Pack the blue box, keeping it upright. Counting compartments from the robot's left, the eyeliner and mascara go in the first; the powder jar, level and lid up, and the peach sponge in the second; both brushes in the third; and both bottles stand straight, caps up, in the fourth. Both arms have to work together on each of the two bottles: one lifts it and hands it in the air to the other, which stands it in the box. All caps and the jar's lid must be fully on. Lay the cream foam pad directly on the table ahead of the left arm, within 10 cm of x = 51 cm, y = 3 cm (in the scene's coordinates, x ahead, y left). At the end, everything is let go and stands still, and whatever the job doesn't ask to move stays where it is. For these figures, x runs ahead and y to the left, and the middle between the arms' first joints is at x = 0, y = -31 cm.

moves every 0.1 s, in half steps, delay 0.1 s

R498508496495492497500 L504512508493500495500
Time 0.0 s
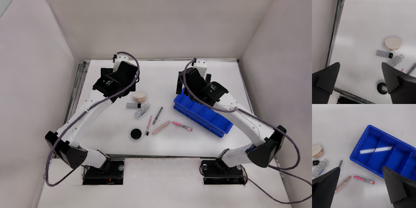C560 R543666372508559580599502488087 L455660374468558575595526520088

R496518492492486494500 L512524515487500494500
R491542482482470488491 L522556532475500488500
R488564472474456482491 L529576546465496481500
R483586464464438478484 L537600559454494471500
R478598458459424475490 L548618564446494466500
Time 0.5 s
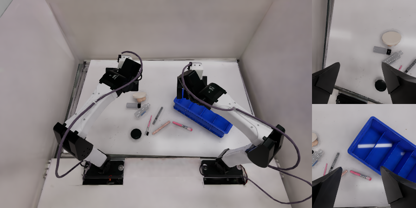C560 R542676369501569572600494504077 L459672380471571564596525515088

R474606453456414475484 L554630566442496461500
R468610451454410476490 L559634562439496458500
R464618454452406475484 L560632558439496458500
R464622454452406475490 L559624555439496458500
R467624449452406475484 L551606542448496462500
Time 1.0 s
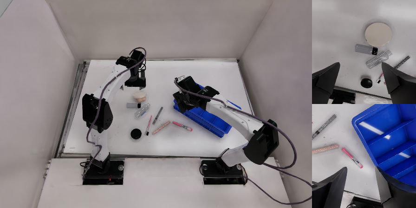C560 R539695361487587547587487548055 L467697393484592535599513511088

R472620449451408476490 L540588530455496467500
R475604454456416480488 L523560506467496477500
R479594457461424483494 L514538497477496484500
R482570466472442491495 L504516491485496490500
R484552474483458496500 L500500493492496494500
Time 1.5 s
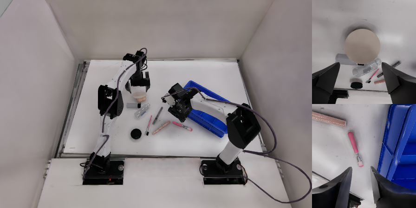C560 R537717354488598513555496584038 L474715399498599512599501510088

R488530482490474500500 L496494499496496495500
R488516489496484502500 L493494500
R485508494498490503500 L493494500
R485506494498492503500 L492494502
R487506494498492503500 L492494502
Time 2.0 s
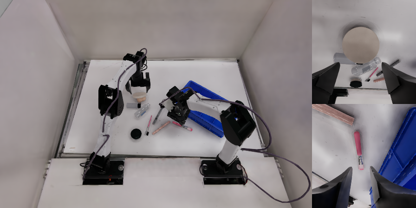C560 R536722352489599507545499589037 L475715399499599510599500510088

R487504494498492503500 L494498501
R490504493498494503500
R493504495 L502504497
R498502496 L502504497
L502504497
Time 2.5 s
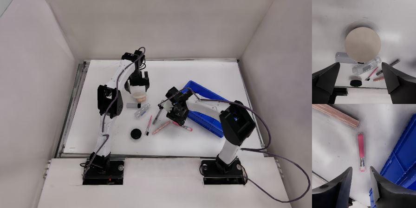C560 R535722351487599506542500591037 L473714399500600510599499512088

hold
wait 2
R499518502 L505518489
R499538502500498500500 L507534478
R496554502 L512546472499500502500
R495560504 L518530481506500499500
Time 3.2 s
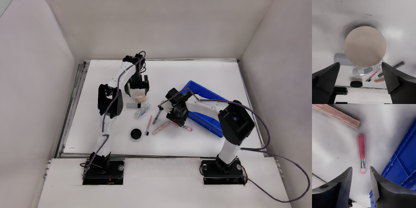C560 R535726351487599505542501591037 L472722395498600503599502513088

R490550508 L522502510518502495500
R488540511505498503500 L522492527521502495500
R488526511505498503500 L516484537521502495500
R490518510505498503500 L511482534516502494500
R492514509 L508482527512502496500
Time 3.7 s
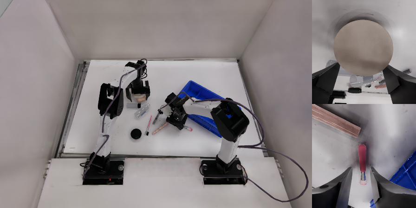C560 R535734350489599503541502591037 L474729394498600503599502513088

R492514509 L510480521511502498500
R492514509 L511480520511502498500
R492514509 L509484516508502498500
R492514509 L509484516508502498500
R492514509 L509484516508502498500
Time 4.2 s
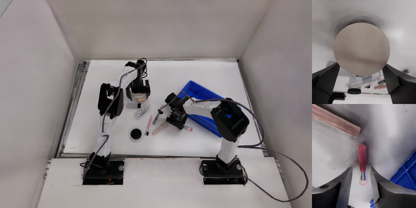C560 R535734350489599503541502591036 L474729395499600504599501513088

R492514509 L507486514508502498500
R492514509 L503490509
R492514509 L501494506
R492514509 L501494503
R492514509 L499494502
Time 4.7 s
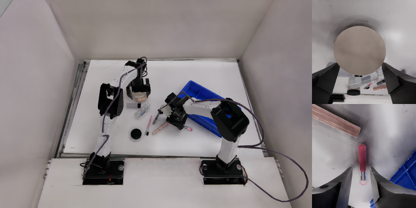C560 R535734350489599503541502591036 L475728397500600507599500513088

R492514509 L499494502
R492514509 L498494499
R492514509 L498494499
R492514509 L498494499
R492514509 L498494499
R492514509 L498494499
R492514509 L498496499
R492514509 L499496497
R492514509 L499496497
R492514509
R492514509 L499504497
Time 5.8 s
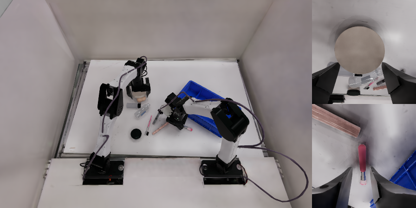C560 R535734350489599503541502591036 L475726397500600509599499513088

R492514509 L498506496
R492514509 L498506496
R492514509 L499506497
R492514509 L499504497
R492514509 L501504498
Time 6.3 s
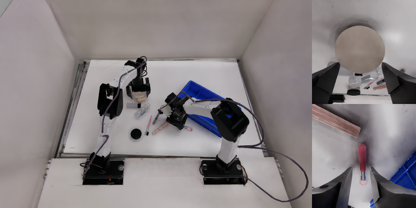C560 R535734350489599503541502591036 L475726397500600508599499513088

R492514509
R495508504
R500502500
R500504500505500503463 L500504500497500501468
R500504500503500502463 L500504500497500501468
R499504497501500503476 L500504500497500501476
R500504493496502502490 L500502500500500500495
R500504493496502502490 L500504500500500500495
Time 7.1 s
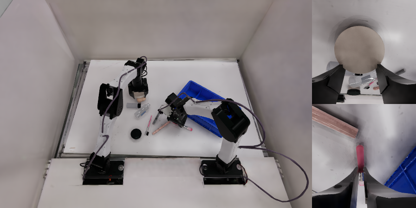C560 R535734351488599506540499591011 L475726397499600508599499513061

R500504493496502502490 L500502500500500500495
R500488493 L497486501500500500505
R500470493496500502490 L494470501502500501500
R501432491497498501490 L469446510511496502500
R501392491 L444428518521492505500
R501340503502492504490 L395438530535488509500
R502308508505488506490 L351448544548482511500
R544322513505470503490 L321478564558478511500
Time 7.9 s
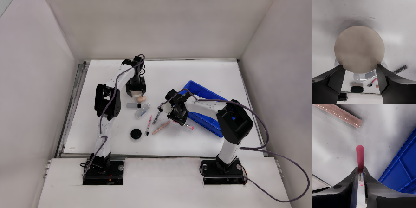C560 R535722351488599505539501592011 L468721397497599513599501514061

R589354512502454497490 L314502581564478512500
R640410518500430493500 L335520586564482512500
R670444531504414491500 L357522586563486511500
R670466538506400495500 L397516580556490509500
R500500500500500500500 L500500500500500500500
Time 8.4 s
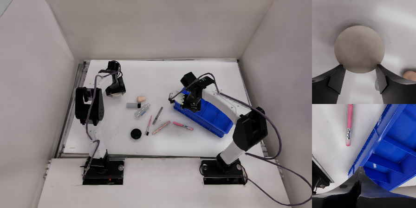C560 R552702358485599504511497599000 L437727402487593535596503528060

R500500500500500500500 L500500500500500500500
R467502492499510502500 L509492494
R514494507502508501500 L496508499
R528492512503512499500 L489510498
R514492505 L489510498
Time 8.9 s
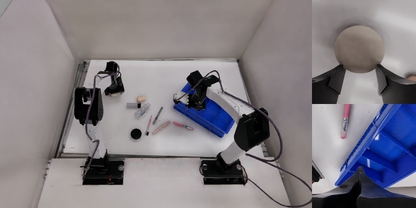C560 R555702359484599503505498600000 L436727403486592537596503527060

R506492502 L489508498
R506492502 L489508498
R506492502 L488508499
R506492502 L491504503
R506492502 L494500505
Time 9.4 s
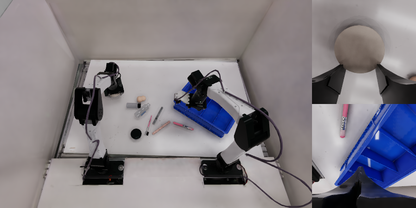C560 R556702359484599503506498600000 L435728402486592536596504528060

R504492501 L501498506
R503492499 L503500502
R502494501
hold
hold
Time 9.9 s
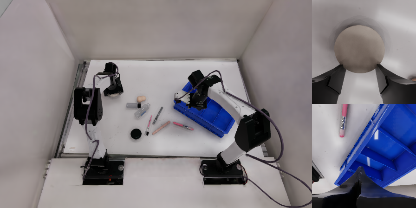C560 R556701360484599505506496600000 L434728403486592537596503529060

hold
R487502494497506498514 L497496508506500499500
R473504489496512495508 L493496514510498500500
R444518479492524490518 L485492526518498502500
R415532469488532485509 L478486536523498501500
R394556464486542481524 L472486544529498503500
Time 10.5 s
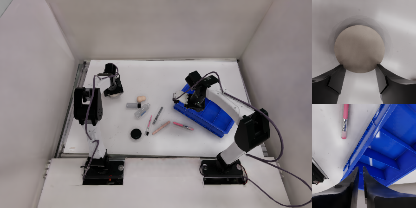C560 R552701358487599505511497599014 L434730404486591539596502529059

R389574461486552478516 L470484547531498504500
R420586475491548482513 L479490541527500504500
R448590491496540488500 L485492536522500503500
R475580505502528494500 L490488529517502504500
R488574507502518497500 L493488522512502503500
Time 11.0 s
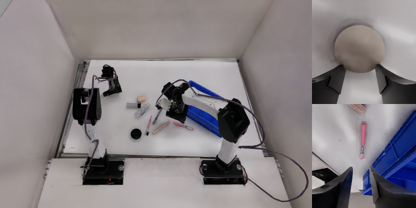C560 R536714351499600498531503595035 L431732408485586549595499532059

R496556502502510497500 L493488514508502506500
R496540502 L493490510507502505500
R496526502 L493490507504502505500
R497522501 L491490506504502505500
R499522497 L493490507
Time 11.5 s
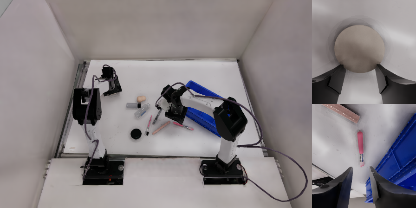C560 R535720352499600500537501593035 L431732410485584551595498532059

R501522496 L493490507
R502520494 L492490504
R502514494 L493492503
R501506496 L496492502
L499492502
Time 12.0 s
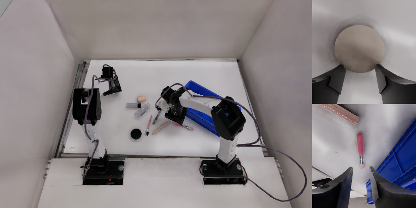C560 R536722352500600499538501593035 L430732410484584552595500530059

L501492503
L502494501
L502496501
hold
hold
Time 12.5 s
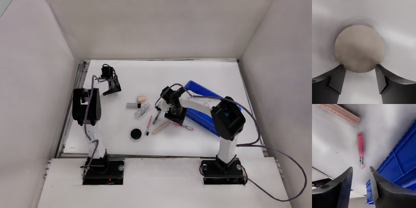C560 R535723351500600499537501593035 L429731410483583553595500531059

hold
hold
R501514498 L502500501500500500529
R499532497499498502500 L502500501500500500529
R498546499 L502500501500500500522
R496552502 L502498501
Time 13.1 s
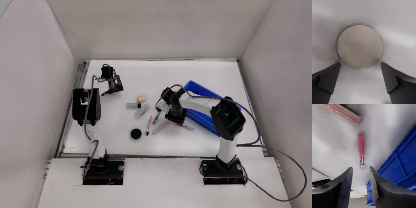C560 R536725351501600498537501593035 L429731410483583553595500531086

R491548506
R490542508
R489530509 L502484494
R492522509 L502472487500498500500
R493514507 L492442473498494499500
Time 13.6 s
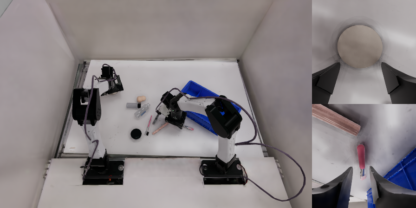C560 R536732350501600498537501593035 L429730410483583553595500531086

R494510505 L482420459498490499500
R495506504 L457398446496484499500
R496506502 L432386439494476498500
R497504501 L410386441492470497500
R499504502 L403388444489468498500
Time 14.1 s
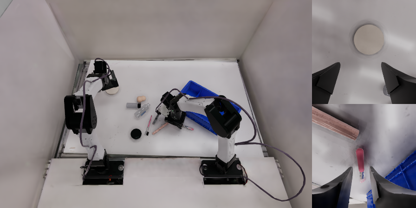C560 R536733351500600499537501593035 L423711405480581555593499537086

R499504502 L417408448488472497500
L431428448486476495500
L454456454486482495500
L467472460486488495500
L483488472489492495500
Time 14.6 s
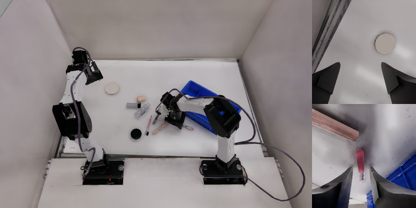C560 R536734351501600499537501593035 L407691399471581551586499551086

L494498481491494496500
L499504487493496495500
L501504491495498497500
L501502496
L501502496
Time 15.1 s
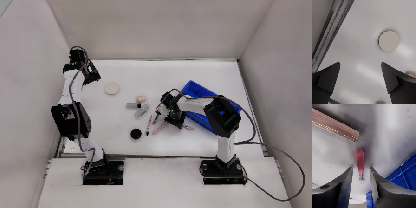C560 R536734351501600499537501593035 L406690397471583548585500552086

hold
hold
hold
hold
hold
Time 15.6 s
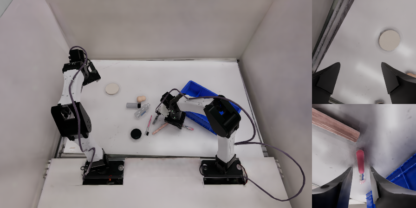C560 R536734351500600499537501593035 L406690396471583547585500553086

hold
hold
R500498500500500500465
R500498500500500500465
R500500500500500500476
R500498500500500500489
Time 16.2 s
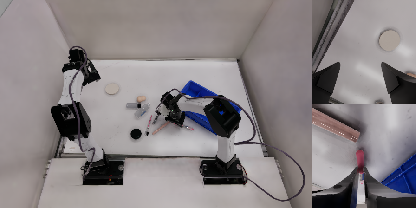C560 R536734351500600499537501593011 L406690396471583547585500553086

R500498500500500500489
R500500500500500500489
R500482500
R500466500
R500428500500496500490
R499390502
R503348502502492504490
R512318501504488505490
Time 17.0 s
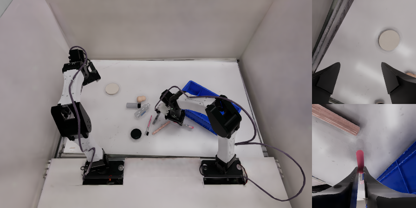C560 R535727352500600498536501593011 L406690396471583547585499553086

R551332503505472506490
R589358505504454505490
R638412514505434503490
R659446529508418506490
R662476535512404511490
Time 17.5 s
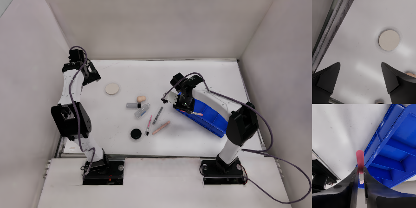C560 R546701357493600504518497598011 L406690396471583547585499553086

R655494535511396512490
R623500533511400512490
R593502530511406512490
R550512515508424510490
R521518502505440511490
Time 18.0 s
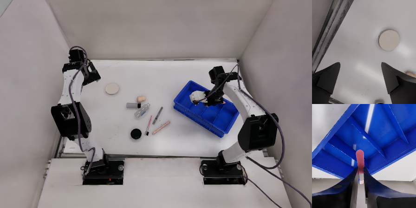C560 R578699367483598506471489595011 L406690396471583547585499553086

R498518492502460508490
R491510492501476506490
R490504493502486504490
R492502494502492504490
R495502494
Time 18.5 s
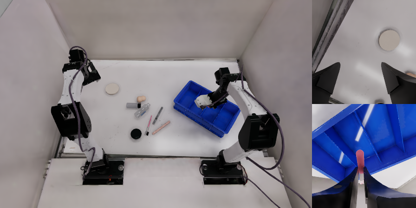C560 R579701367481598503456488589011 L406690396471583547585499553086

R496500492
R496500492
R496496495
R498498499
R500498500
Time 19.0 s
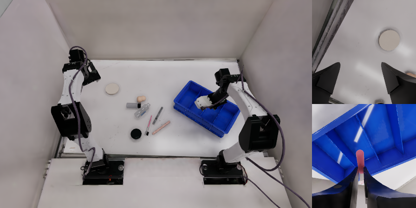C560 R578701366479598503455487588011 L406690396471583547585499553086

hold
hold
R500524500
R499546502
R501586503501500498490
R500608510
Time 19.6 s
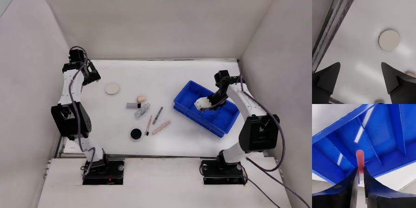C560 R578705365479598502455488588011 L406690396471583547585499553086

R499614516507500497490
R499608523508500498490
R500584529508500498490
R498566528508500498490
R499536526508500498490
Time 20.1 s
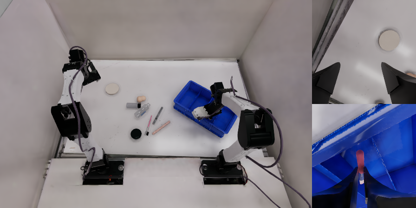C560 R578726364479598502455488588011 L406690396471583547585499553086

R499522519506500499490
R499512512
R501512506
R500512500
R501512498
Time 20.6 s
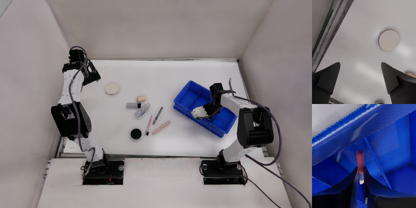C560 R578727366479598506455485588011 L406690396471583547585499553086

R501512498
R501508498
hold
hold
hold
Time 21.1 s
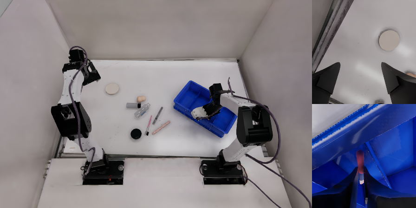C560 R578728366479598504455486588011 L406690396471583547585499553086

hold
R500498500501500498514
R500498500501500498510
R500498500501500498509
hold
R501480498
R501462498
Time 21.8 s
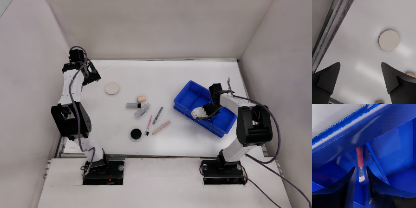C560 R578728366479598504454486588021 L406690396471583547585499553086

R495422494498498499500
R487382494
R452354489501496498500
R421350470498494499500
R383392445491494496505
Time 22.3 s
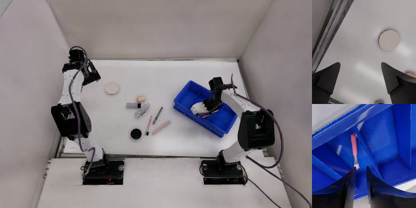C560 R571711367480598507450484585021 L406690396471583547585499553086

R364430434485496494505
R358472432483500493508
R356494441483504493500
R356510453486508493506
R351514459490508493500
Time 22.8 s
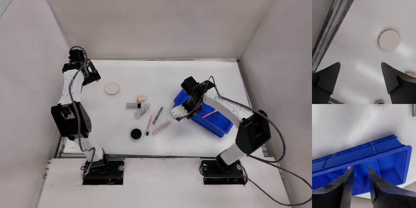C560 R544704356483598497439492579029 L406690396471583547585499553086

R346512463493508495506
R344508466495508497500
R358514474496508499505
R375522478496508499500
R422540486497508498500
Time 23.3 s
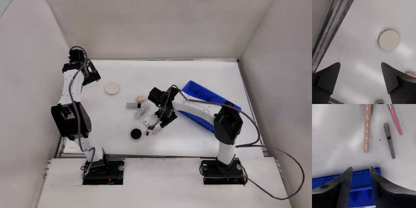C560 R513710347488599491435499576037 L406690396471583547585499553086

R452554496500508500500
R476552503501508503500
R487550508502506504500
R491534506501506503500
R491520506
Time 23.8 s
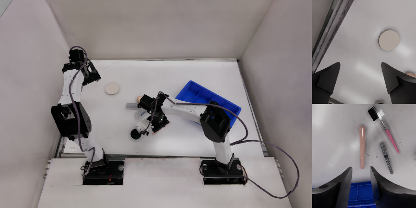C560 R506720345490599490437501577037 L406690396471583547585499553086

R491508506
R494504505
R496504502
R499504502
hold
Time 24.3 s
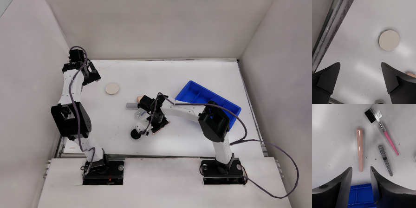C560 R505721345488599491438500578037 L406690396471583547585499553086

hold
hold
hold
R499518497
R499534494
R500550493500502500500
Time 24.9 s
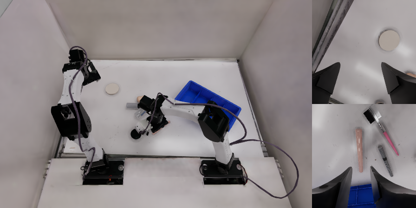C560 R505722345488599491438500579037 L406690396471583547585499553086

R500556490
R493550493
R488540497
R486528500
R488520499
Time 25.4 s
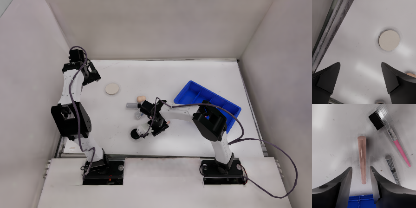C560 R506732344489599490440502580037 L406690396471583547585499553086

R492510497
R495504497
R496502495
R498502496
R499502494
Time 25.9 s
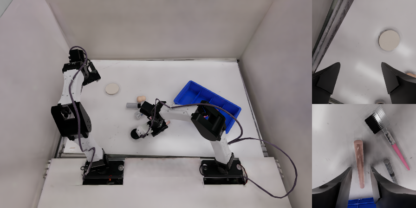C560 R505734345488599491440500580037 L406690396471583547585499553086

R499502494
R501502496
hold
hold
hold
R501500498500500500468
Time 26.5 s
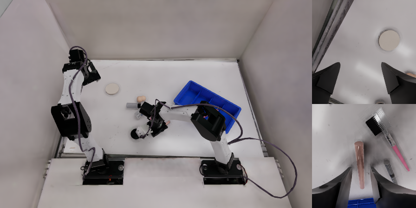C560 R505734344488599491439500579037 L406690396471583547585499553086

R501500498500500500468
R502500497498500499478
R505500496498500499494
R503500495498500499494
R505500496498500499494
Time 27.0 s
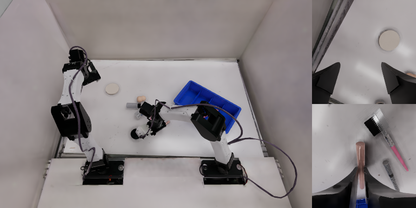C560 R504734345488599492439499579012 L406690396471583547585499553086

R505484496
R505468496
R504430498
R503392499
R511348522504498505490
R519314547510496514490
R552326579512494515490
R588352606514492512490
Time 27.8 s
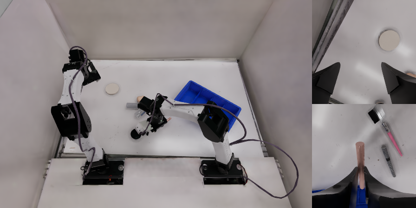C560 R506718346489599491438501579012 L406690396471583547585499553086

R611390621512488508490
R615412622513484506490
R610420623514478507490
R604420624518476510490
R599438625518474512490
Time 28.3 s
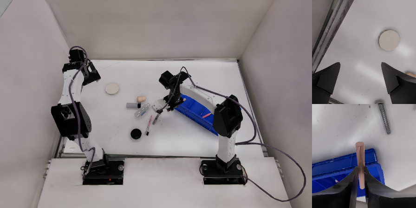C560 R528704368487599494439496579012 L406690396471583547585499553086

R596462621518474512490
R573518596513476509490
R547562573510478507490
R516590547508482506490
R493602532508484506490
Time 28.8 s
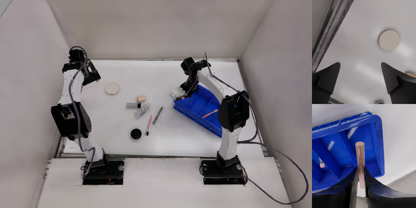C560 R547705385483599498434490574012 L406690396471583547585499553086

R487588533513490506490
R489572538516494508490
R486552541516496508490
R487542540516496508490
R490534537514496507490
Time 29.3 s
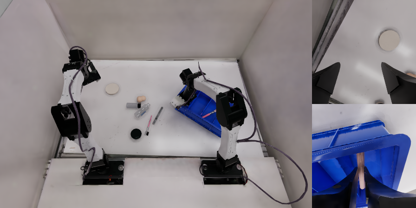C560 R546723385483599496431491572012 L406690396471583547585499553086

R493528532511496505490
R493514529510498507490
R494502527508498506490
R497496522507498505490
R498494521507498505490
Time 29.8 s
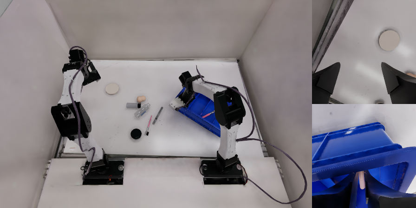C560 R546728386482598499430488571012 L406690396471583547585499553086

R498494521507498505490
R498494521507498505490
R499494516505498503490
R498494513
R500496510
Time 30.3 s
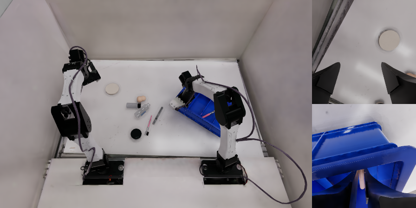C560 R545728387481598500430486570012 L406690396471583547585499553086

R499496509
R499494509
R497492508
R497492508
R498494503
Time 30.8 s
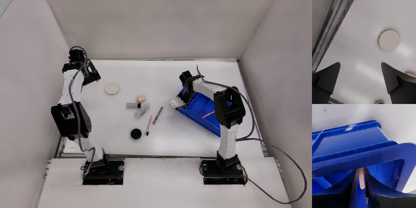C560 R545728388480598501430485569012 L406690396471583547585499553086

hold
hold
hold
R501500498500500500514
R501500498500500500510
R501500498500500500509
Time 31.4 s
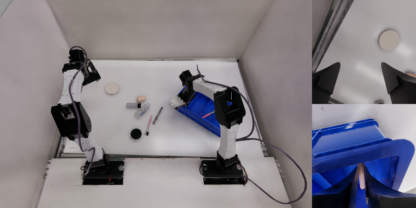C560 R545728389480598501430485569018 L406690396471583547585499553086

hold
R501482498
R504466498
R507426497
R509388497501498498500
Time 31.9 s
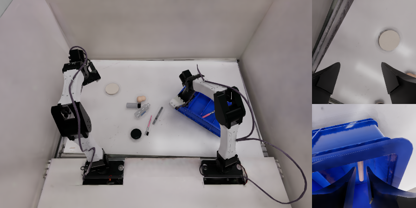C560 R545727389480598501430485569022 L406690396471583547585499553086

R502358487499496497500
R495340475498494496500
R461374447493486493500
R429418423488480489500
R391478397484474484507
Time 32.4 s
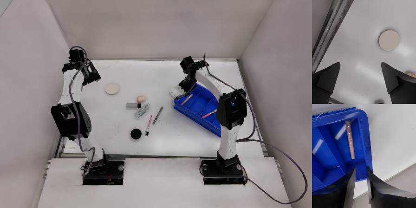C560 R541704391478598504428482567022 L406690396471583547585499553086

R373512392482474483507
R372534403485478480510
R373548416485480480505
R391556429489484480506
R407554437491488482500
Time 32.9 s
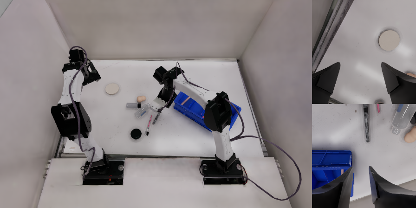C560 R509708372485598490413492548034 L406690396471583547585499553086

R448562455494494484500
R477568477498498489500
R501566491500502490500
R508564498501504491500
R506544502503504492500
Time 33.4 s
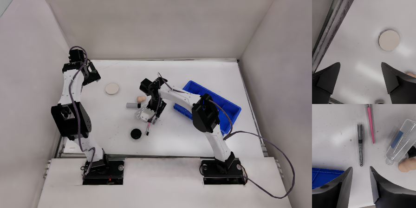C560 R502717365491598485410498544035 L406690396471583547585499553086

R506532502502504494500
R508522498502504494500
R511518495502504494500
R512518493501504491500
R513514495501504491500
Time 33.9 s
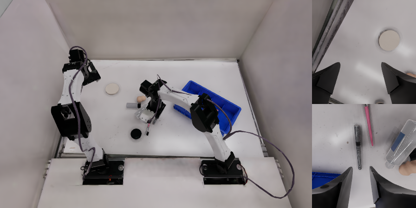C560 R501721366490599486410497544035 L406690396471583547585499553086

R509508497500502493500
R506508495
R503506495
R502506494
R502506494
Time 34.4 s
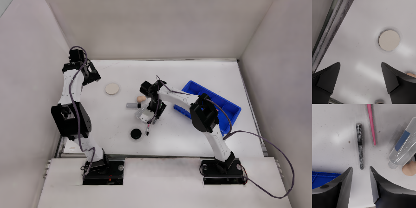C560 R502722366492599487411499546035 L406690396471583547585499553086

R502504497
hold
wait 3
R502516501
R502532501
R502548501
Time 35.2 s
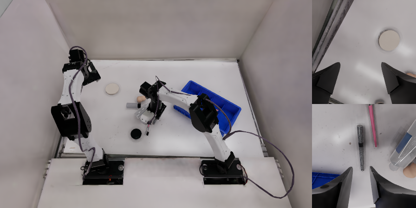C560 R503723365493599486411500545035 L406690396471583547585499553086

R498552506
R493546510504500505500
R489536512505500506500
R489524512505500506500
R488518514505500506500
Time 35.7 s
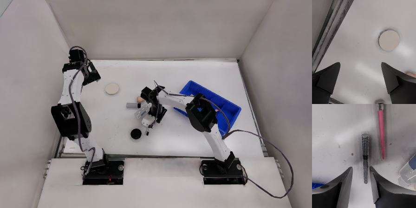C560 R504732364495599485411502545035 L406690396471583547585499553086

R492510512504500505500
R493506510
R494502508
R494502508
R494502508
R494502508
R494502508
R494502508
R494502508502500504464
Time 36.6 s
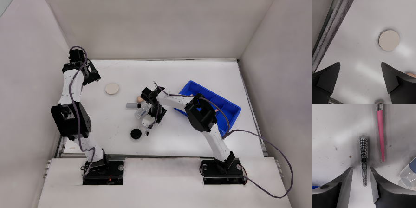C560 R504734364495599486411502545035 L406690396471583547585499553086

R494502508502500504464
R495502507502500504476
R498502506501500503491
R499502504502500501491
R499502504502500501490
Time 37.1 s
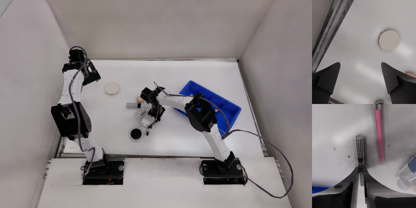C560 R503734365494599486411501545010 L406690396471583547585499553086

R499484504
R499466504
R504424505502502501490
R507384507
R525338520504508505490
R547308523504510505490
R595314535505518506490
R627330545505522506490
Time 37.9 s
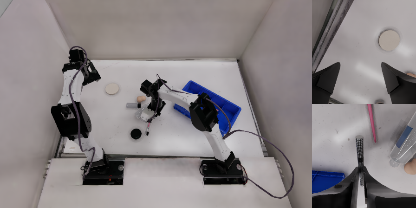C560 R505719369492599488413499548010 L406690396471583547585499553086

R653380553505526506490
R661422559505526506490
R644462555505522506490
R625488544504516505490
R586502537507510507490
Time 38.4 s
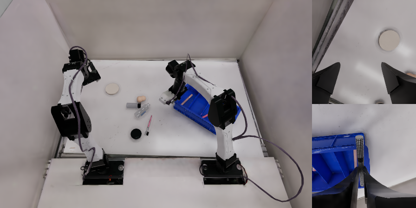C560 R535705383488599492425496566010 L406690396471583547585499553086

R556506531510506510490
R530508523512502511490
R515508520512500511490
R502510516512498511490
R492512512512498511490
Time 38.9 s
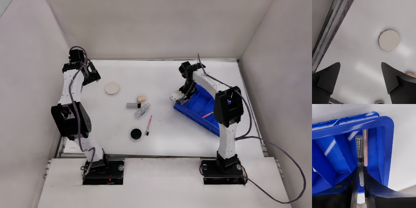C560 R547715387488599492430497571010 L406690396471583547585499553086

R490514508510498510490
R489514509510498510490
R489510509510498510490
R490512510509500508490
R489510509509500508490
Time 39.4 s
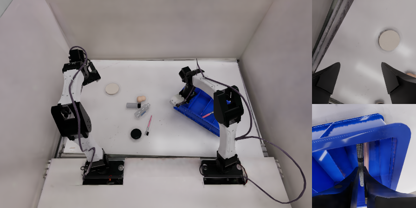C560 R547724387486599494430495571010 L406690396471583547585499553086

R489512509507498507490
R490512508505498506490
R491512506504500505490
R492506504
R494502501
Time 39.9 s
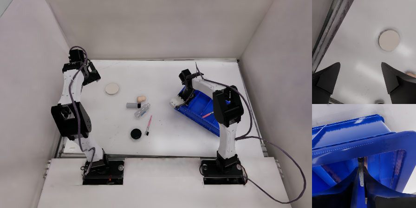C560 R547728388485599497430491571010 L406690396471583547585499553086

R496498499
R497496498
R495494497
R495494497
R496494495
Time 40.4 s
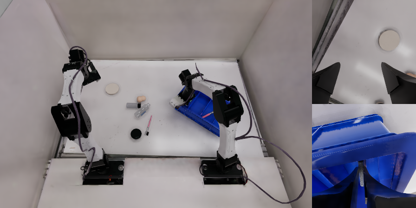C560 R547728389484599498430490571010 L406690396471583547585499553086

R498494496
R499496497
R498494499
R500494500
R500494500
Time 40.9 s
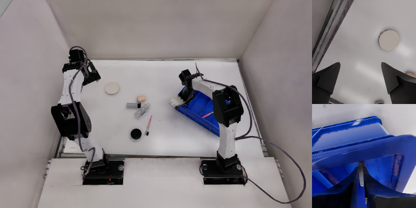C560 R546728389483599498430490571010 L406690396471583547585499553086

R501494503
R501494503
R499494504
R498494506
R498494506
R498494506
R499496504
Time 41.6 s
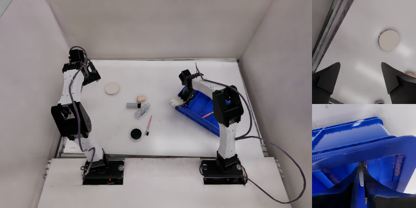C560 R546728388483599497430491571010 L406690396471583547585499553086

hold
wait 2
R499498502502498501514
R499498502502500501510
R499498502502498501509
hold
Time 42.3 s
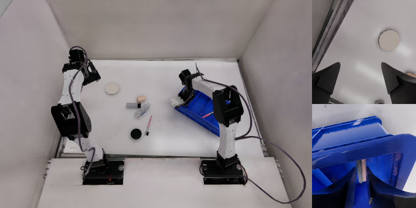C560 R546728388483599497430490571020 L406690396471583547585499553086

R501480498
R501464498
R495424494500496500500
R488390489501494498500
R460370466499484497500
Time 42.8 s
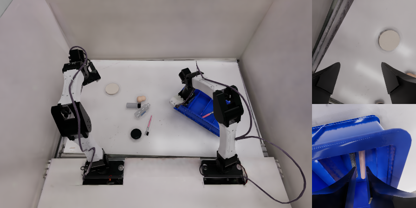C560 R546724389483599497430490571020 L406690396471583547585499553086

R436370437498476496500
R401416404493468493504
R380460385489464488500
R377508382487464487505
R377530392490468486500
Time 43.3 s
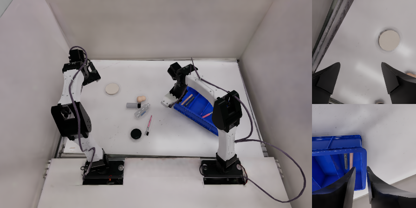C560 R528706379483598495418489556023 L406690396471583547585499553086

R381548405495472487500
R380562413495476487500
R383568420495476487505
R383562427498478489505
R401554442500482490505
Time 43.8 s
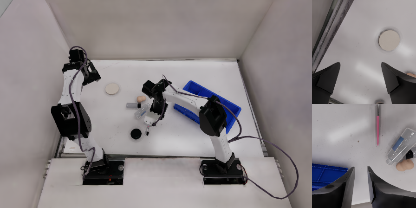C560 R502712358491599486406496534028 L406690396471583547585499553086

R422546452501486491500
R456546472503494492500
R481548489503498492500
R497538501503502492500
R502534504503504492500
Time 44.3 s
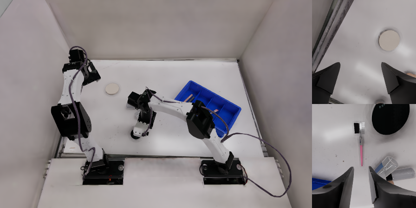C560 R489718350493599485403497524031 L406690396471583547585499553086

R504532501501504491500
R507530500501504491500
R507530500501504491500
R507528500501504491500
R506526499500502493500
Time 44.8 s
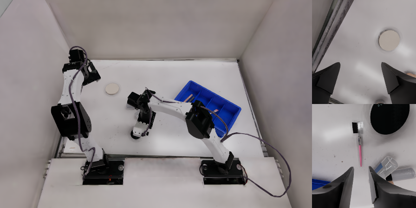C560 R489719351493599485403497525031 L406690396471583547585499553086

R507520497
R505510496
R503502495
R499498497
R498498496
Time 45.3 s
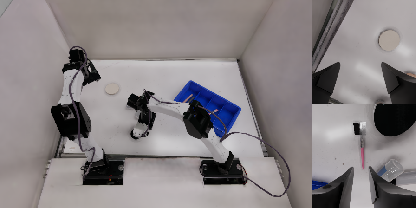C560 R490723351496599486403500526031 L406690396471583547585499553086

hold
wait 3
R498514496
R497530491
R495542489
R491546492
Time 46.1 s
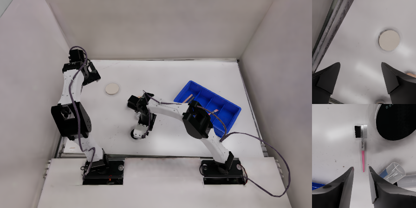C560 R490725349497599485403501526031 L406690396471583547585499553086

R487540498
R489540502
R491534503
R493528503
R493518503
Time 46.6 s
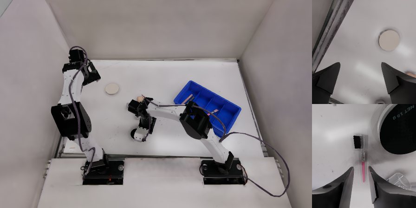C560 R490732348497599485403500525031 L406690396471583547585499553086

R494510501
R497508501
R498508499
R500508500
R501506498
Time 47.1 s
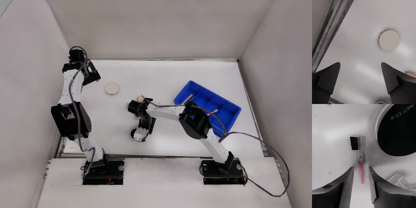C560 R489733349496599486403499526031 L406690396471583547585499553086

hold
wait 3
R501502498
R501502498500500500469
R501502498500500500469
R501502498500500500480
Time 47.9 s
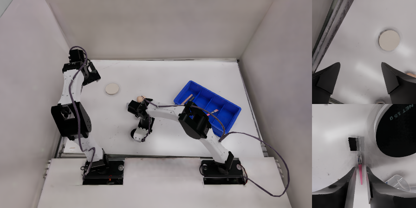C560 R488734349495599487403498526013 L406690396471583547585499553086

R507502497
R507502497
R507502497
R508486496
R509468497
R521432497498506496496
R533396501498510496496
R566362509498518499496
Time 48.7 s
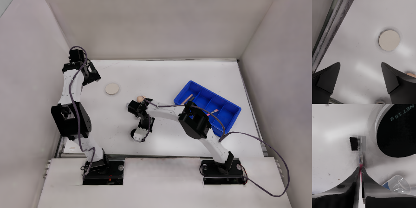C560 R490733348497599485404501526005 L406690396471583547585499553086

R588332524504526505496
R623338536507534507496
R654366537505540503496
R674416532501542498496
R674448529501540496496
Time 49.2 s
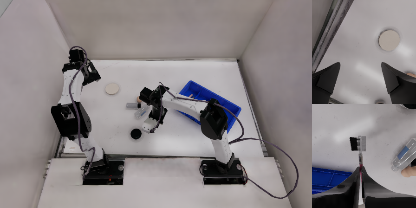C560 R509711352495599486409501543005 L406690396471583547585499553086

R671462529501540496496
R666460533503538499496
R664456537507538500496
R667458536507534500496
R664460532507532497496
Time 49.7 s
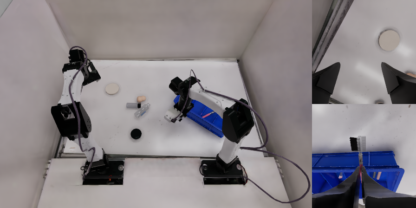C560 R546707359493599485429506570005 L406690396471583547585499553086

R664464529505528496496
R646476524505524496496
R627486519505518496496
R596504512505510496496
R570516511507506497496
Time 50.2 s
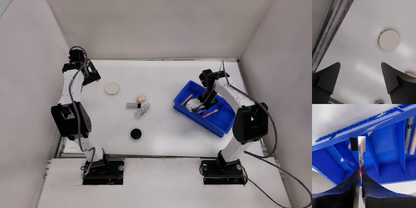C560 R574707363492599486448508585005 L406690396471583547585499553086

R543528512508500498496
R528534519511500498496
R516536523513498499496
R510538524513498499496
R508540524513498499496
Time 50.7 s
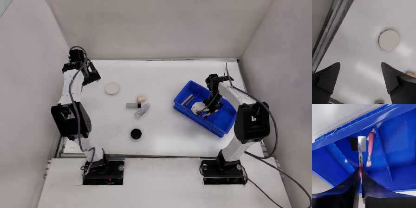C560 R579714362492599485450509586005 L406690396471583547585499553086

R508540524510498500496
R508540524510498500496
R508536524510498500496
R506532523510498500496
R506530523508498498496
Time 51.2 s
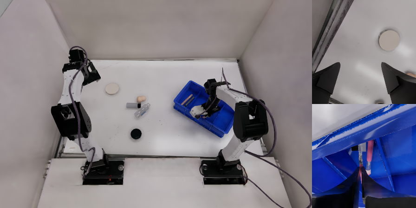C560 R579723362492599486450509586005 L406690396471583547585499553086

R506526523508498498496
R507524522508498498496
R508512520508498498496
R509502518508498498496
R509496518507498500496
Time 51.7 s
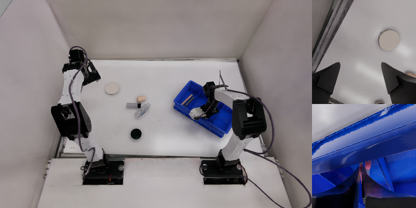C560 R578729363492599487450508586005 L406690396471583547585499553086

R509496516506498499496
R508494513
R507494512
R507494512
R507494512
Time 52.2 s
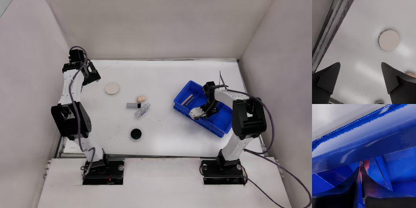C560 R579729363492599488449507586005 L406690396471583547585499553086

R503496509
R502496508
R500496507
R498496506
R498496506
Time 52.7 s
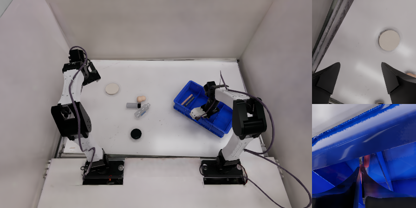C560 R579729364493599488449506586005 L406690396471583547585499553086

R498496506
R498496506
R498496503
hold
hold
hold
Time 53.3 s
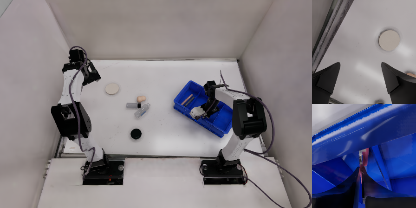C560 R579729365493599489449505586005 L406690396471583547585499553086

R501500498500502500514
R501500498500502500511
R501498498500502500509
hold
R500482500
R500464500
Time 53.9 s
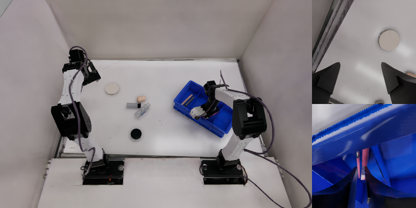C560 R579729365493599489449505586015 L406690396471583547585499553086

R492424497500506500500
R486390493500510500500
R453368477502522501507
R419360462501532503507
R376400437497542505514
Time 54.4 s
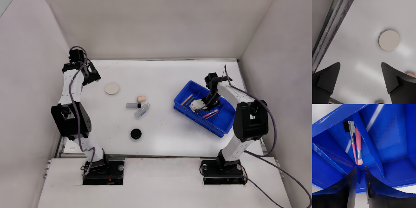C560 R576713369492600495453501588019 L406690396471583547585499553086

R353442424493554507509
R342488419492562509515
R339510427494568508509
R335518441499572512515
R330528452501574513509
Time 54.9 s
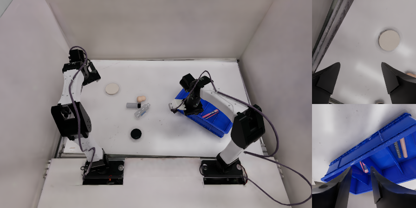C560 R548704356491599496474501597039 L406690396471583547585499553086

R326530461503574514515
R323528464504574515509
R322526466506574516515
R322526466508574517509
R322526463508572517515
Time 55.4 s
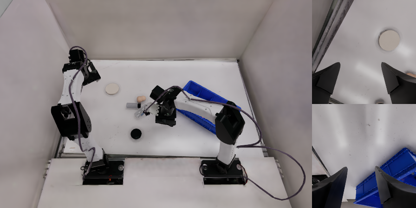C560 R516710346487599501509501600060 L406690396471583547585499553086

R322526463508572517509
R326524464506570516514
R334524467506568516508
R361522473504560515510
R390522476504552512505
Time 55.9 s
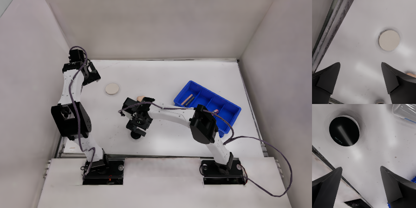C560 R483716338481598509543500590080 L406691396471583547585499553086

R435526485503538507500
R465528495502528504500
R484522499503516502500
R488512504503510502500
R488508504505506503500
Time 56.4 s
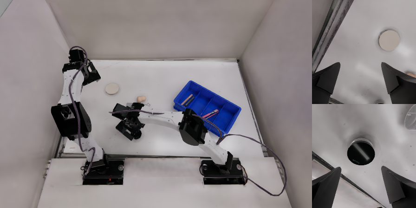C560 R473720335481597513559501581083 L406691396471583547585499553086

R488508504505504503500
R488508504505504503500
R488508504505502503500
R489508502
R493508500
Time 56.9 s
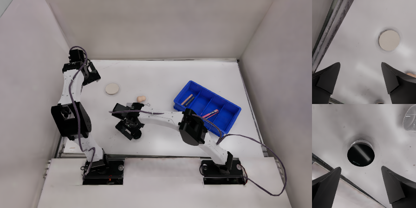C560 R472720336480597514561501579083 L406691396471583547585499553086

R497506498
R501506496
R502504497
R505504496
R506504499
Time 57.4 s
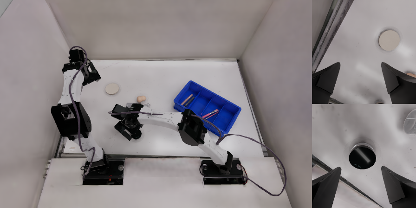C560 R471721336479596516561500580083 L406691396471583547585499553086

R506504499
R504500498
hold
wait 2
R499516502
R498532503
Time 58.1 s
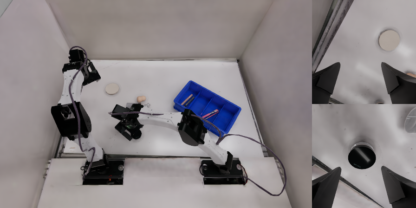C560 R471722336480597515561500580083 L406691396471583547585499553086

R497546505
R493552507
R490546508
R490538508
R490520508
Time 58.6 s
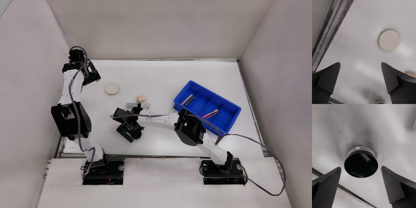C560 R472730336481597515561500580083 L406691396471583547585499553086

R490508508
R492502509
R494502505
R495502507
R497502505
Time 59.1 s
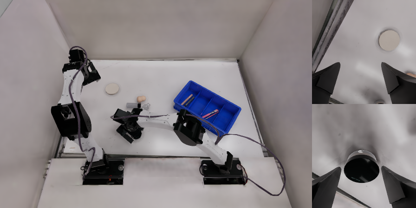C560 R471731336480597515561500580083 L406691396471583547585499553086

R497502505
R499502504
R499500504
R499498504
R499498504
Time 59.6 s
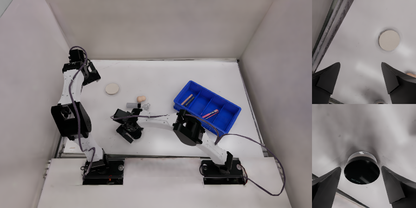C560 R471732336480597515561500580083 L406691396471583547585499553086

hold
hold
R498498499500500500468
R498498499500500500468
R498498499500500500477
R499498502500500500492
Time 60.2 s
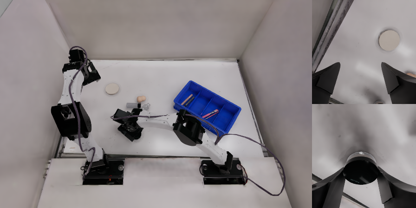C560 R471732336480597515561500580060 L406691396471583547585499553086

R499498502500500500492
R499498502500500500492
R500480500
R500462500
R506420502
R514384505
R543354515
R572334522
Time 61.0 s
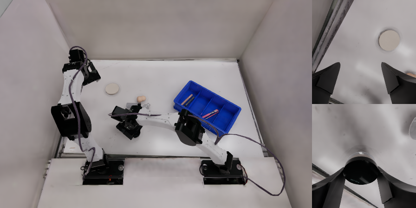C560 R470724337480597515561500580060 L406691396471583547585499553086

R619344538
R645352550
R665390557
R675436556
R671478554499492497490
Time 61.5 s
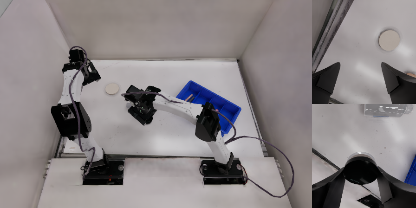C560 R492702348481597517564499577060 L406691396471583547585499553086

R659498558500490500490
R649502562502488504490
R645496565504486508490
R645492567508486510490
R645490565509486508490
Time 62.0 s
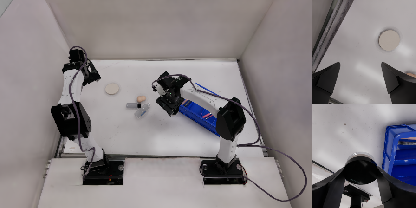C560 R526704362485598513565500576060 L406691396471583547585499553086

R643494561507484507490
R639496558507484507490
R619500549505482506490
R601500540505482506490
R560506522505482506490
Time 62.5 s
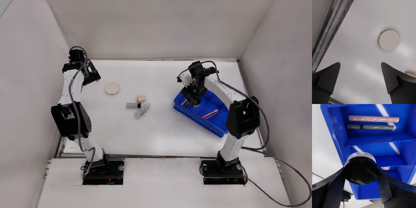C560 R557705376484598515566499575060 L406691396471583547585499553086

R526512508504484505490
R500512500501486506490
R492510494501490506490
R491506492499492504490
R491508492499496504490
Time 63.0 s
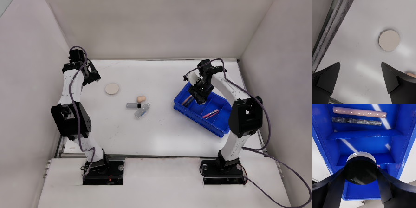C560 R563706379483597516562498579060 L406691396471583547585499553086

R492506490499496504490
R492506490498496506490
R494504491
R495498494
R497494498
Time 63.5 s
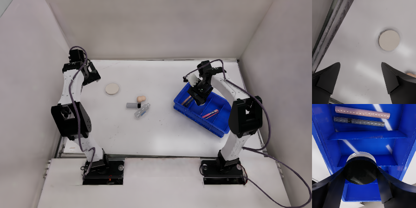C560 R563708378481597515561500580060 L406691396471583547585499553086

R498494499
R500490500
R502490501
R502492501
R502492501
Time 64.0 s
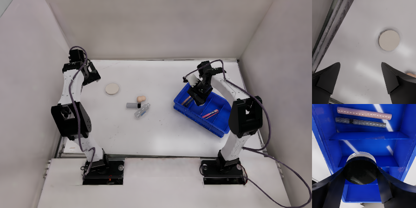C560 R562708378480597514560501580060 L406691396471583547585499553086

R500496500
hold
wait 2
R500522500
R500542500
R501566498
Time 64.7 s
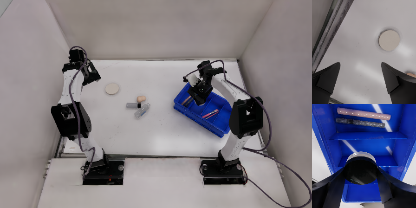C560 R562708378480597515560500580060 L406691396471583547585499553086

R499576502
R499582509
R497586515
R496584517
R495584514
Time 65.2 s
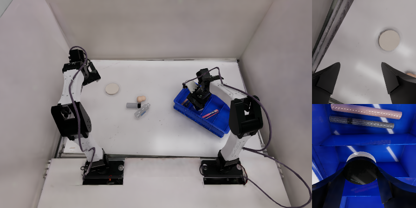C560 R563720376480597516560500580060 L406691396471583547585499553086

R497572512
R498562511
R499544509
R499534504
R500528500
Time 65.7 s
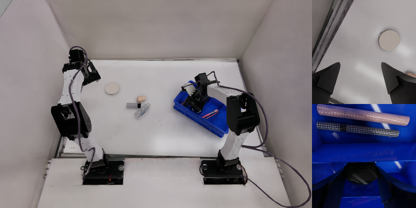C560 R562728378479596517560499580060 L406691396471583547585499553086

R499526497495500497490
R502526494492500497490
R503526492492500497490
R502524494492500497490
R501516496
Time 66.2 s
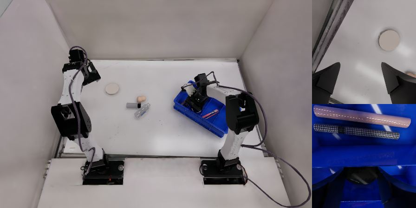C560 R562731378480597516560500580060 L406691396471583547585499553086

R501506498
hold
hold
R500502500498500499514
R500502500498500499514
R500502500501500498512
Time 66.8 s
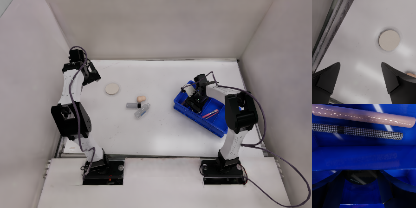C560 R562731378480597515560500580067 L406691396471583547585499553086

R499494502
R501492503
R501492503
R500474500
R501458498
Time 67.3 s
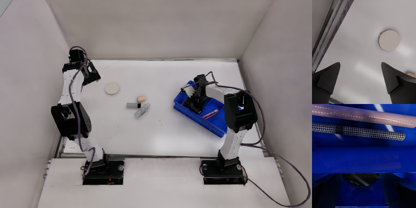C560 R562732378480597514560500580073 L406691396471583547585499553086

R495422497502496504500
R489384498504494505500
R456350508507484512500
R426334513510476517500
R382362509509464523494
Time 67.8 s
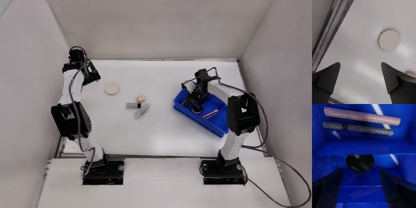C560 R560719380479596517558498581073 L406691396471583547585499553086

R358396503504456527494
R342438504503452528492
R334472513501452530500
R332498519501454530494
R329504524503454531500
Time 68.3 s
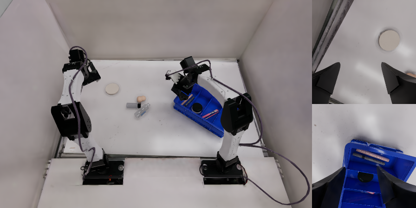C560 R533703385462591517536498593064 L406691396471583547585499553086

R324492535511454534494
R318482543514452536500
R317480542516452537494
R318482540515452539500
R337496529516454537495
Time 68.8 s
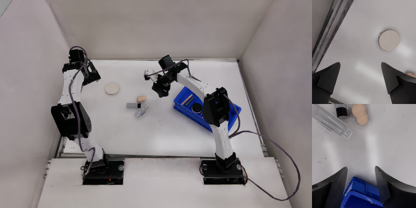C560 R502705392445583509510496599056 L406691396471583547585499553086

R357504521517458536500
R398526508509468526500
R423536506505476521500
R446534504503484514500
R459528503501488513500
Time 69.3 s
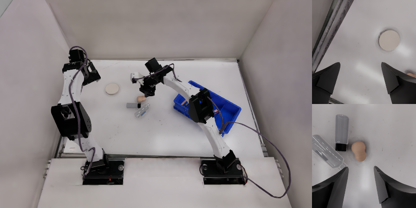C560 R481714395434576502492491599053 L406691396471583547585499553086

R466506504504492512500
R469488503504492512500
R473478501504492512500
R477480499502494511500
R479484498502494511500
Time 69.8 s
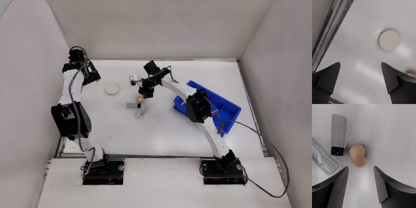C560 R479718396434575501491491599053 L406691396471583547585499553086

R481484496500494510500
R482486498500494510500
R488490497500496507500
R491492499
R496498499
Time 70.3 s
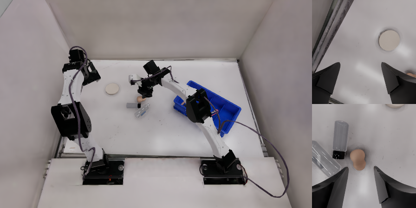C560 R477716396431572499489490599053 L406691396471583547585499553086

hold
hold
hold
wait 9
R501516498504490498500
R502528497507480497500
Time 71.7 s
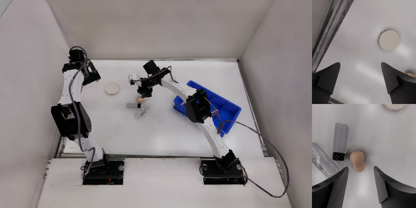C560 R476716396430571499488489599053 L406691396471583547585499553086

R499544494510470500500
R498560492508466498500
R497562491506472499500
R496558492503480499500
R496542492500488500500
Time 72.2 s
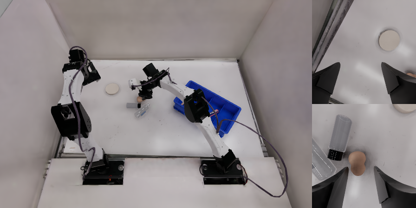C560 R476723396431572494475484595053 L406691396471583547585499553086

R496532495499492502500
R496526495
R497524493
R500522493
R500520493
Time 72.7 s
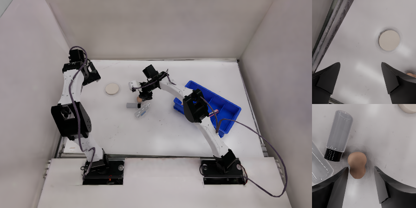C560 R475726396431572493472482594053 L406691396471583547585499553086

R500518493
R500516493
R500516493
R501512496
R499506497
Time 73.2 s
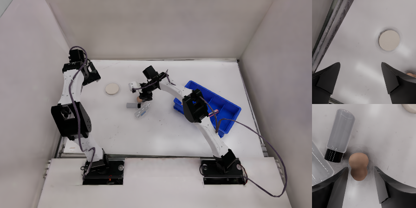C560 R475728395431572491471483594053 L406691396471583547585499553086

hold
hold
R502496501
R502496501
R502496501
R502496501
R502496501
hold
R502496501
R502496501
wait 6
R500496500500500500469
R500496500500500500469
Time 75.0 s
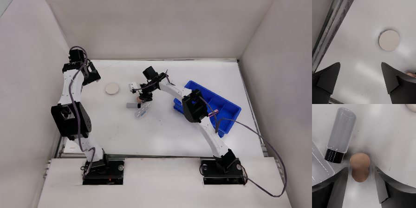C560 R475729395431572491470484594049 L406691396471583547585499553086

R500496500500500500478
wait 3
R499478502502502501506 L514504497499492497500
R499462502 L529508493498484496500
R504422501505504503500 L563524482494466491494
R509384501507508505500 L594542472490452486494
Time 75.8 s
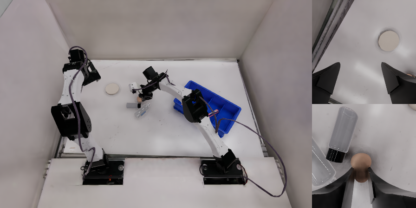C560 R476729394432572490470485594026 L407691396470583546583498556086

R532344503504518505500 L626564460486434481489
R555308504502528504500 L639580449482420476493
R599316507497544501500 L639592442480408477489
R635346505493556495500 L639598438477400477493
R669412504488566492500 L630594436476400479490
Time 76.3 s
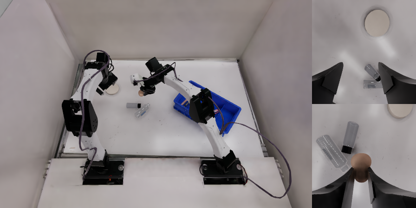C560 R485702392429571497482486597026 L436702392470591528555493583070

R680466502484570492500 L625584437479402481494
R675504506486570493500 L601562450485414487492
R668516513492570494500 L586546459489424488500
R663512517495570497500 L554536474492446490500
R665504518499570497500 L527536478492462494500
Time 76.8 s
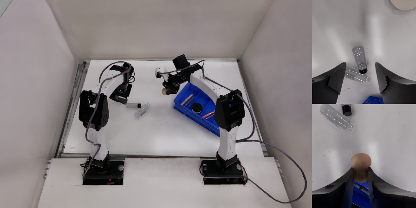C560 R518701388436576512517499599026 L455715385471595508516497599061

R665498518501570498500 L511526481492476497500
R667500517502570497500 L504522481492486502500
R665506513499568494500 L502518479492492502500
R664512512497566493500 L502518479489496502500
R641514509497558493500 L501518477489498502500
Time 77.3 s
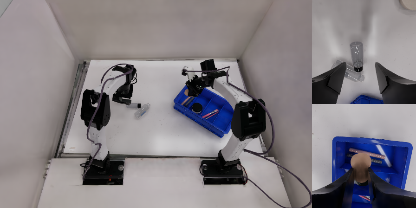C560 R550703388447578532555503584026 L458717385473596506504495600061

R625516505499550494500 L501518477489498502500
R583516506501536496500 L500514478489498502500
R552518506502526497500 L498510482492498502500
R525530510505516496500 L500504486494500501500
R515544510505512496500 L500500490
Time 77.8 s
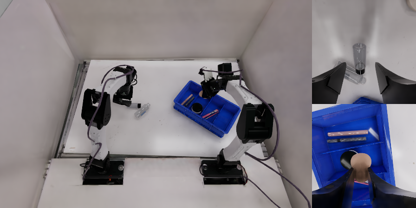C560 R569707388456581540573506568026 L457719384472596502502499600061

R514566512506510495500 L502498494
R513580516508510496500 L501496498
R514578519508510496500 L502496501
R514572522505510496500 L500496500
R513546523505510496500 L501496503
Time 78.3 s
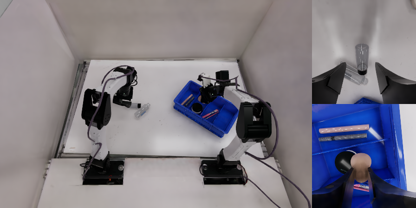C560 R569718386457581540574506567026 L458720382472596501503500600061

R513524523506510495500
R512514518505508496500 L501496503
R513514513503508495500 L501496503
R513516509501508496500 L501496503
R512516508501508496500 L501496503
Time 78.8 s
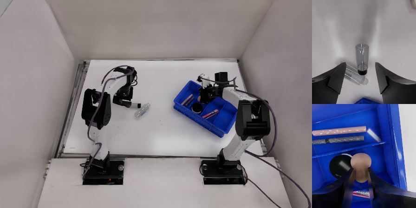C560 R569720388457580543574504567026 L457720382472596500503500600061

R511516505499508497500 L501496503
R509514501499506497500 L501496503
R504508501 L501496503
hold
hold
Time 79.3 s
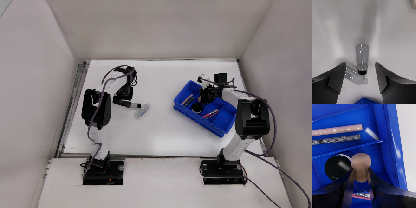C560 R571723389460580544576503565026 L457720382472596500503500600061

L501496503
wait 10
L499518502
L498540503
L495558504
L493572500
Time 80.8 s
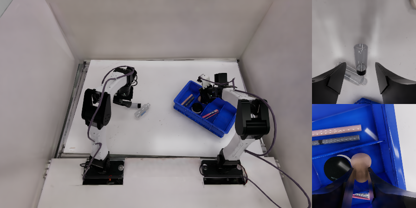C560 R571723389460580545577502564026 L458721383472596502503499600061

L493568500
L494566501
L496556499
L495548497493502503500
L494542491491502503500
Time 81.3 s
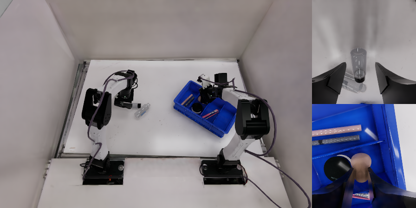C560 R571723389460580545577502564026 L458726384473596505503496600061

L493540488491502503500
L492538487491502503500
L492538487491502503500
L492534487491502503500
L494522491493500503500
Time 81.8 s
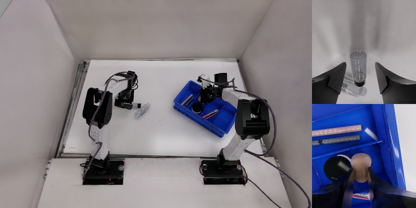C560 R571723389460580545577502564026 L458731383472596502504499600061

L495508497
L497498501
L497496501
L497496501
L497496501
L497496501
L497496501
L497496501
L497498501
hold
L497496501
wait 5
L500498500500500500465
L500498500500500500465
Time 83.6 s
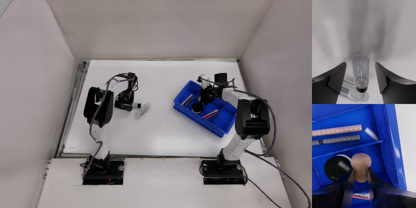C560 R571723389460580544577502564026 L457732382472596501504500600051

L499498502500500500475
L500498500500500500491
L500498500500500500491
L499498502500500500491
R500500500500500500524 L502482501
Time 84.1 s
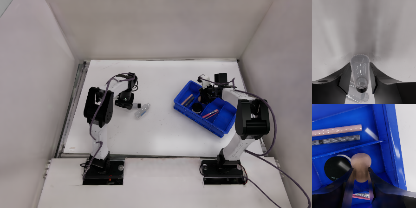C560 R571723389460580544577502564026 L457732383472596501504500600035

R500498500500500500524 L502466501499500497490
R500498500500500500519 L517430504501502488490
L532398510502502479490
R498482496501498503500 L579386515502504458490
R496468495499498504500 L619386513502506441490
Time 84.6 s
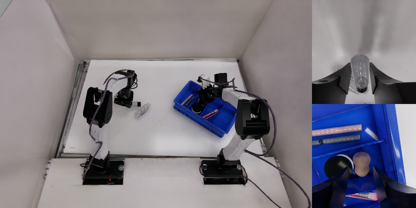C560 R571723389460580544576503564050 L458725383475597499503501600035

R468440490500492517500 L638414504497508433490
R442412492505486528500 L644438494495508433490
R399390499508480544506 L627458492493508447490
R367380504511476556506 L610468495494508459490
R333390500508470566509 L580480499496504473490
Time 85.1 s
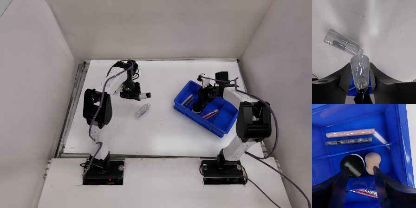C560 R564716386448576540572513568053 L476711386505600501505499600035

R319400495506468569505 L554496498495502482490
R317400499508470573507 L538506497495500487490
R319400507510470574500 L532506500495500489490
R326412507509472572506 L530506501497502491490
R335430504505474567500 L529506500498502492490
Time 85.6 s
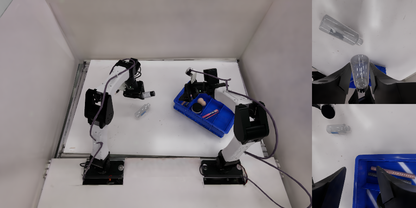C560 R529699384415544528546537581064 L481709386511599500506500600035

R361460505503480553500 L526504501498502492490
R382474507503486541500 L521500502502500494490
R412484512505492528500 L513498506
R431490513508496517500 L504498508
R456490511508500513500 L501498506
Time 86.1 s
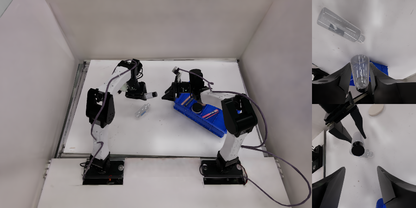C560 R510698383405526519529547583066 L484709385514599497506502600035

R472486512509500508500 L499500504
R484484516508502506500
R488490514508502503500
R489492512506502502500
R489492512506502502500
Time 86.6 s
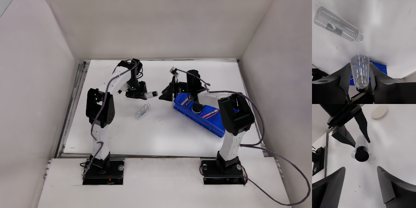C560 R506698383404523518527548584066 L484709386514599499506500600035

R489492512506502502500
R492492512506502502500
R493490510
R496490509
R498492506
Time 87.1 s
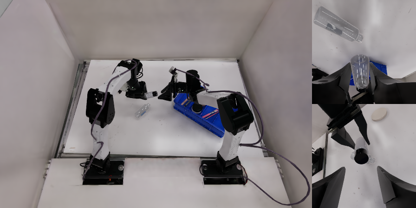C560 R505697384404522518527546585066 L484709386514599499506500600035

R501496503
hold
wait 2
R477510499498496503500
R452518499497490505500
R428528499497490505500
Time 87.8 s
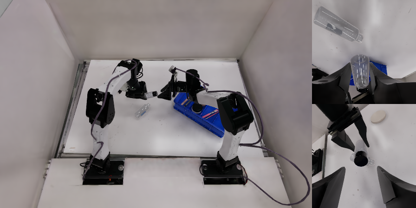C560 R503697385404520518526545585066 L484709386514599499506500600035

R416536499498492503500
R433528498
R451514505
R476502510
R491496513503504502500
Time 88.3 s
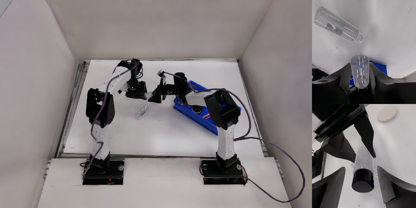C560 R490704384403520513521547585066 L484709386514599499506500600035

R499496509
R501500506
R501502503
R501502503
hold
hold
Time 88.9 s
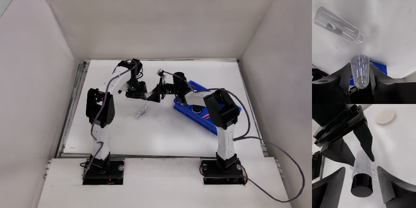C560 R490703385403519514522547586066 L484709386514599499506501600035

hold
hold
hold
R502500501500500500460
R502500501500500500460
R502500501500500500470
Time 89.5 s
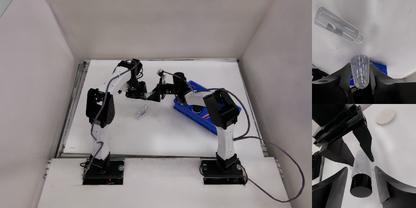C560 R490703385403519514522547586045 L484709385514599498506501600035

R501498498500500500491
R501498498500500500491
R501498498500500500491
L500498500500502500525
L500498500500502500525
L502498501500500500521
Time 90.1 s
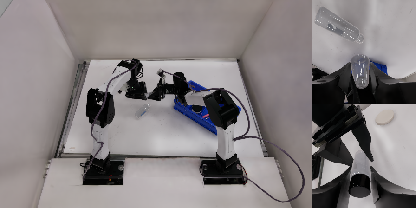C560 R490703385403519515522547586035 L484709385514599498506501600047

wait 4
L501498503
L501498503
R513488499 L499486502503510499500
R526478498 L494472501507518500500
R559460494500500493490 L489466495513542502500
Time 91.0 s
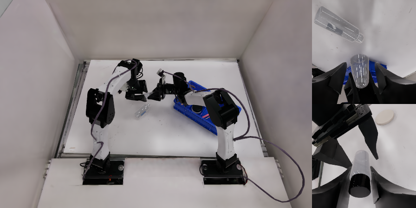C560 R490703385403519515522547586035 L484709386515599499507500600059

R586440488499500487490 L484468482517562507500
R627428480500500478490 L477476470524586511500
R648430470500500471490 L473478465533604513500
R662462453495498458490 L471486461539614514500
R668494442488498451490 L472502459542622516500
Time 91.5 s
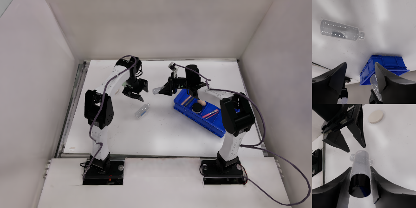C560 R509691387406528521532543584035 L482704383513599505544490589059

R668518435483496443490 L476516464544626518500
R671528430483498440490 L478524473545626519500
R673534427483498435490 L477526477548626518505
R675534423485500434490 L478526483549626517505
R677528425486498435490 L481524485552628516505
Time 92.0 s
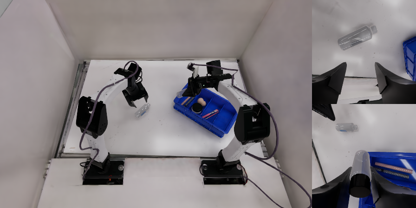C560 R541693381422558523550535579035 L478708373514598516592481535061

R677524425486498435490 L483522489552628516500
R678520427486498435490 L487522491551624513500
R677518429486498435490 L490522493548618511500
R673516431486498435490 L494520498542602509500
R669514433488498436490 L502518501537588506500
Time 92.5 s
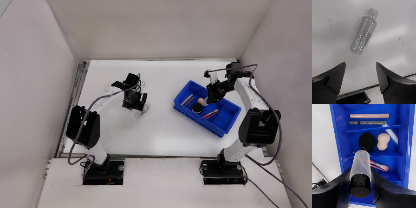C560 R574698372450584522565519574035 L474713367521594526593489464064

R647510440488496443490 L509520508529566503500
R628510447488496451490 L514526512523548501500
R585516454488494465490 L514520512516530498500
R553524461488494475490 L512512511511520498500
R524522465488494485490 L512508508508512496500
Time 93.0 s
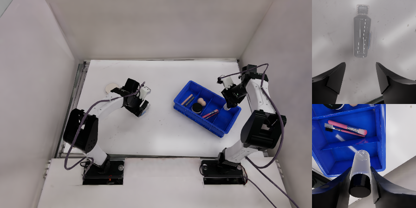C560 R600700367478595521570500571035 L473717367527592530577499436064

R511514473491494492490 L509508504505508496500
R508504481493496495490 L509508501502506497500
R504502483495496497490 L508510498502506497500
R502524482496496499490 L507508497502506497500
R500544483496496499490 L504506498
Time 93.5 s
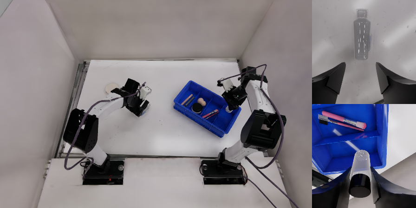C560 R602702365482597519570499572035 L474717368528591531575500434064

R500576486
R500596493 L502496504
R503594499
R504586505
R504566508
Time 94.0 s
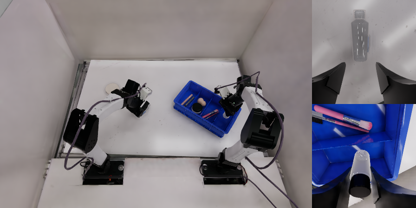C560 R601716362482597517569500572035 L475718367530590531573499432064

R505554506
R503536502
R502526497
R498520492494498501490
R499520487492498502490
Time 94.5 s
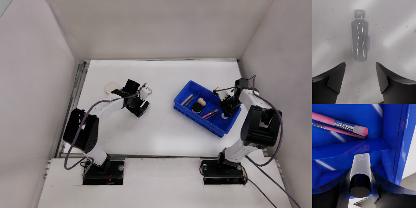C560 R602721365483596520569497572035 L475718367530590531573499432064

R498520484490498500490
R497518483490498500490
R497518483492498502490
R499512487493498503490
R498504492
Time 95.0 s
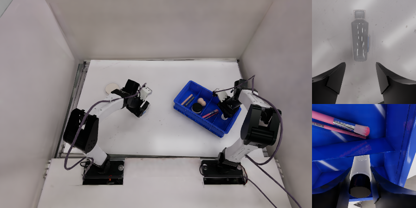C560 R602723364483597518569498573035 L475718367530590531573499432064

R497504493
R496504495
R497504493
R497504493
R497504493 L505516503
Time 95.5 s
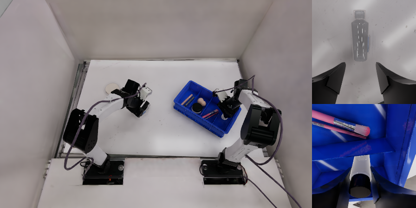C560 R602723364483597518568498573035 L475718367530590531573499432064

R496504495 L509532508
R496504495 L511550512
R496504495 L513566513
R496504495 L510576510
R496504495 L510570507
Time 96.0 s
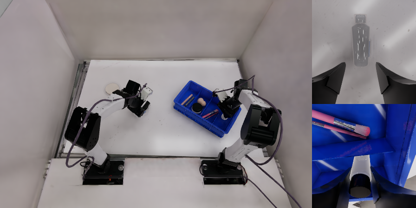C560 R602723364483597518568498574035 L476722369531590532573500432064

R498504496 L507556507
R498504496 L507548505
R499504494 L503538502
R496504495 L503532499
R496504495 L501526498
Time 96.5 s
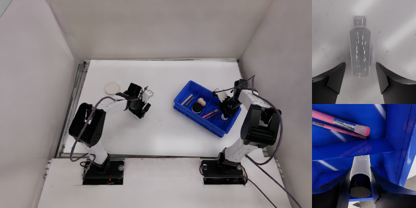C560 R602723364483597518568498574035 L477728370531589532573500432064

R496504495 L501526496
R496504495 L500526493
R496504495 L500524493495500504500
R496504495 L501516496
R499504494 L500504500
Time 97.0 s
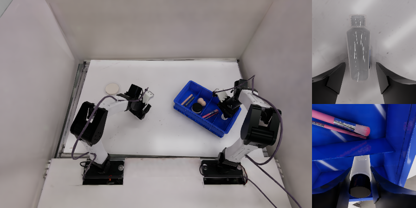C560 R602723364483597518568498574035 L477731370530590531573499431064

R499504494
R496504495 L498496503
R496504495 L498496503
R496504495 L499496502
R498504496 L499496502
R496504495 L501496503
R496504495
R496504495
R496504495
R496504495
R499504494
R499504494
R499504494
R496504495
R496504495
R496504495
R496504495 L499498502500500500467
R496504495 L500500500500500500467
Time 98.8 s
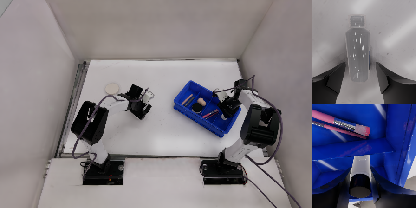C560 R602723364483597518568498574035 L477731370530590531573499431060

R496504495 L498500499500500500476
R496504495 L499500497498500499492
R496504495 L500500500500500500491
R496504495 L501500498500500500491
R497502493497502501521 L504484498501502498490
R499502494497502501521 L504466498502502497490
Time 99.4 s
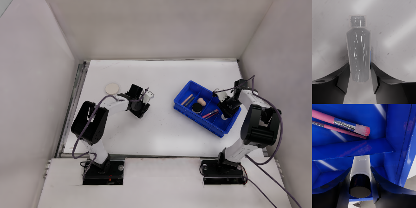C560 R602723364483597518568498574036 L477731370529590531573500432040

R499502494497502501518 L525430488511504488490
R500496500 L547394481521506480490
R501492503 L595376468539512464490
R501492506 L631382454549516453490
R502480504 L651416438553516447490
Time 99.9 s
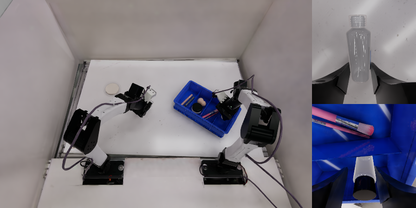C560 R602725362482597515568501574055 L484717366539584539570501428040

R502470504 L657440440554514445490
R502456504 L646448459554508445490
R502444508504502501500 L636436481555502443490
R504428515507502500500 L609426504548496451490
R503422517507500500500 L586426515539492457490
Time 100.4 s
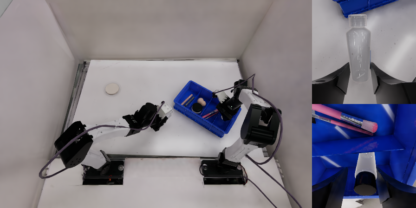C560 R601722361481597513568503574055 L511711349564561548558504418040

R501416513506500502500 L552444523526490469490
R499412509 L527464521517490478490
R494404505504500505500 L514476519512492486490
R488398504503500507500 L510482514511494488490
R463392501498498513500 L509486511510496490490
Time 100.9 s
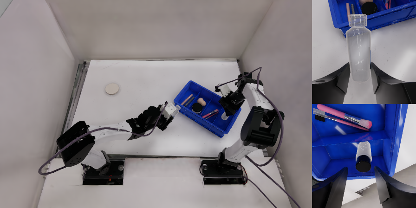C560 R602708363481597513568503573055 L518705351569547555560506420040

R439390497494496520500 L510486510507496490490
R391408493484494535505 L509488508507496490490
R347430490475492548505 L505490506505498493490
R318460487462492559507 L505490503505498493490
R308472483459494564500 L503494502
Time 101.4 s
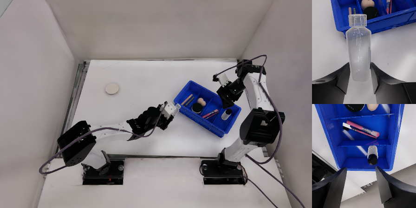C560 R588693364468594508563515576060 L519704352569544558562506422040

R308470488459496564506 L502496501
R305462491463498565500
R308456495466498564506
R311454497466498564500
R334456498468500558505
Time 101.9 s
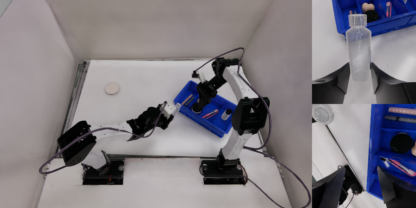C560 R552691363437576482545554571069 L519703352570541559562506422040

R355458500472500551500
R392468499480502540500
R418476500490504532500
R446480504496504524500
R465484505499504519500
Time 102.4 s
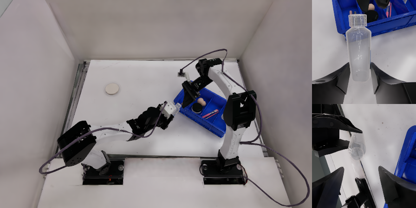C560 R535689361426561473534570563071 L519703352570541559562506422040

R476484503500502514500
R480486501499500512500
R481486499500500510500
R483486500500500510500
R484488502502500508500
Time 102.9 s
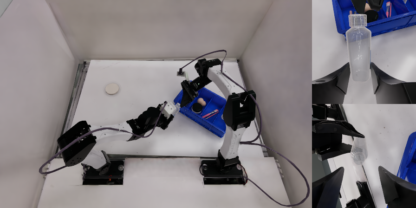C560 R533689362423558473532572562071 L519703352570541559562506422040

R488492499501500506500
R493494500
R497496501
hold
hold
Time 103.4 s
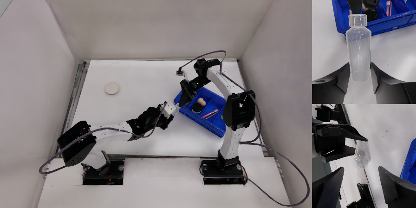C560 R531688362421555473530573562071 L519703352569542558562506422040

hold
R490516490499496502500
R476532479498494503500
R460548466498496503500
R449552461
R455536474
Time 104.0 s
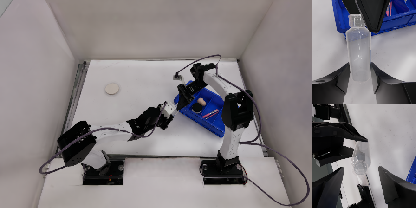C560 R527694357422554469529575559071 L519703352569542558562506422040

R462518491509502504500
R477504509511504505500
R488500511507504505500
R495498507505502503500
R498494503
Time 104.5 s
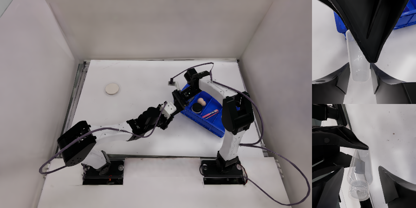C560 R522698354422554470528575560071 L519703352569542558562506422040

R499494502
R500494500
R500494500
R501496498
hold
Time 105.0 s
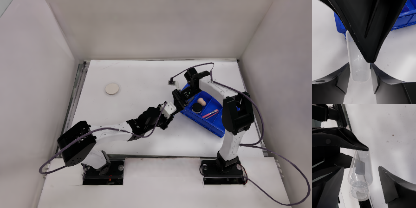C560 R521698355421554471528574561071 L519703352569542558562506422040

hold
hold
hold
R500502500500500500460
R500502500498502499460
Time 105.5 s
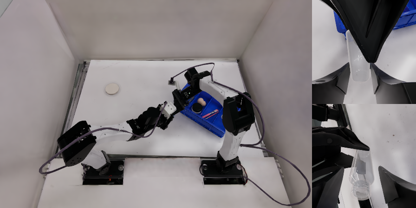C560 R521697354421554471527574562061 L519703352569542558562506422040

R500500500498502499470
R500498500497500501491
R500498500498500499491
R500498500498500499491
L502500501500500500525
L500500500500500500525
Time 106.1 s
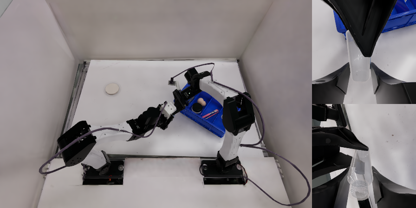C560 R522698355421554471528573562040 L519703352569542558562506422041

L500500500500500500522
hold
hold
hold
R498498503
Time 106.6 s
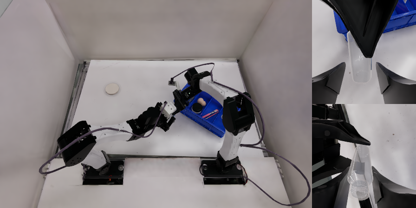C560 R522698354421554471528574561040 L519703352570542558562506422064

R498498503 L481490485
R498498503 L461480469
R507486507 L432464444
R517474511503500499490 L409462424
R545452519506502492490 L414478427496500509500
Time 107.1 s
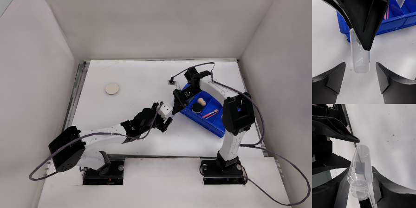C560 R522695355421554471528574562040 L513694346572536559562505421064

R575442525509502487490 L424500441493498514500
R622446520516506472490 L449532465489496519500
R657460508522506457490 L465554481487496523500
R679490482527506443490 L475558490488496521500
R691502465532502435490 L481548492490496518500
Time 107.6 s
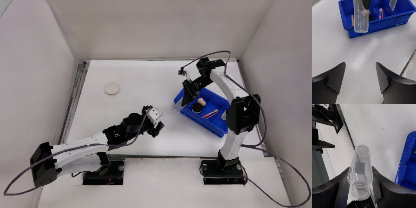C560 R536686361425563480538565566040 L506688340573535558561505421064

R693518455537502431490 L485542494493496514500
R696540447535502427490 L486538495494496513500
R693558448532502425490 L489532498496498509500
R691564458535502424490 L494520498497498508500
R671558473532500432490 L497506501
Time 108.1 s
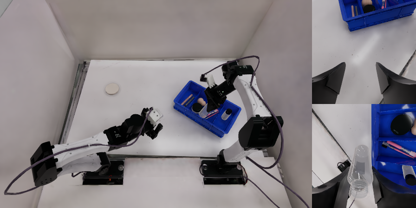C560 R568687352451587500560533573040 L504693339570542558562506422064

R653550485531500437490
R612546499524498451490 L502494501
R579548505516496462490 L503492502
R552538509511496473490 L503492502
R538528511506496480490 L504492501
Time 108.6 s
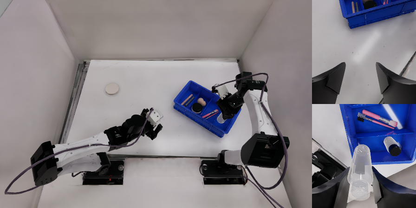C560 R587694348474596514567507574040 L503695339569544558562506422064

R532518510506498485490 L504492501
R528514505505498486490 L503492502
R528534502502500487490 L503492502
R526556501502500487490 L502492501
R522586500501500488490 L503492502
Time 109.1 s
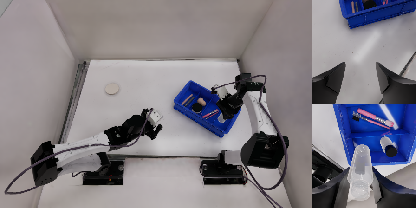C560 R589696349477596515566504575040 L503695339569544558562506422064

R520602506502500489490 L502492501
R518596512507500490490 L502492501
R519584518508500491490 L502492501
R519562522510500490490 L502494501
R518550520507500490490 L502494501
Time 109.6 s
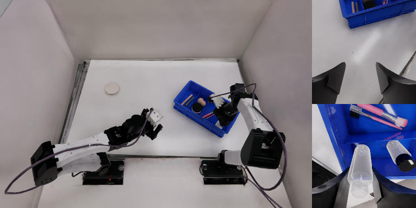C560 R589712347478597514566504575040 L503695339569544558562506422064

R517536514504500491490 L502494501
R516526508501500491490 L502494501
R517518504500500493490 L502496501
R514518500497500493490
R514518497497500493490
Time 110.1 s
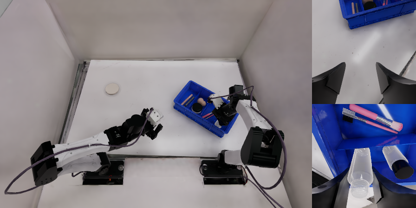C560 R590716349479596518566501575040 L504694339569543558562506422064

R512518496497500493490
R512514496496500495490
R509508497
R507504500
hold
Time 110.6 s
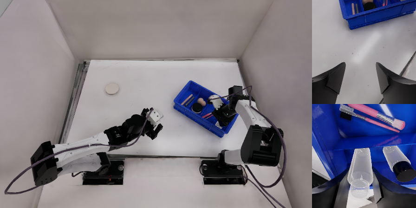C560 R591718349481597516565500576040 L504694339569543558562506422064

hold
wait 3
R498506499
R498512499
R498518499
R498520499
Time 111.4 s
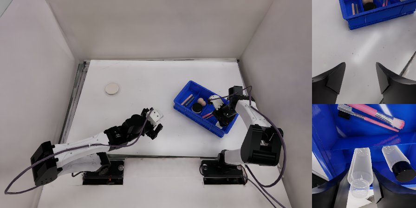C560 R592718349482597516565500576040 L504694339569543558562506422064

R500500500
hold
R500498500
hold
R500498500500500500521
R500498500500500500521
R500498500500500500518
hold
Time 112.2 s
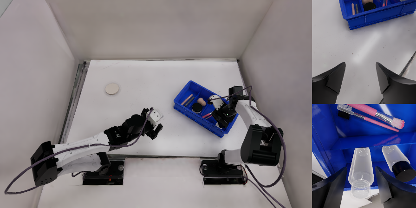C560 R592718349482597516566500576060 L504694339569543558562506422064

R500496500
hold
R498474499
R498454499
R500408500
R499372502
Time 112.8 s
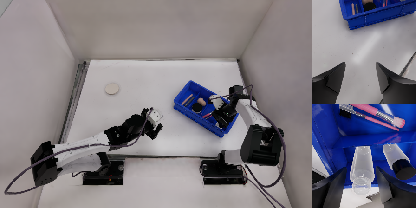C560 R592716349481597515565501576060 L504694339569543559562506422064

R499356494
R497362483
R496398471492500502500
R495424468489500502500
R495460468489500502500
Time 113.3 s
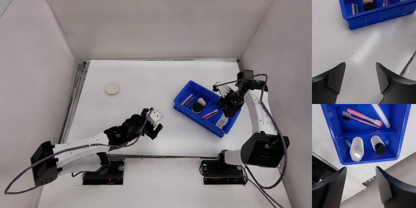C560 R592692353482596521565496575060 L504694339569542559562506422064

R495482475490500500500
R497494483493500500500
R498496492
R501494496
R499494497
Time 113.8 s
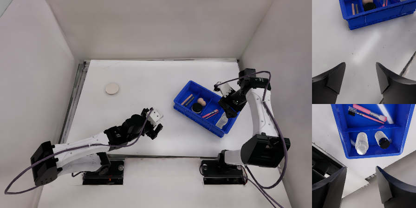C560 R592689349482597517566499576060 L504694339569542559562506422064

R501494498
R500496500
hold
hold
hold
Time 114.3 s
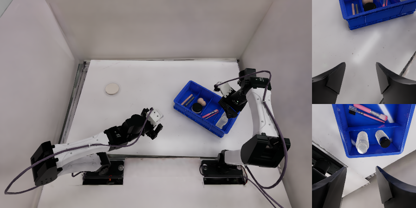C560 R592688349482597516566500575060 L504694339569542559562506422064

hold
hold
hold
hold
hold
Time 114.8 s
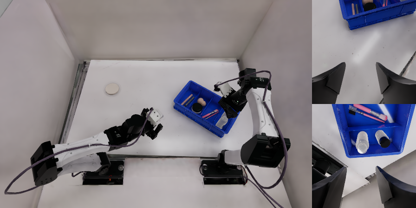C560 R592688349482597516566500575060 L504694339569542559562506422064

hold
hold
hold
hold
hold
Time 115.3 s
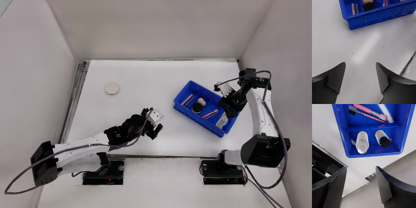C560 R592688349482597516566500575060 L504694339569542559562506422064

done
